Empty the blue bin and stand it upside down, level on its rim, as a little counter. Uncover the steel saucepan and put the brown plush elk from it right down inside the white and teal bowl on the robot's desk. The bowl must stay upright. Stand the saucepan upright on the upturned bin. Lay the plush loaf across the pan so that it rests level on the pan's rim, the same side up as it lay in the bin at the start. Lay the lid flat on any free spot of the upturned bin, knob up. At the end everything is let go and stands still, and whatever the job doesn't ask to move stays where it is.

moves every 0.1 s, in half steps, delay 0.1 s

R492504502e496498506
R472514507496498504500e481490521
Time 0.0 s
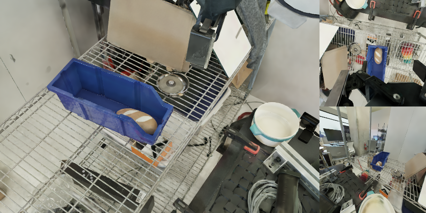C553 R518585343500598521461519410088e621516268

R439530517490496508500e460482544
R399552529485494513500e431474573
R364576540479494517500e399468598
R339600553477494517500e368472618
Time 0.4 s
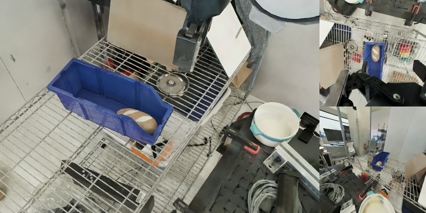C553 R511589344496598517461515409088e616515273

R325624564477496517500e340482627
R322648574481498515500e318500628
R328668582485502513500e304520621
R342682587492504510500e301540609
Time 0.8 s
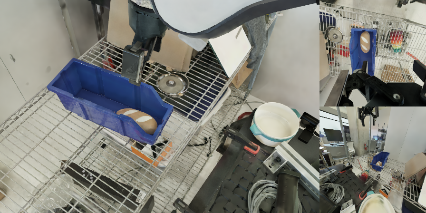C553 R489608352487599508461502408088e597512288

R360688588498504508500e305560595
R380684589506504506500e316572574
R402668584510504504500e335580555
R422644577512502503500e360578538
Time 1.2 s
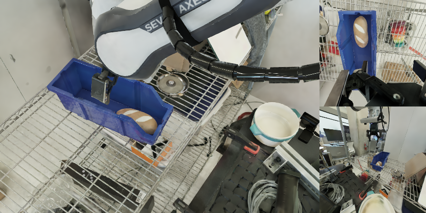C553 R471637363484599506457499410088e571519302

R439612565512500503500e391568525
R456570550510500502500e425552515
R468532535508498502500e458530506
R477506521506498504500
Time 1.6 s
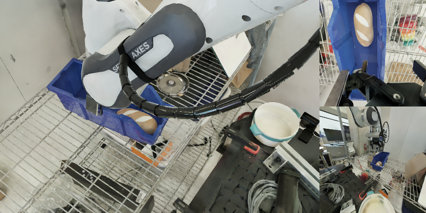C553 R465656370485598511455504411088e555528306

R481492515504498504500
R485488511
R490490510
R492494508
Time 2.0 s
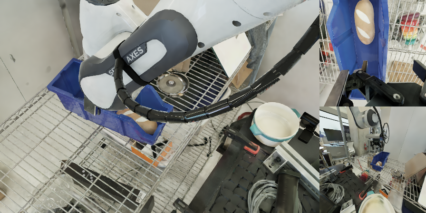C553 R463656372485598513455505411088e553529306

R492496506
R494498504
R496500504
hold
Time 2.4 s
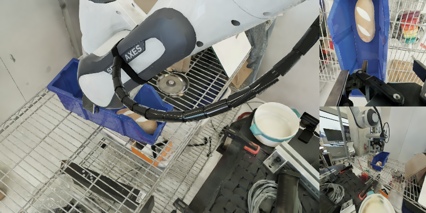C553 R462655372484598513456505410088e553529306

hold
hold
hold
hold
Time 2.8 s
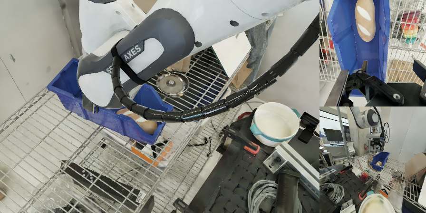C553 R462656373484598513456505410088e553530306

hold
hold
R498514502500500500486
R496530504500500500486
R494544506500500500474
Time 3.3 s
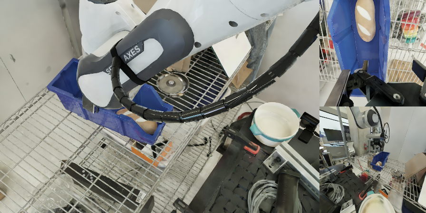C553 R462656373484598513456505410081e552530306

R492552506500500500483
R490554508500500500474
R486554505498500500482
R484556507498498502491
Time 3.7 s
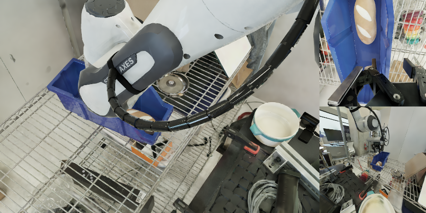C553 R462663374484598514456505410052e549534308

R484560509
R484560509
R486558509
R486540505
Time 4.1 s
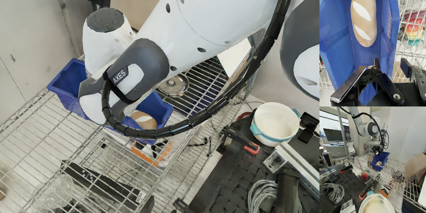C553 R460672375484598514456505410047e544538310

R488522503
R490506502
R494498500
R496496498498500502460
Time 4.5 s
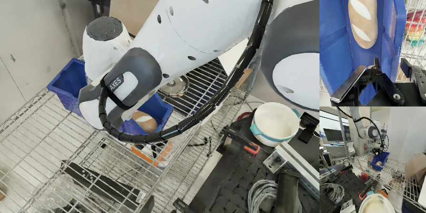C553 R459676376484598514456506410047e542542311

R498498498498500502460
R500498496498500500460
R502498496498500500464
R502496496500500500473
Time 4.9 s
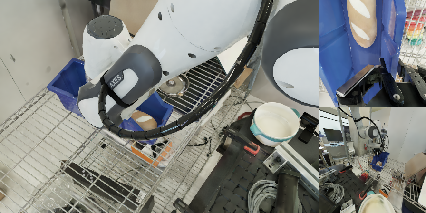C553 R458676376483598513456504410022e542542312

R502496496500500500482
R502496498500500500486
R502496498500500500486
R498472494496500500486
R494450492492500502490
R479432481480500509490
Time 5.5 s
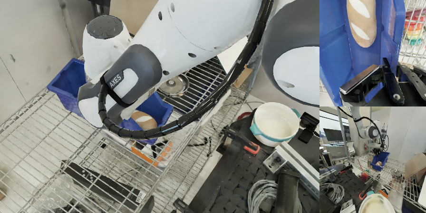C553 R458676375483598513456504410014e543541313

R465420472467498515490
R457420470457498520490
R455428472453498520490
R457442476453496522490
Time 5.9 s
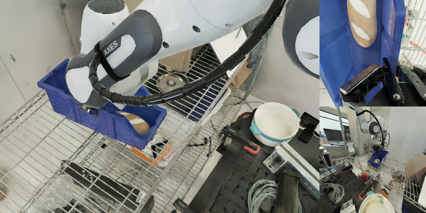C553 R453667371475597497456486411014e547539316

R455454476453496522490
R457464478453496522490
R455474482453498522490
R455486488451498522490
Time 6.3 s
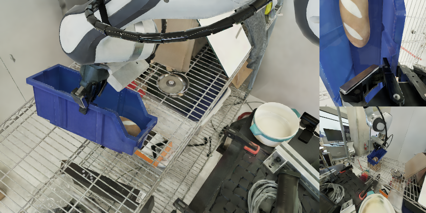C553 R448660367465590474461461417014e552539324

R454492490451498522490
R454498494451498522490
R454502496451498522490
R454506496449498524490
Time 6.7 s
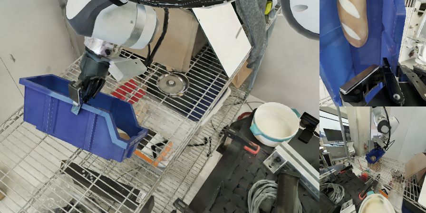C553 R444658365456577454466439429014e553545332

R456508498449498524490
R458514500447498524490
R460518500447498524490
R462520502451498522490
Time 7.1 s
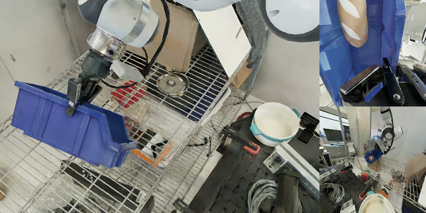C553 R440659364448559438475420446014e553556341

R464522502455498520490
R468518501461498516490
R474510499471496513490
R480508499480496509490
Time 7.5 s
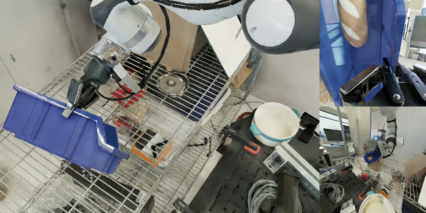C553 R437663364444541428482409462014e552570349

R484508497484496505490
R488508495486498503490
R490510494486498503490
R494508492488498501490
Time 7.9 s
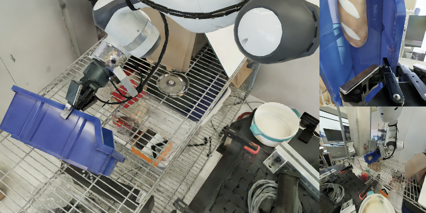C553 R435665365443536426486407466014e552577350

R496504492488496501490
R498498492490496500490
R498496492490496500490
R498496490492498500490
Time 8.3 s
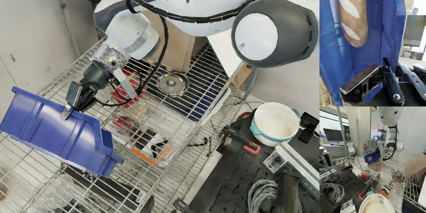C553 R434666365442534426487406468014e551580351

R500496490492498500490
R500498490492498498490
R498500494494498498490
hold
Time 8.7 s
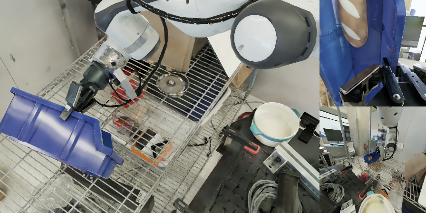C553 R434666364443532424488405470014e551581351

hold
hold
R498500498500500498524
R500500498500500498524
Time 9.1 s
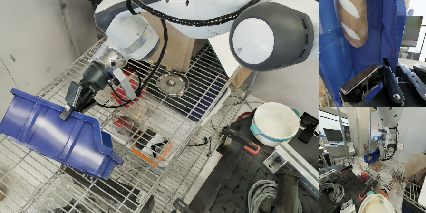C553 R434666364443531424487405471014e551582351

R502500500500500498523
R504504502502500498515
R521500519502500498506
R538496536
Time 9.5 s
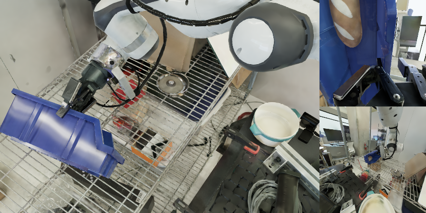C553 R433665364443530423487405472038e551582351

R556484551506500496506
R571474561510500492506
R572456539525498485505
R569444513537494476500
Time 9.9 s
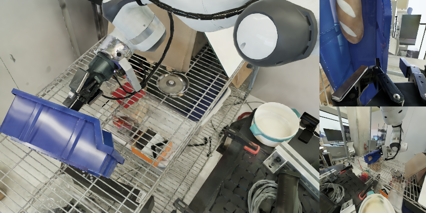C553 R438662371442531425487405471044e554579352

R567440483545492468509
R563446469552494464509
R562466457556496462507
R564484451558496461500
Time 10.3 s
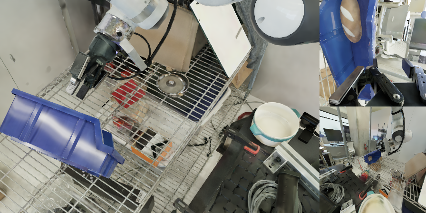C553 R443651372448548429479413455053e555563347

R566502447558498463508
R564512447556498464508
R564522447556498464506
R562526447556496466500
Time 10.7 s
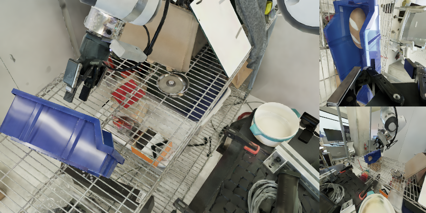C553 R446649364459571443468430436061e555546335

R558530447556496466509
R554528446555496468509
R552528448555496470507
R550524450555496472500
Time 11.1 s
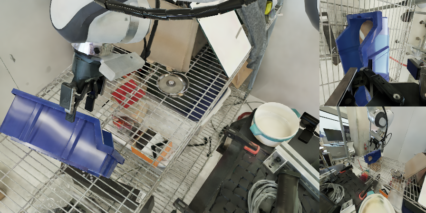C553 R449653355474588461460453421070e553537322

R548522452555496472509
R546520452555496472509
R542518452553494474508
R538518454551494476500
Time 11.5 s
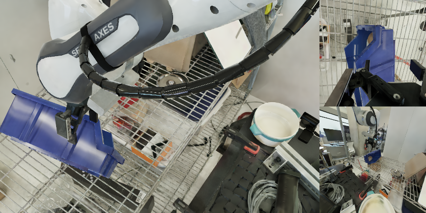C553 R453657345490598484456481412079e552532311

R533510471539494486500
R529508477535494488509
R529506483533494487508
R527506485531494487506
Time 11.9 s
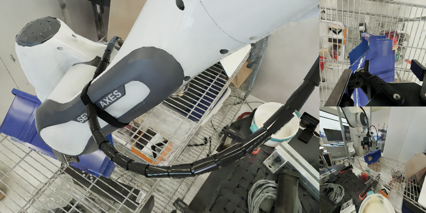C553 R455659338501600503456503410085e550531302

R525504485524494491500
R525504485520494491500
R526504491518494491500
R526504491519494489500
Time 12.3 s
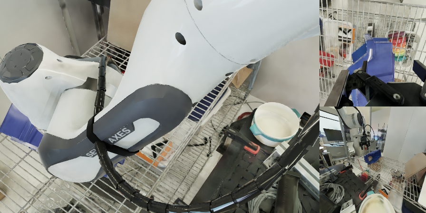C553 R456660335505599514457515411087e548531298

R524506491517494489500
R521506489517492489500
R518508491516492491500
R516508497514494493500
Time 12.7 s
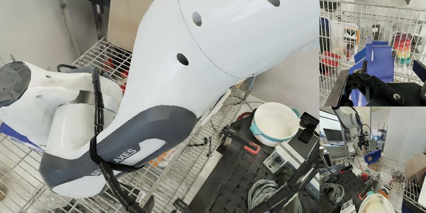C553 R457660332510597520458523412087e548531295

R514508503510494494500
R514508507506494496500
R514506511504494496500
R512504511504494496500
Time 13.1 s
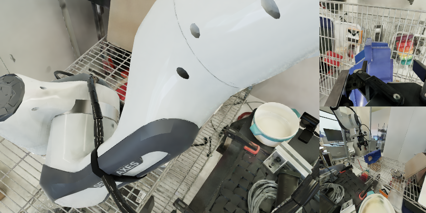C553 R457661331511597523458526413087e547531294

R512504509504494496500
R510504504504494498500
R508504502
R504502500
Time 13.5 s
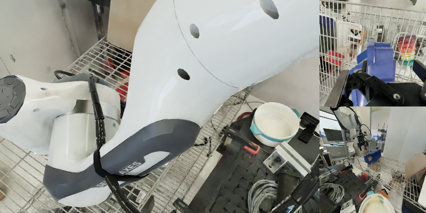C553 R459661332512596525460528413087e547531294

R502500498
hold
hold
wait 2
R502514508
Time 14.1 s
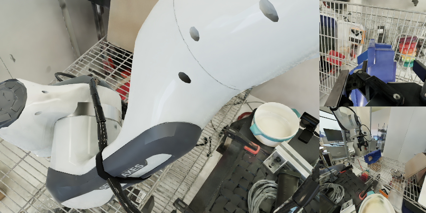C553 R459662332512596526461529412087e547531294

R509532516500496500500
R511546523
R511558525
R505562522
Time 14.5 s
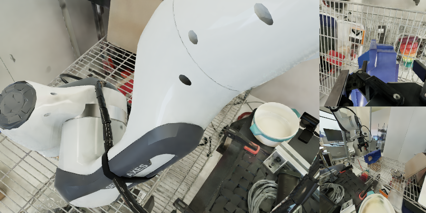C553 R461665334511596526461529412087e547532294

R501564522
R497546516
R495542516
R495538514
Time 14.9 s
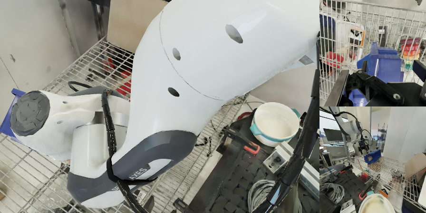C553 R462672336512596526462529412087e544535295

R495536514
R493530514
R493528512
R493526512
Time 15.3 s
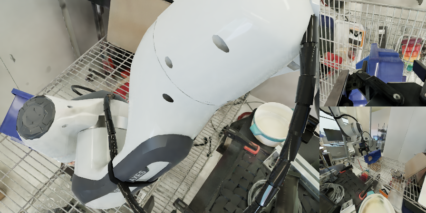C553 R463676337512596526462529412087e542536295

R493528514
R493528514
R493530514
R491524512
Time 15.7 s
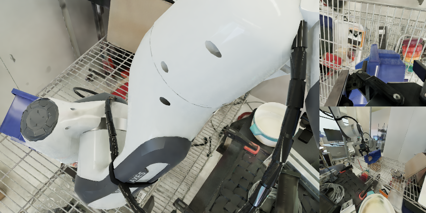C553 R463678338512596526462529412087e541538296

R492520510
R490514510
R490512510
R490510510
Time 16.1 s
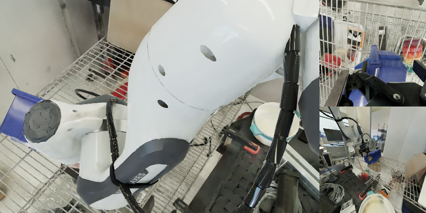C553 R464680338512596526462529412087e540538296

R490510510
R490510508
R490508506
R492506502
R494502498
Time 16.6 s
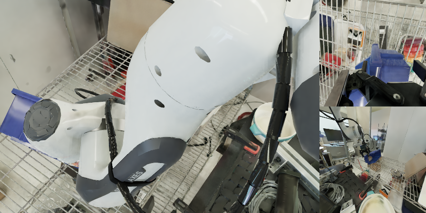C553 R463681340512596527462529412087e539539296

R498500496
R500498496
R502498498
R502498498
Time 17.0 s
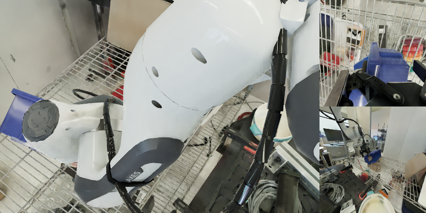C553 R462681339511596526463529412087e539540297

R504498498
R504498498
R504498498
R504498498
R504498498
R504498498
R504498498500500500460
R504496498500500500460
R504496498500500500460
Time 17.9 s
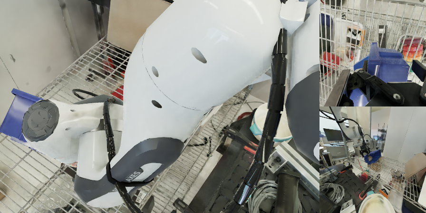C553 R462681339511596526463529412081e539540297

R504496498498500500460
R504496498500500500460
R504496498500500500460
R507488512484500507490
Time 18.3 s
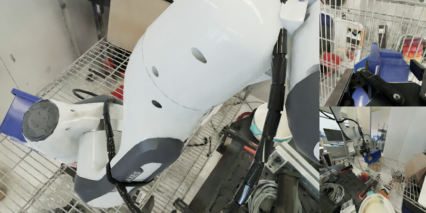C553 R462681339511596526463529412078e539540298

R513480525469500513490
R518472539457500518490
R522468549451500524490
R522464553451502526490
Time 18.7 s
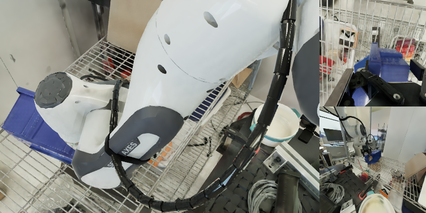C553 R464679343507599512462514408078e543538304

R520464553451502526490
R520466555451502526490
R520466553451502524490
R519464559449502522490
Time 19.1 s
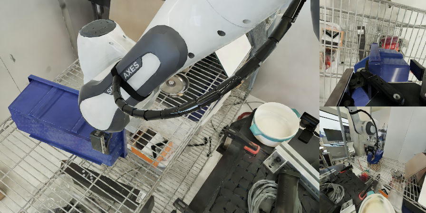C553 R468675352495599486462485409078e552536318

R515464563449502522490
R511468569449500522490
R505476572447500524490
R497486568447502526490
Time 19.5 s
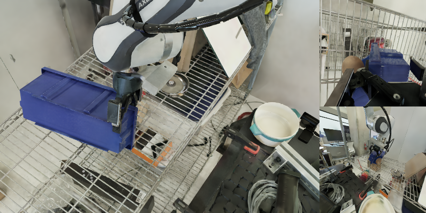C553 R475669362486591462464459416078e560537329

R491494564447502526490
R475500521449506526490
R463502478451508524490
R453502440461508520490
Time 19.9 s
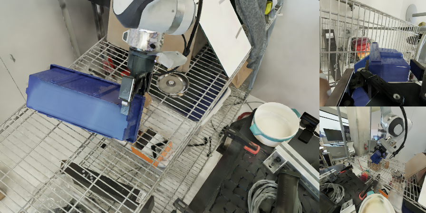C553 R478666368475577441469436430078e564544340

R448500416469506517490
R450498406475506513490
R465496428484504509490
R473498431486506507490
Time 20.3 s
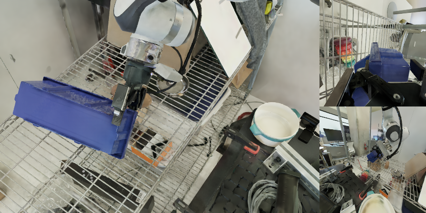C553 R472666356469565430473424441078e565547344

R475500431486510509490
R474502421484512509490
R481502437490510508490
R483504435490510508490
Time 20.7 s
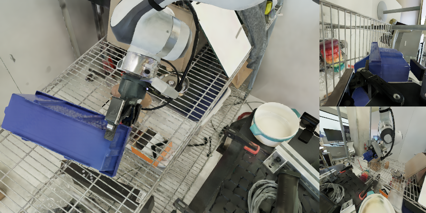C553 R469666345465557426475418449078e564547343

R481502431488512509490
R480502419483512511490
R485502437488510509490
R483504437488512509490
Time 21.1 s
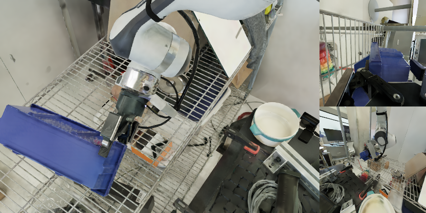C553 R466666333461550423476413456078e564547343

R479506433485514511490
R477508423481514513490
R481508439485512511490
R481516439481512513490
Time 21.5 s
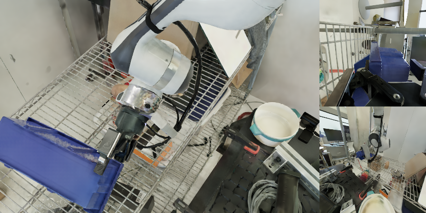C553 R465667321456542421479409464078e564547343

R479518443477512517490
R478520445475512517490
R482518465481510513490
R487524481477510517490
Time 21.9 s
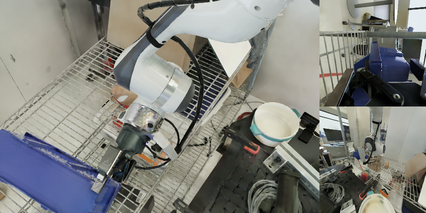C553 R464669311451531419483405474078e563551346

R492526494471510519490
R492526500469508521490
R492526508469508519490
R489526514473506517490
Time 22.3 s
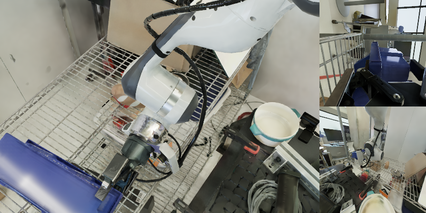C553 R465672308447520417489402483078e564559351

R489524516477504515490
R491522518479502513490
R495522518481502511490
R497524516483500511490
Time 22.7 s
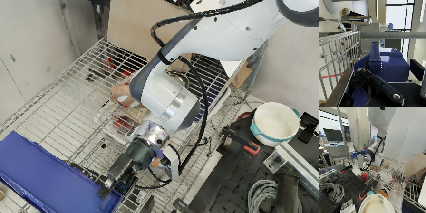C553 R465674309444508417495400494078e565567355

R499520512486500509490
R500516510490498506490
R500514508494498504490
R500512506
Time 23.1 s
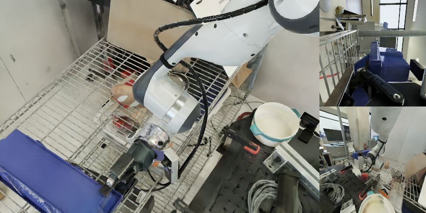C553 R465676310443502418499400498078e565573357

R500510504
R500510504
R500508502
R500506500496498500514
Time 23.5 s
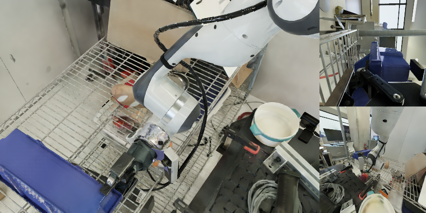C553 R465676311443501418500400499078e565574358

R498504498498498500510
R498502496498498498510
R498502496500498498506
R500506498
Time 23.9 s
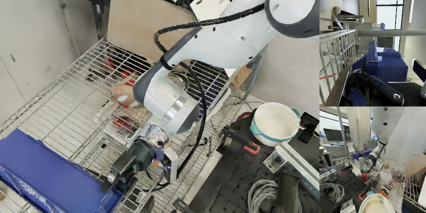C553 R464676311444499417501400501088e565576358

R502506500
R504506502
R504504502
R502504502
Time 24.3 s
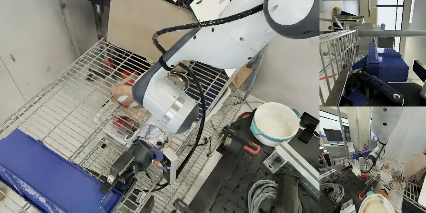C553 R464676311445499417501400500088e565576358

hold
hold
hold
R508502504
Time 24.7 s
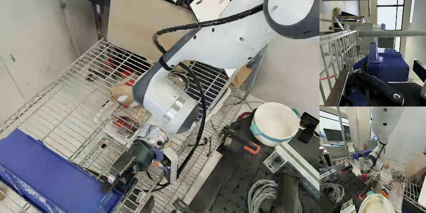C553 R465677311445499417500400501088e565576358

R516504507
R524504509
R530500511
R532494511
R536490512
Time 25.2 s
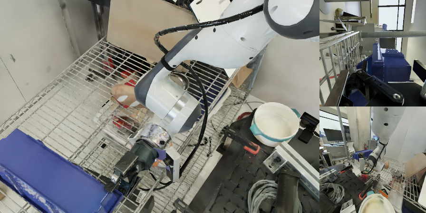C553 R467679312445501417499400500088e565576358

R544488512
R553490512
R565486519502500500500
R577484526506500498500
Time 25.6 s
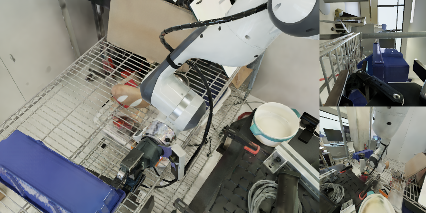C553 R470679315445500417499400501088e568575359

R580462546518500491500
R579438562531500483500
R577418576541500478500
R576412580549498470500
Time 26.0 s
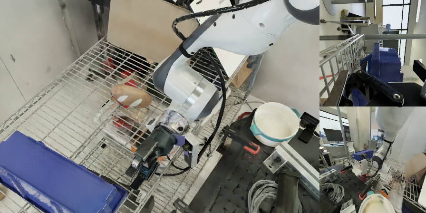C553 R479676323444508417495400494088e573567358

R573428577550498466500
R567446573548500466500
R555466557539500472500
R549488558537500474487
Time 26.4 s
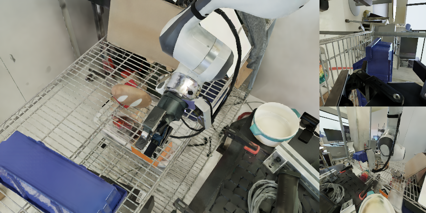C553 R487665338448533422481406472088e577546348

R543502564537500476487
R535510564533502477489
R531512569533502477500
R529512577533502477500
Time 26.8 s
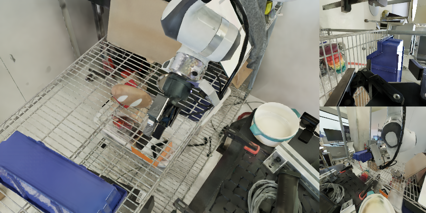C553 R493665348453552429471414457075e577538342

R524512579533500477500
R520512585533500477490
R520512589535502478490
R518512585533502479492
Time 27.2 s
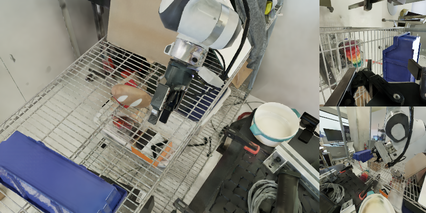C553 R496667361460568438462426444068e576535338

R520512587533502479500
R520514589533500479500
R520514585531500479500
R518514587533500479489
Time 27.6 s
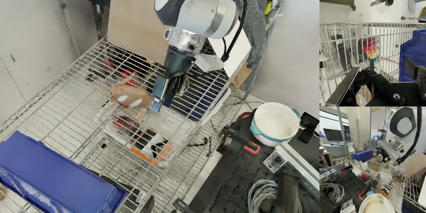C553 R499668375468581451455441433065e574535337

R520514589533502479489
R518514585531502479491
R518516587531502479500
R518518591533500479500
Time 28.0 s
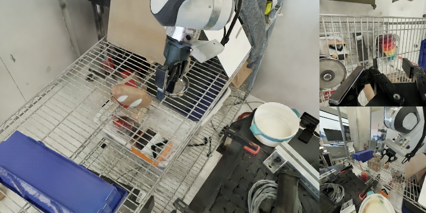C553 R502669388477591465449458425053e571535335

R516522587531500481500
R516528591531500481491
R516534593531500479491
R516536591529500481493
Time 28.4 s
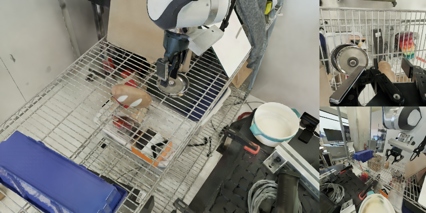C553 R506669401488597480446477419048e568536335

R510554581527500483500
R507566568523500487500
R505572556519500489500
R506570546514500491500
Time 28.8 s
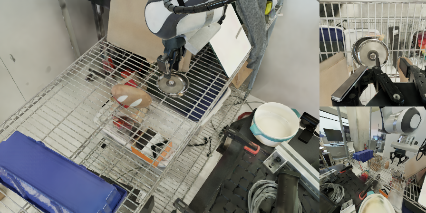C553 R508674412496600494444493417044e564540336

R504558538510500492500
R503552526506500496500
R501546518
R499542512
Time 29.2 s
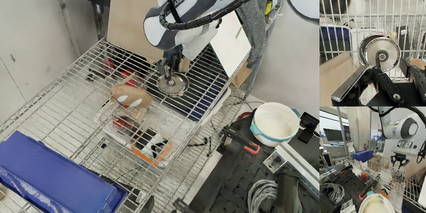C553 R509680417500600498444498417044e560544338

R502540510
R502540508
R502540508
R502540506
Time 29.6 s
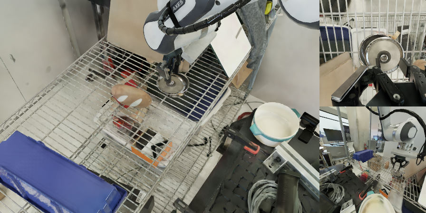C553 R509684417500600498444499417044e559547339

R502534506
R502528506
R500522506
R500520506
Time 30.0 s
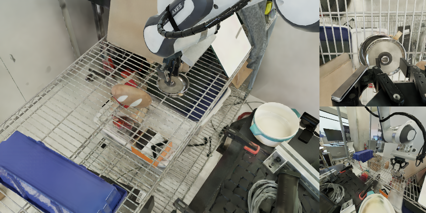C553 R509686418500600499444499417044e559548340

R502516504
R502512502
R502506502
hold
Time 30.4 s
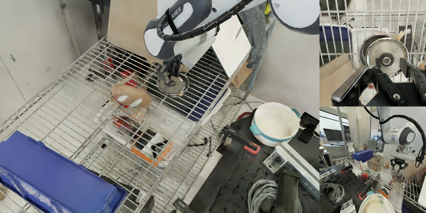C553 R509689418500600499444499417044e558549341

hold
hold
hold
hold
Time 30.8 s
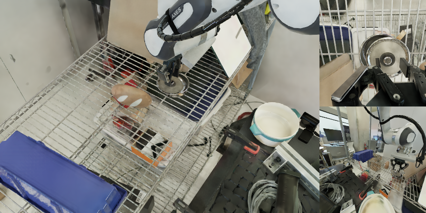C553 R509689419500600499444499417044e558550341

R500498496
R498498496
R498498496
R498498496
R498498496
R498502498500500500488
R498508500500500500488
R498512502500500500491
R498518502
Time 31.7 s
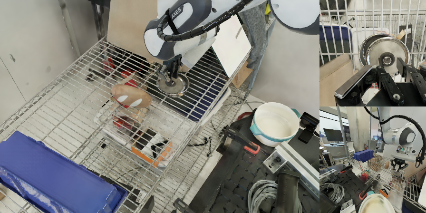C553 R509689418500600499444499417032e558550341

R498518502
R496522504
R496524506
R496520508
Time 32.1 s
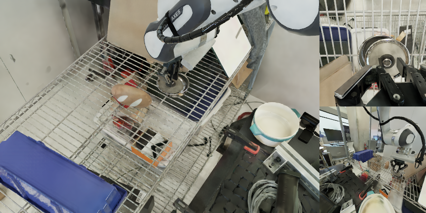C553 R509690418500600499444499417033e558551342

R496514508
R496510508
R496506508
R496506506
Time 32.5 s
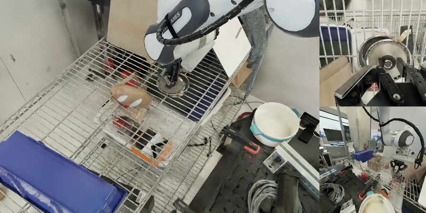C553 R509692418500600499444499417033e557552342

R496506506
R496506504
R498506504
R498504502
hold
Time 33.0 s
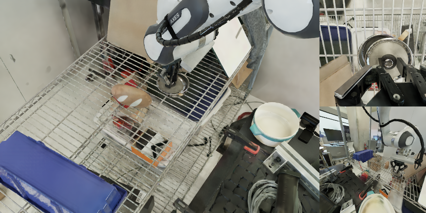C553 R508692419500600499444500417033e557552342

hold
hold
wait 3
R500498498500500500467
R500498498500500500467
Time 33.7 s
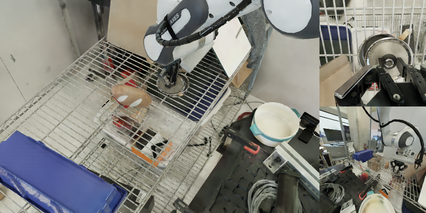C553 R508693419500600500444500417032e557553343

R500498498500500500469
R502500498500500500479
R502500498500500500483
R502500498500500500483
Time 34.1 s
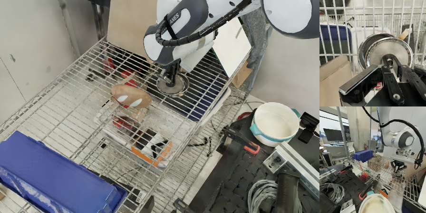C553 R508693419500600500444500417017e557552342

R502500498500500500483
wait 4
R500474496
R498448496
R479424479
R462406460
R449410438
R441422423496502496490
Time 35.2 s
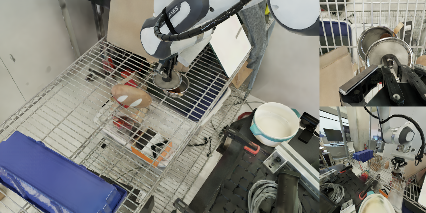C553 R504685419498600501445500416017e557549340

R442438419496504494490
R461456434496504494490
R465460440496504494490
R465458442496506494490
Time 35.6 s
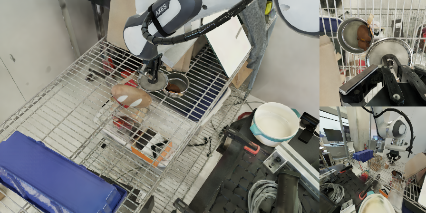C553 R492677409497600501446499416017e555544333

R459452438498506492490
R466456446498504492490
R462454444498504492490
R460452444498504492490
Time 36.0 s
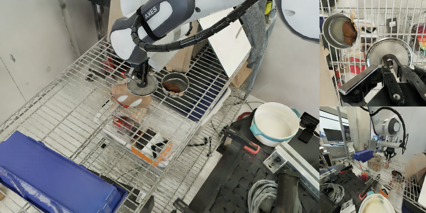C553 R484673402497600500446498416017e553542329

R455450442498504492490
R464456454500504492490
R460454454500504492490
R458454454500504492490
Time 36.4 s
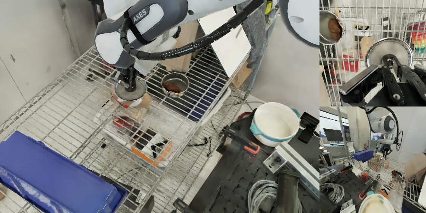C553 R476668393497600499446498416017e552540325

R450450450500504492490
R460456458500504492490
R458458456502504492490
R456458456502504490490
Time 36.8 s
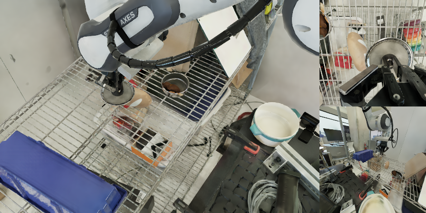C553 R468664386496600499446497416017e550539322

R448456450502504490490
R458462460502504490490
R454464458502504492490
R452466458502502492490
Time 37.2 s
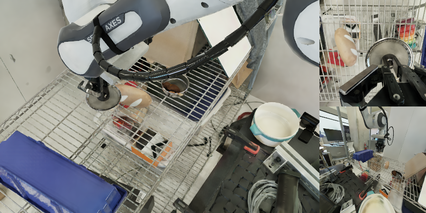C553 R459659378496600499446497416017e548539318

R444468451502502490490
R456474462502502490490
R450480462502502490490
R444486461502502490490
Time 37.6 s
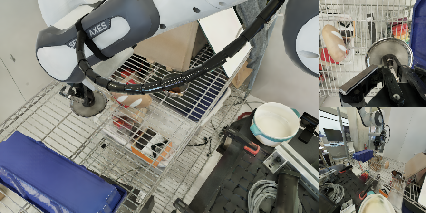C553 R451655370496600498447497415017e546539315

R436488457504502490490
R445492467504502490490
R444494465504502492490
R440496463504502492490
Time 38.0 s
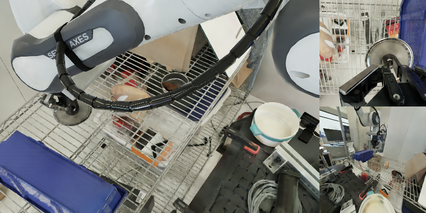C553 R442653362497600498448496415017e543542313

R434496457504502492490
R445498467504502490490
R442502465506502490490
R438504463506502490490
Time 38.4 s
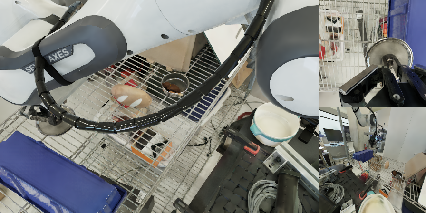C553 R433653354497600497449496414017e539546311

R430504457506500492490
R441504467506500492490
R441508467506500492490
R440512465506502492490
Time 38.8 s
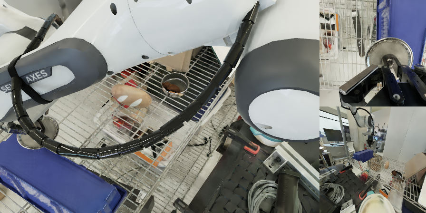C553 R424654346497600497451496413017e534552309

R436514463506502492490
R449512474506502492490
R461522484506502492490
R470530495506504492490
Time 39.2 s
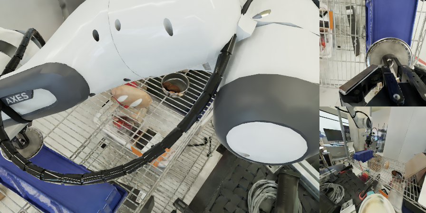C553 R416656340497600497453496412017e529559308

R478532499506504492490
R482528499506504492490
R488524501506504492490
R494518504508504492490
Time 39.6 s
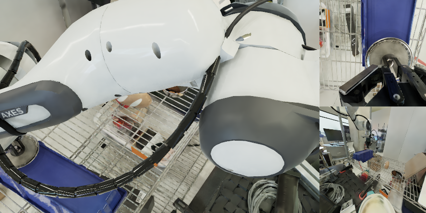C553 R412661338498600497454496412017e526565307

R498516504508506494490
R500516504506506494490
R500514506506506494490
R498516506508504494490
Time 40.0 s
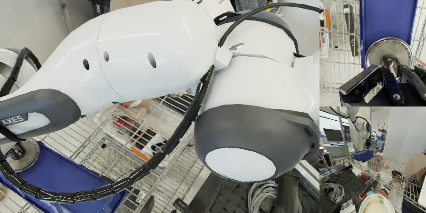C553 R412664337498600497453496412017e525568307

R498514506508504496490
R498508506508504496490
R496504508508504496490
R496504508508504496490
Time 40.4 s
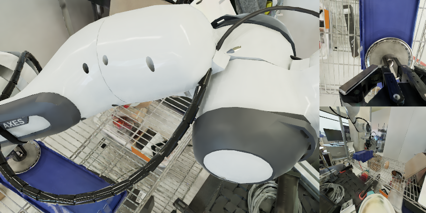C553 R412666337499600497453496412017e525569307

R496504508508504496490
R498504508508504496490
R498502504506504496490
R502502502
R504502502
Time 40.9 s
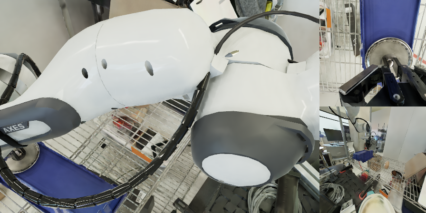C553 R411666338499600500452499412017e524570307

R504502502
R504502502
R504500502
R504500502
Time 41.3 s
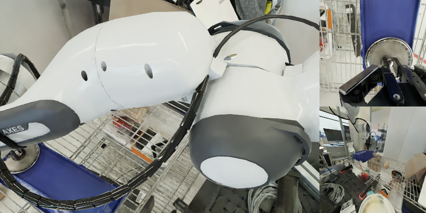C553 R411666338500600500452500412017e524571307

R504500502
R504500500
hold
R504500500500500500518
R504500500500500500518
R504500500500500500518
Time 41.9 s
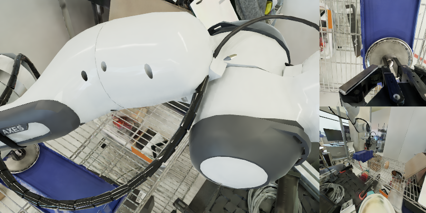C553 R411666338500600500452500413020e524572307

R502498500500500500511
R502472498
R502446498
R525428517500504500500
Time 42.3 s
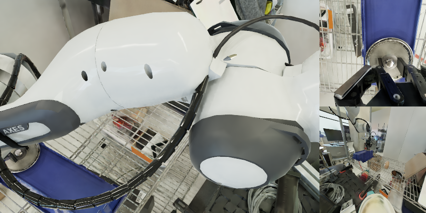C553 R411666339500600500451500413034e524571307

R548414536500506500500
R572430549498510500500
R590452554496512500500
R594472552496512500500
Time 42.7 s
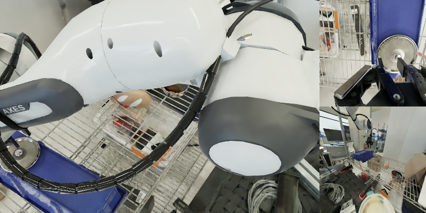C553 R416657345501600502449502414034e527564308

R569484529496508502500
R565488525496506504500
R565488527496506506500
R572488537496508508500
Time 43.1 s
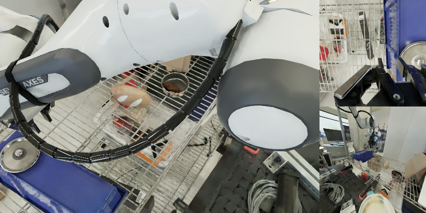C553 R427656354504600502444504417034e532555310

R557484527496506508500
R559484529494506508500
R561482531494504508500
R568484537496506510500
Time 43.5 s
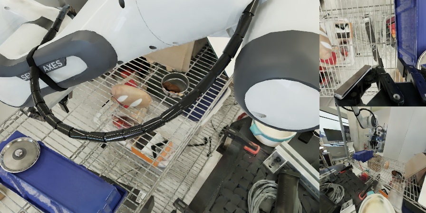C553 R436656361504600502439504421034e536550312

R551484526496502510500
R555486527496502510500
R557486531496504510500
R566488539496506510500
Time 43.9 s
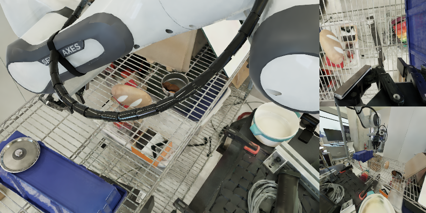C553 R445656368504600502436504424034e540545314

R549488526496502510500
R551490528496502510500
R553492530496504510500
R562494539498504510500
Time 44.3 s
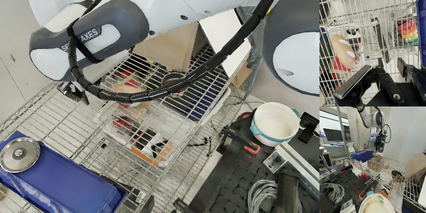C553 R454657375505600501432504427034e544542316

R547490528498502510500
R549492530498502510505
R551494532498504510506
R558496541498506510500
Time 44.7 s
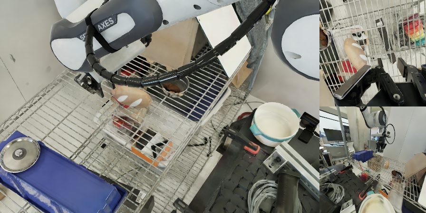C553 R463658382505600501429504430038e546540317

R543494528498502510500
R545496532497502512500
R546498534497504512500
R556502541497506512500
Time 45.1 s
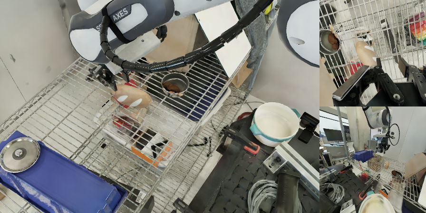C553 R472660389505600500426504433040e549539320

R543498530500502510500
R543500532500502510510
R544502534500504510510
R552504542500506510507
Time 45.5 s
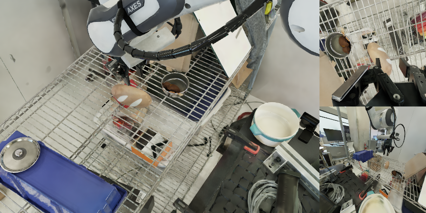C553 R481662396505600500423504436046e551538322

R539500532500502510500
R540502536499502512500
R542506538499504512500
R552510546500506510500
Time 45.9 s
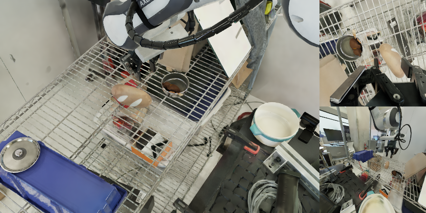C553 R489664403505600500420504440049e553538325

R538506536502502510500
R538510540502502510500
R540514544502504510500
R548520552502506510500
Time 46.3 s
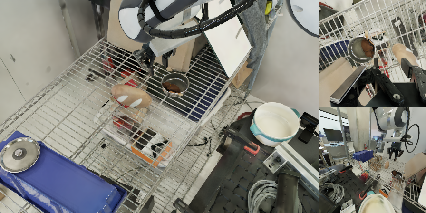C553 R498666409504600499418503443049e555538327

R534516544502502510500
R528526541502502508500
R520534535502502508500
R516538535502500508500
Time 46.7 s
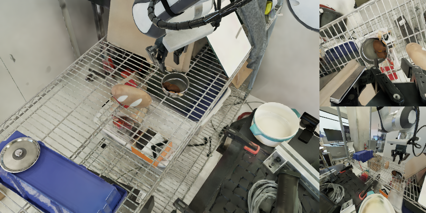C553 R507669415504600499415503447049e557540330

R512536535504500510500
R507528532504500510500
R499524528504498508500
R491522522504498508500
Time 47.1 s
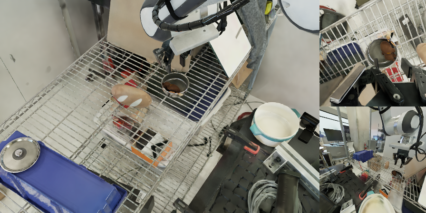C553 R512674418504600498414503449049e557542333

R485520517504496508500
R481520517504496510500
R481520517502496510500
R481518517502496510500
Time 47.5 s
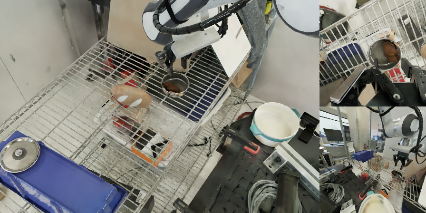C553 R513678419504600499414503449049e556544334

R483518519504496508500
R481512517504496508500
R479506517504496510500
R479502515504496510500
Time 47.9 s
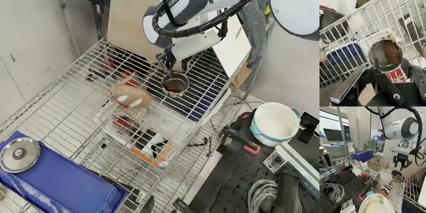C553 R513680419504600499414503449049e556545335

R479500515502496510500
R479498513502496510500
R479498513502496510500
R483500511502496508500
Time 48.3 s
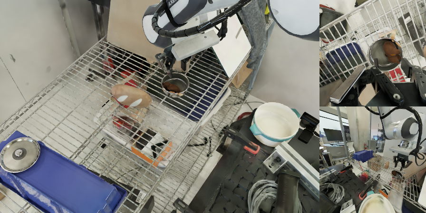C553 R512680420503600499414502449049e556545335

R490502508
R494502504
hold
hold
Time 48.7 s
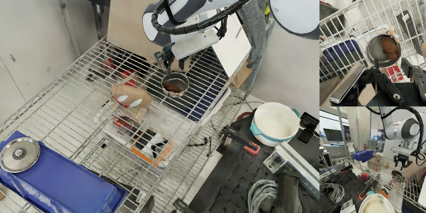C553 R511680421500600500415500448049e556546336

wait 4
R500520494500496498500
R499542488500490498500
R499554488500488500500
R499560488500488500500
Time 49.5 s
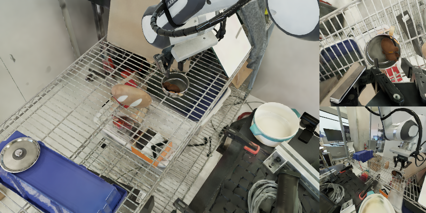C553 R510683420500600499416500445049e555547337

R502554494500492500500
R502544498
R500538500
R498534502
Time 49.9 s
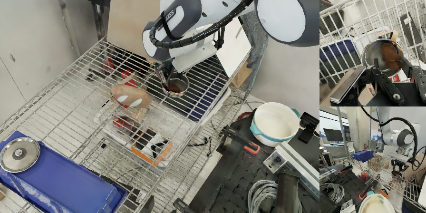C553 R510691419500600499418500442049e554551339

R498524504
R500520504
R500518504
R500518504
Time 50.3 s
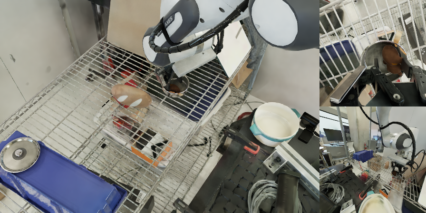C553 R510695419500600499419500442049e553554340

R500518504
R500520504
R502522504
R500516504
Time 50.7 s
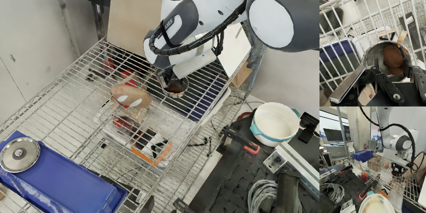C553 R511698419500600499419500442049e553555341

R500510502
R498506502
hold
hold
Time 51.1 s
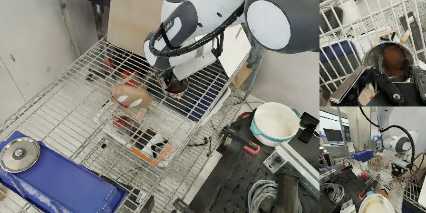C553 R511699419500600499419500442049e552557342

hold
R500500500500500500460
R500500500500500500460
R500500500500500500460
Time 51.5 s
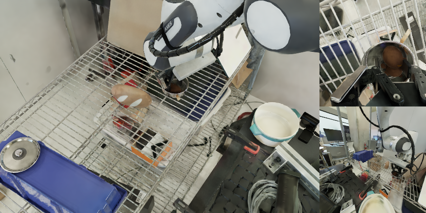C553 R511699419500600499419500442042e552557342

R500500500500500500462
R500500500500500500471
R500500500500500500474
R500500500500500500474
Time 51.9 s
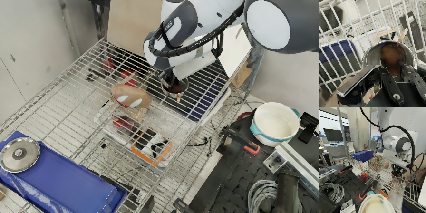C553 R511699419500600500419500442025e552557342

R500498500500500500474
R500478500
R500456500
R506434494500498498490
R513414489498498496490
R535400470492492490490
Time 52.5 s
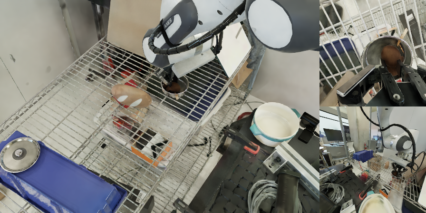C553 R509696421499600501419499442025e553555341

R556392451487486483490
R583386428481478475490
R602384413479474471490
R586412424485480477490
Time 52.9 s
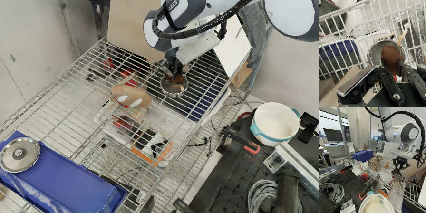C553 R514683418504600496423500436024e556547337

R583426426485482477490
R586438424485480477490
R592442422483478475490
R596444420483478473490
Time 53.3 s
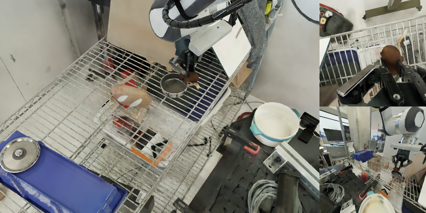C553 R523674410513599489430501428024e560539332

R600444418485478473490
R602446419485478473490
R602452417485478475490
R604456417485478475490
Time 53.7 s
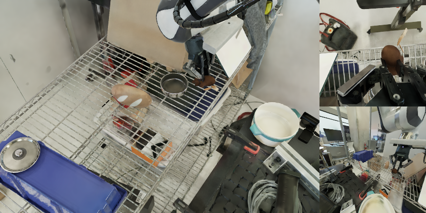C553 R534670401525595484439502421024e563534328

R604458417485478475490
R600460418485478475490
R591462426487480477490
R581464436489482481490
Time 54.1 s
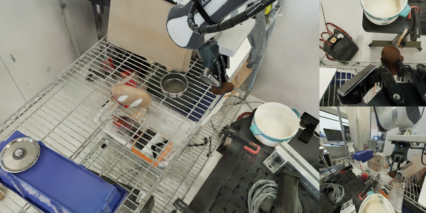C553 R546667392536591480448501414023e565530325

R573466445491486484490
R562466453493490486490
R556466460495490486490
R548468466497492488490
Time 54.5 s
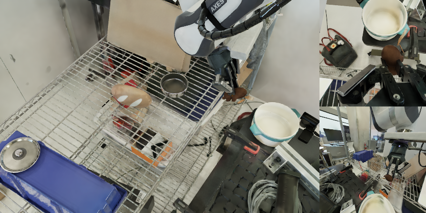C553 R553666386542588478454499411023e567528322

R544470468497492488490
R541470470498494490490
R541470472498494490490
R543470474498494490490
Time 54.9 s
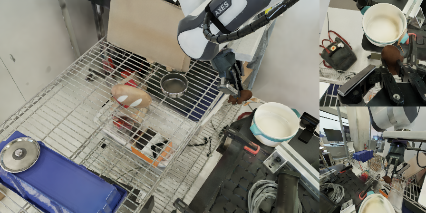C553 R556666383545586477457499410023e568527321

R541470476498496490490
R535470480498496490490
R531472481500498492490
R527472485500498492490
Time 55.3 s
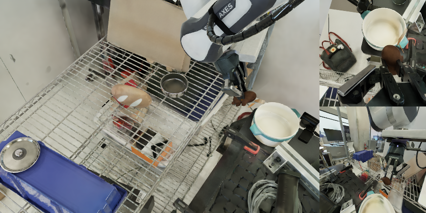C553 R558665382547585477459498409023e569526320

R525472485500498492490
R525472487500498492490
R525472487500498492490
R521476489
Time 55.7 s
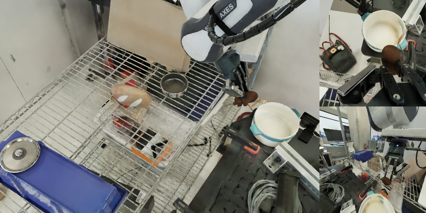C553 R559664381548585477460498409022e569526320

R512484491
R506492494
hold
hold
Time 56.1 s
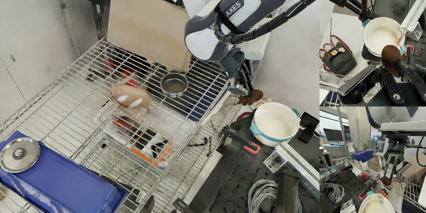C553 R561661380550584478461499408022e571524318

R500504502
R498504504
R498504504
R498504504
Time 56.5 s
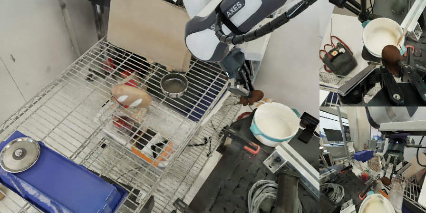C553 R562661380550584478460499408022e571524318

R498504504
R498504504
R498504504
R498504504
R524508493
R551510480
R575518469
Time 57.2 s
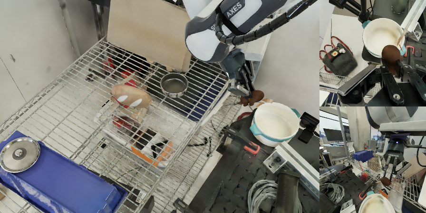C553 R563662379551583477460500408022e571524318

R586522462
R588522456504500506490
R562512463504500508490
R546530466504500510490
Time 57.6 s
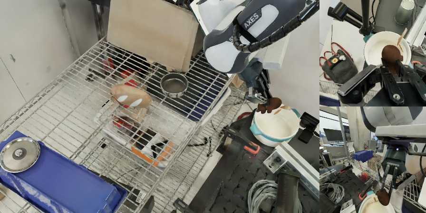C553 R576666375554581477460500408022e573523318

R531546471504500510490
R527552477504500508490
R523558483504500506490
R516558491504500506490
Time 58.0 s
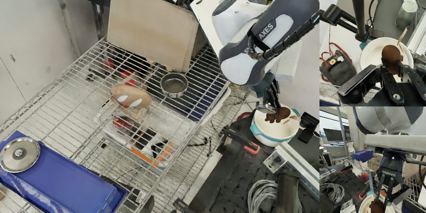C553 R581671371552582477460500408021e575522318

R510554494
R508548498
R506540500
R504534500
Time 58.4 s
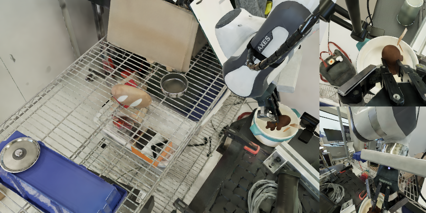C553 R583678370552583478460500408021e572525321

R502532500
R500530500
R500528500
R500528498
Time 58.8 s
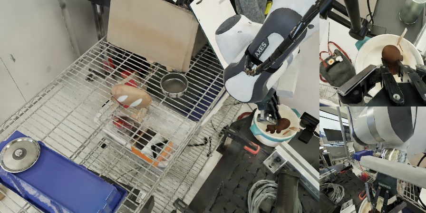C553 R584681369552583478461500408021e570527323

R498522498500504504490
R496518500500504506490
R494514502502504506490
R492512504502504506490
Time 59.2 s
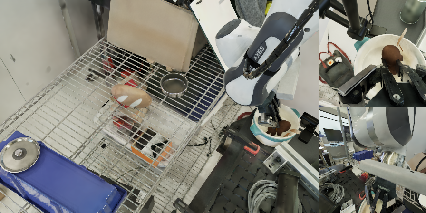C553 R585683369553582478461500408021e569528324

R490510502502504506490
R490510502502504506490
R492508502500504506490
R496506500
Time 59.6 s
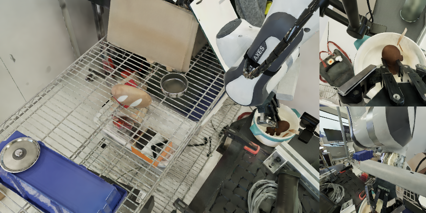C553 R584684369551583478460501408021e569528324

R498504500
hold
hold
hold
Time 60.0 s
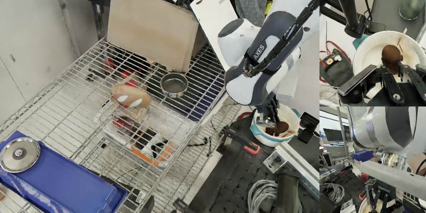C553 R584684369550584477458500409021e569528325

hold
hold
hold
R500498500500498500514
R500498500500498500514
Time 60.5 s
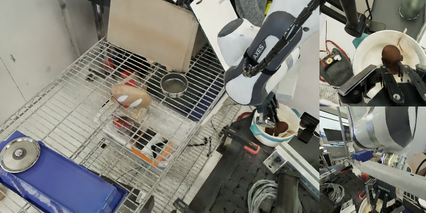C553 R583685369550584477459500409021e569528325

R500498500500498500514
R500498500500500500508
hold
hold
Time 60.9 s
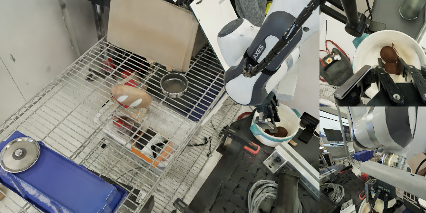C553 R583685369550584477459499409035e569528325

R498470502500500500506
R494444502500500500506
R486418509502504500506
R477396513504508500500
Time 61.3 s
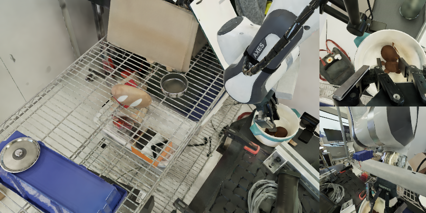C553 R583683370549584478459500409040e570527324

R461406526510518504500
R446426538514530509500
R455450530512530507500
R452470536514536507500
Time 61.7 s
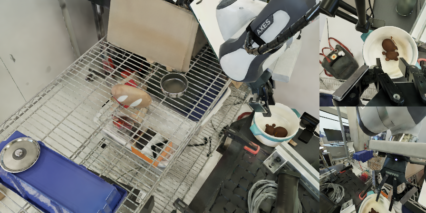C553 R576672376543587479453502412041e575523319

R446480542516540507500
R456486534512536505500
R452490544514536505500
R446496550514540505500
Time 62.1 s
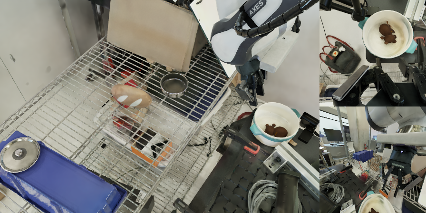C553 R567668382534592479439504421041e575523319

R454500544512536503500
R450506550514536505500
R443510555516540507500
R448512550514536505500
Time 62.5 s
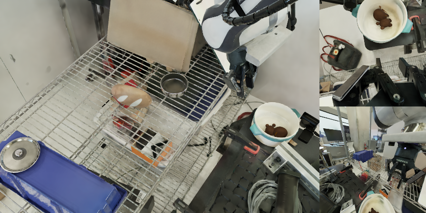C553 R560668389526594480427506432041e573524320

R444516553516536507500
R437520557516538507500
R442520553514536507500
R437526557514536507500
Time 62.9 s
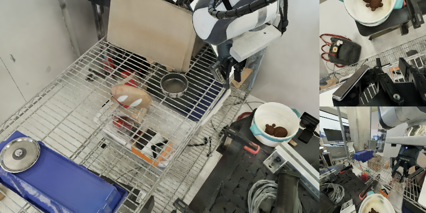C553 R551669397518597483416506445041e570527323

R435532561516538507500
R435534561516536507500
R433540561514536507500
R431544563514536507500
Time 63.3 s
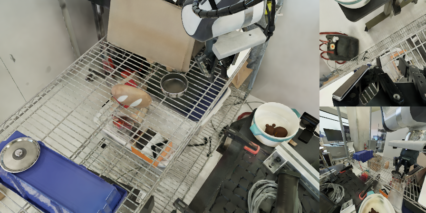C553 R542671405511599489409505460041e566531326

R429546565514536509500
R448538550510528506500
R452542546510526504500
R454544544508526504500
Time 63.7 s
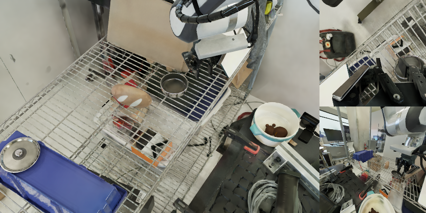C553 R533677413505600494404503473041e561537331

R454544542508526504500
R456542538508524504500
R464536532506520504500
R475536523504516504500
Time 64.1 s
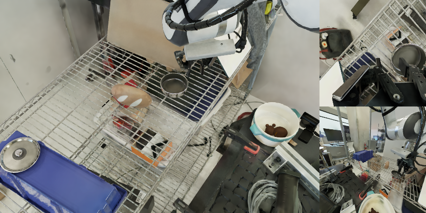C553 R527682419502600498402501483041e558542334

R483532515502512502500
R488530509502510502500
R490528508502508500500
R488528505500508500500
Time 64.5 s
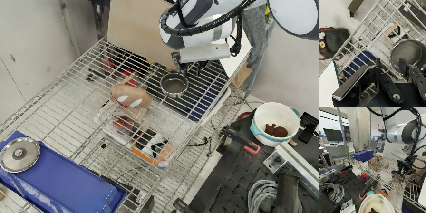C553 R525685421501600499401501486041e556545336

R488526503500508500500
R488526505500508502500
R490522504500508502500
R492516504500506502500
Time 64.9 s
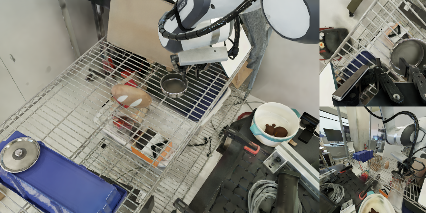C553 R524688421501600499401501487041e555547337

R494510502500506500500
R494508502
R494506500
R494506500
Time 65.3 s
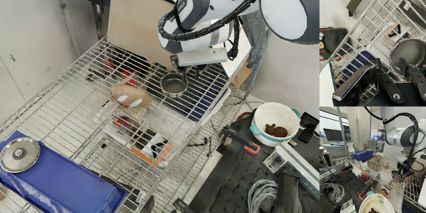C553 R524689422501600499401501487041e555548337

R494506500
R496504500
hold
hold
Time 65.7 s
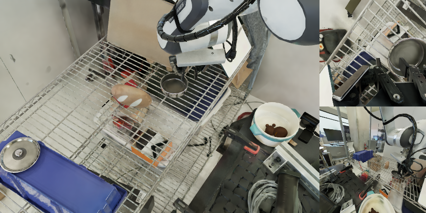C553 R523690421500600499401500489041e555549338

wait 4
R500514500
R498528502
R498536502
R498540504
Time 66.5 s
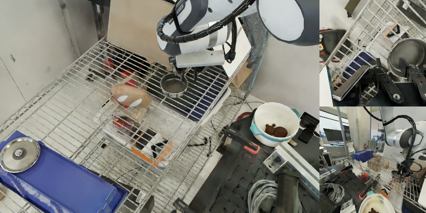C553 R523692421500600499401500490041e554550338

R498540504
R498538504
R498526504
R498514504
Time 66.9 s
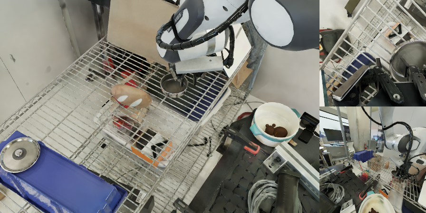C553 R523697421501600499401501489041e553553340

R498504504500500502460
R496498502500500502460
R498498502500500502462
R498500498500500502471
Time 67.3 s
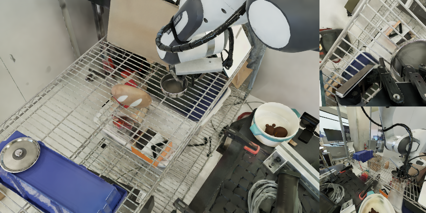C553 R523698422501600500401501489024e553555341

R498500498500500502480
R500500498500500502489
R502500498500498500493
R502500496500498500494
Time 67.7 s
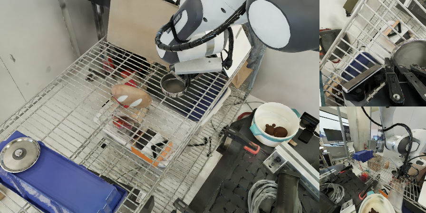C553 R522698422500600500400500490006e553555341

R500474496500498500494
R500450494
R489424477500492500494
R480404457498488500494
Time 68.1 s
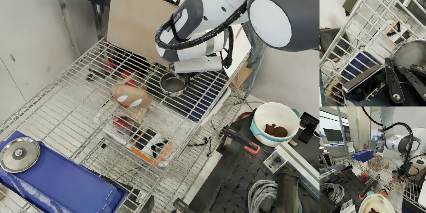C553 R521696423499600501401499490005e553553340

R466394420496480498495
R453392390494474498495
R448392371494468498495
R448394366494466498495
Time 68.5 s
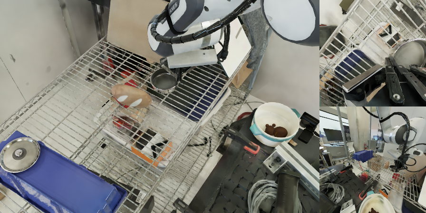C553 R512685416497600501402497481004e554545333

R452394364494466498495
R454396366494466498495
R454398368494466498495
R454400370494466498495
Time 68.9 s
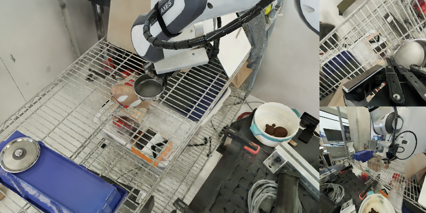C553 R500672399495600500406495465004e556535322

R461414382494470496495
R471428395496474496495
R476440407496476496495
R493456432496484496495
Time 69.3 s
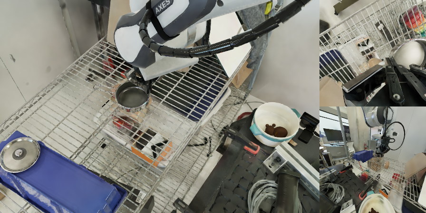C553 R489661383494600497413493452004e560528314

R491462432496484496495
R487464429498482494495
R478462419498480494495
R485466431498484494495
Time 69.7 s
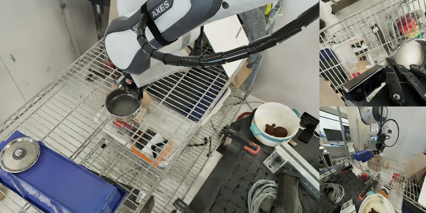C553 R483656374493600496417492445004e561526311

R483468429498484496495
R483470429498484496495
R478472421498482496495
R487476435498484494495
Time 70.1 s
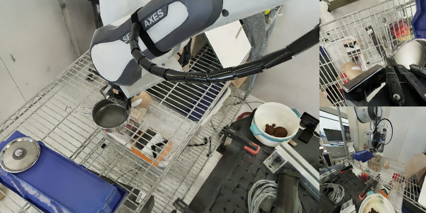C553 R476654364492600495422491438004e561525307

R485480433498484494495
R481484433500484494495
R473486427500482494495
R481486441500484494495
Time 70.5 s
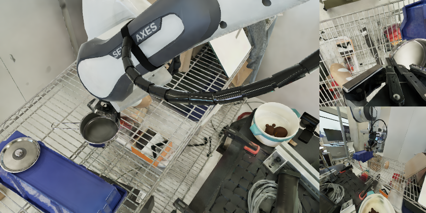C553 R470653354492599493428490432004e561524305

R475488441500484496495
R471490441500484496495
R463494434500482496495
R470496449502484494495
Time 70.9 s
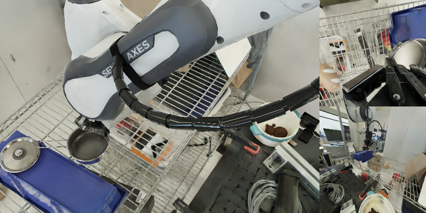C553 R465652343492599492433489427004e559524303

R466506448502484494495
R464514448502484494495
R460518448502484494495
R472514465502488494495
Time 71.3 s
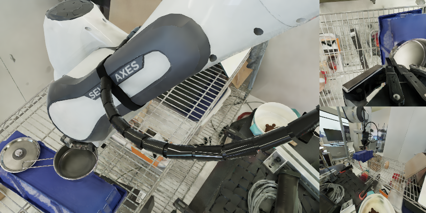C553 R459653333492599491439488422004e557525301

R477524477502490494495
R485530487502492496495
R488534491502494496495
R488528495504494496495
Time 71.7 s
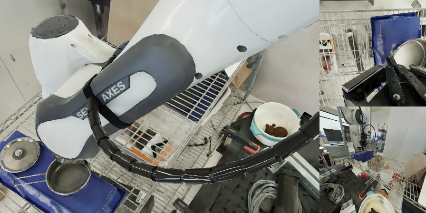C553 R455657328493599490442488419004e554528300

R490526500504496498495
R490522502
R494520504
R494520504
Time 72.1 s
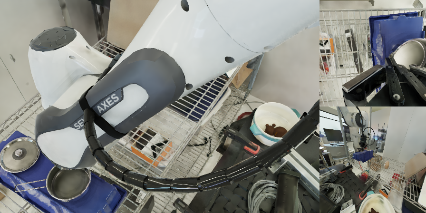C553 R454661327494599490443488419004e551530301

R494520504
R494520504
R494516504
R496510502
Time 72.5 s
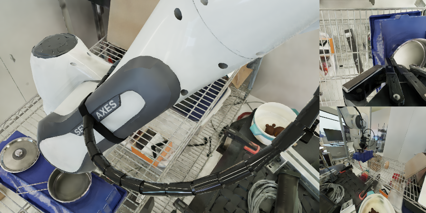C553 R454664327494599490443488419004e550531301

R496504502
R496500502
R496500502
R496500504
R496500504
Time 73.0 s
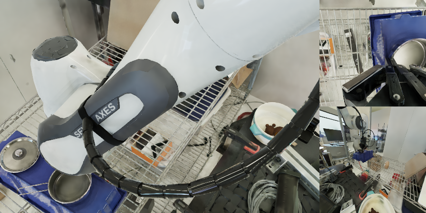C553 R454664327494599490443489418004e549531301

R498500504
R502500506
R504500506
R504500504
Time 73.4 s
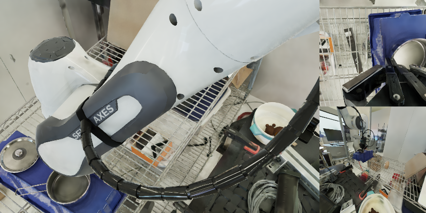C553 R453664327494599491444489418004e549531301

R504500502
hold
hold
R504500500500500498530
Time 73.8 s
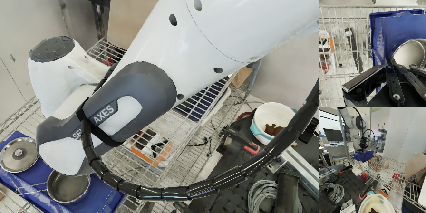C553 R453664327494599492444489418004e549531301

R504500500500500498530
R504500500500500498529
R502500498498500498520
R502474496498500498511
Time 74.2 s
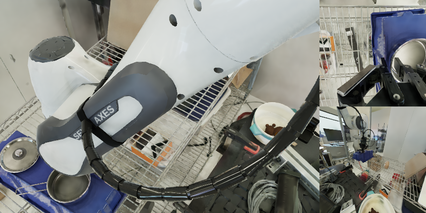C553 R453664328494600492445490417027e549531301

R502450496
R507436522504498498500
R514428547510498494500
R523446571516496493500
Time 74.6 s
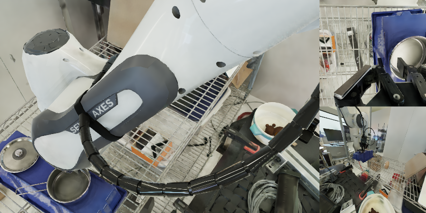C553 R453660330495600493446492416035e550531301

R526466583520496491500
R526486585521496489500
R524504583523496487515
R520514583525496487515
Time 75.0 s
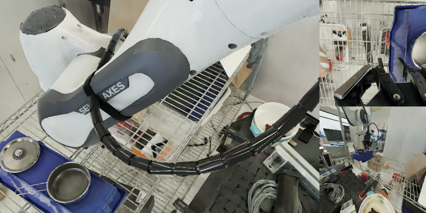C553 R457655343500600504449503414036e551530301

R514524583525496487512
R512532583527496485500
R508538582529494485500
R506540580529494487500
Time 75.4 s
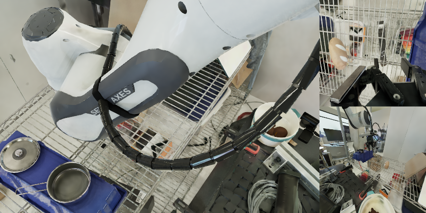C553 R461658357507598517453519413049e548532302

R504542580529494487516
R502542582531494489516
R500542582528492491513
R498544582530492491505
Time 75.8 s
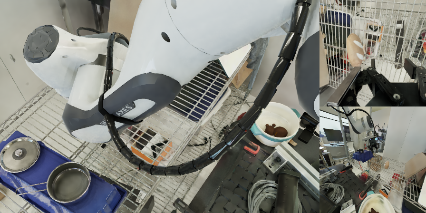C553 R465664369515594532460535416063e543537302

R498544584530492491500
R498544582530492491500
R496544578528492493512
R495540572524492495512
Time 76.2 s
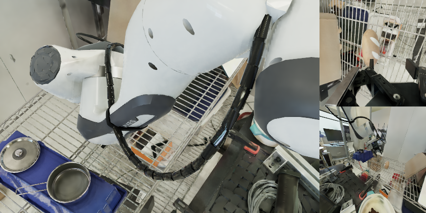C553 R468669382520586547467551421066e537544301

R493536562522492495509
R492532552518494497500
R490526538514496499500
R489522530512496501500
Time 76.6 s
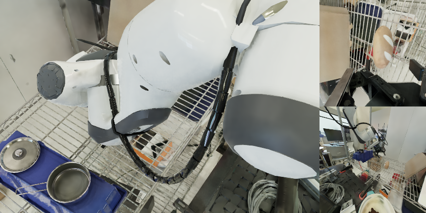C553 R469673392523579557473561426077e532550301

R489520526510496502500
R491518522508496502500
R493518520506496504500
R493518518506498504500
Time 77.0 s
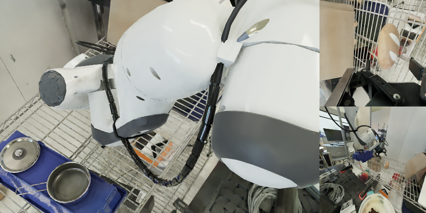C553 R469675396524575561476566428076e530554300

R493518518506498504500
R493518516504498504500
R492516510
R490514504
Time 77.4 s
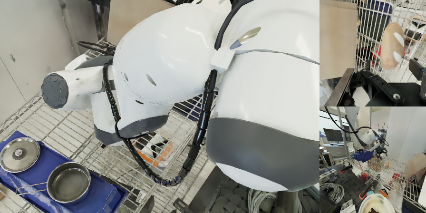C553 R470676398524573563477568430076e529556300

R490512500
R490512500
R494510500
R498508500
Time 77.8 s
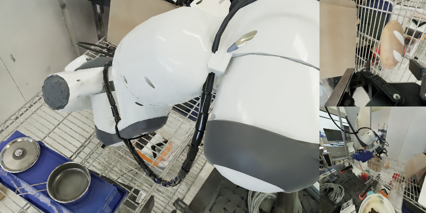C553 R469677399523574564477568430076e528556300

R500504500
hold
hold
hold
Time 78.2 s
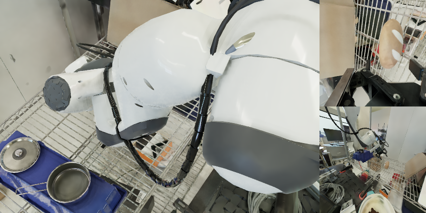C553 R468677399522574564476567430076e528557300

R512524509502504498500
R521548515502508498500
R527566523502510498500
R525576529502510498500
R519570533502508500500
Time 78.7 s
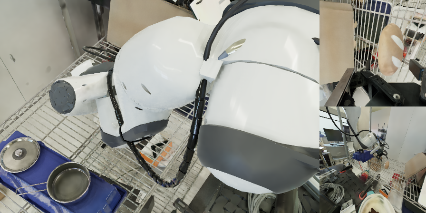C553 R472683401525573564474568432076e527560302

R510562535
R506552534
R504546534
R499532524
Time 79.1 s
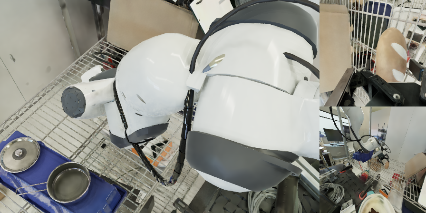C553 R476692406527572564473569433076e525567305

R495520512
R492510502498502502460
R490504496498502502460
R492502496498502502460
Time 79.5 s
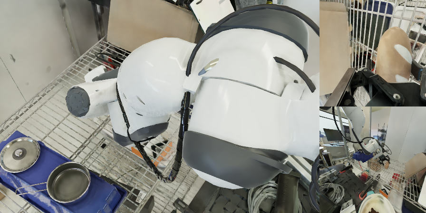C553 R476695409526572564473570433069e524571307

R494502496498502500460
R496504494498502500460
R498504496498502500460
R500478494490502502460
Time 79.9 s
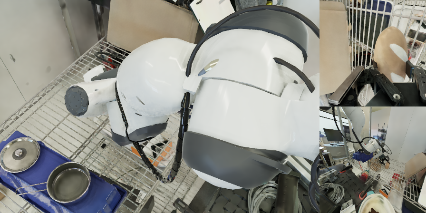C553 R475695409526572564472569433054e524570307

R500450492482502505460
R495422476469500511490
R494398460459500516490
R493386430451502520490
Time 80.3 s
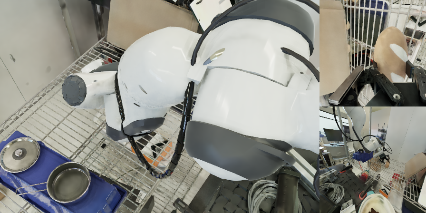C553 R473691408524578559468563429054e526566309

R494384402447502522490
R497386382445500520490
R498390370443498519490
R500394368443498519490
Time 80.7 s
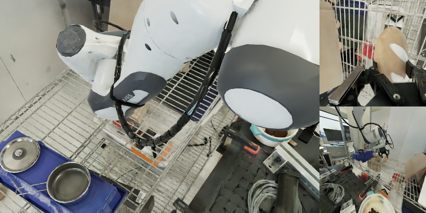C553 R467676399513592538459539418054e536551314

R502396370445498520490
R502402372447496520490
R500408372447496520490
R502422378453496518490
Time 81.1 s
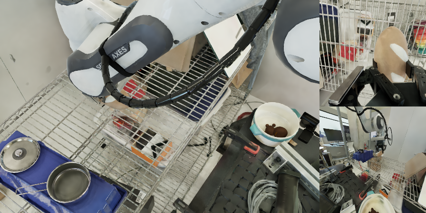C553 R462662382501599511454510412054e547539316

R503436384457496516490
R505448396463496512490
R505458396465496512490
R503464396465496512490
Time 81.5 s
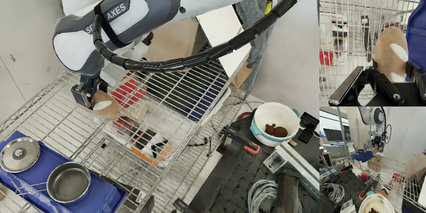C553 R458653367490599489454486413054e553534316

R503466396467496513490
R503470396467496513490
R503474394467496513490
R503478392469496513490
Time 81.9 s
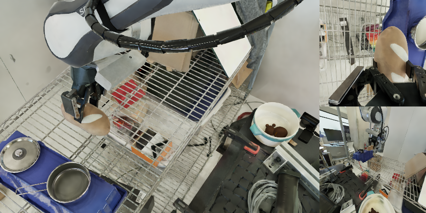C553 R453650353482594472455467417054e555532316

R510482416478496509490
R510484416478496509490
R508484412476496509490
R504484402471496511490
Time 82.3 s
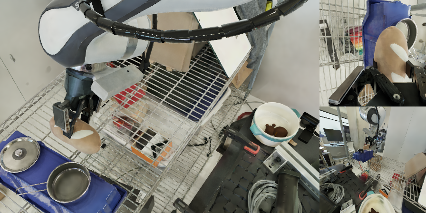C553 R449649340475588460457453423054e556531316

R510484418478496509490
R508490418478496509490
R506492418478496509490
R506496418478496509490
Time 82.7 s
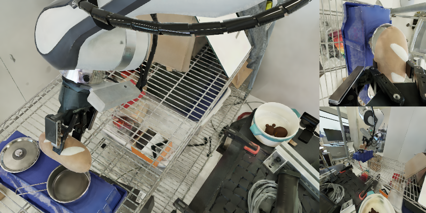C553 R446647328470581450460441430054e556531316

R511498436484496507490
R514512453488496505490
R516524465490496504490
R513530471492496504490
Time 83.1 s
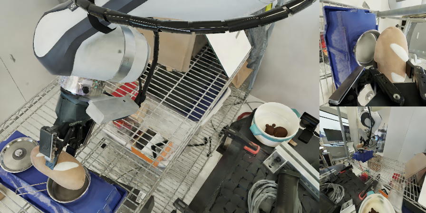C553 R444647320466575443462434435054e556531316

R513528479494496502490
R513526485
R512524491
R510522492
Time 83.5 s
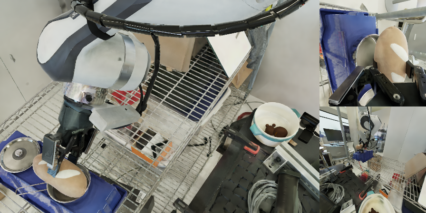C553 R445651317466573440463431438054e555533317

R508522494
R506524494
R506524494
R506518496
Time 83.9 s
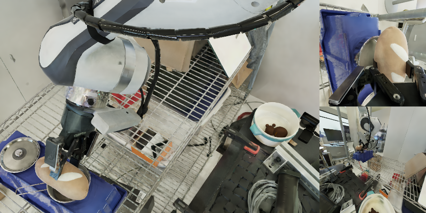C553 R445654317467572439463431438054e554534318

R506512496
R504508496
R504504496
R504504496
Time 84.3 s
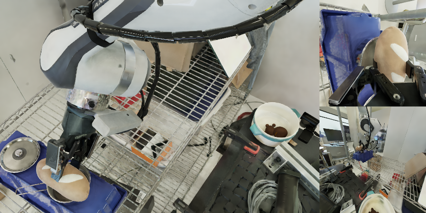C553 R446655317467572439463431438054e553535318

R506504496
R506504498
R508504498
R506504498
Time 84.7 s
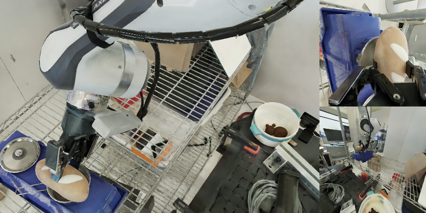C553 R445655316466572440464431437054e553535318

R506502498
R506502498
R504502500
R504500500
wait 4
R502498498
hold
R500496498
R500496498
R500496498
R498496498500500500514
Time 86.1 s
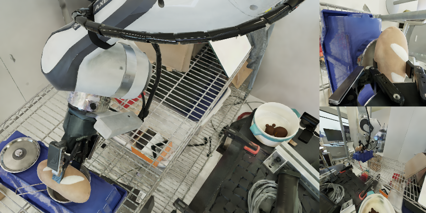C553 R446656316467572440464431437054e553534318

R498496498500500500506
R496494496500500500521
R496494496500500500516
R496494498500500500513
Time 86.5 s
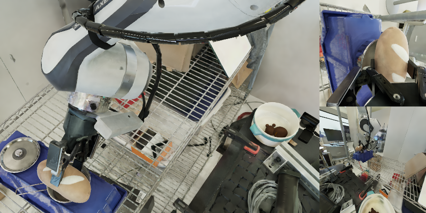C553 R446656316467572440464431437066e554534318

R496494498
R504480510
R511466523
R517452533
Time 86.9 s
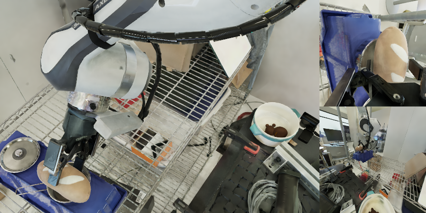C553 R446655316466572440464431437075e554534318

R526444541
R530428541
R530418539
R528400539498498494513
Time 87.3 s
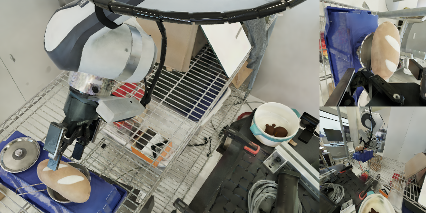C553 R447647322464572441465431437075e558530317

R524386539498498494513
R520392535496498494511
R517406531496498492500
R513442521496498492500
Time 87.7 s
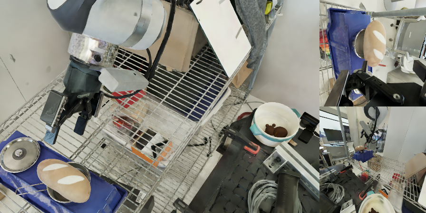C553 R449631327463572441466431436088e564526314

R509474512496498492500
R508494506496498492500
R506500504496498490500
R506502504496498490500
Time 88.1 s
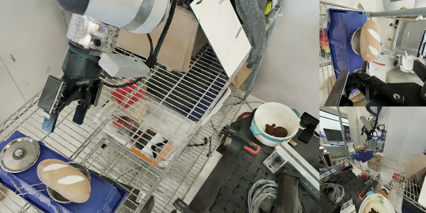C553 R450626329463572442466431436088e566524313

R506500504496498492500
R502500506496500494500
R498500506
R496502506
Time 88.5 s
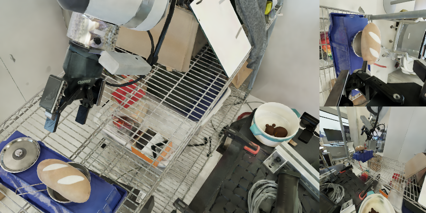C553 R451626329466573441464431437088e566524313

R494504502
R496504502
R496502500
hold
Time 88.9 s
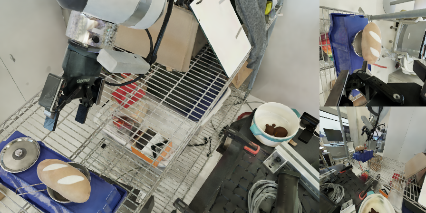C553 R451626330466573440464431437088e565525314

hold
hold
hold
hold
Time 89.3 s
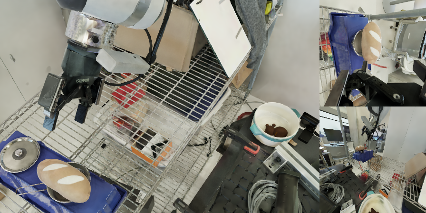C553 R450626330466572440464431437088e565525314

hold
hold
hold
hold
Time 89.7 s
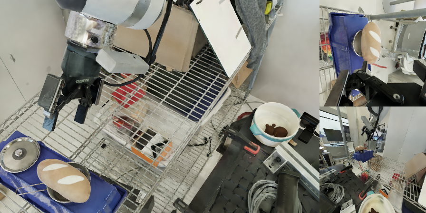C553 R450626330466572440464431437088e565525314

hold
hold
hold
hold
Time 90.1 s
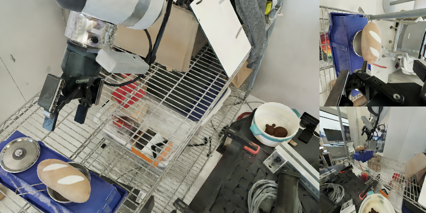C553 R450626330466572440464431437088e565525314

done
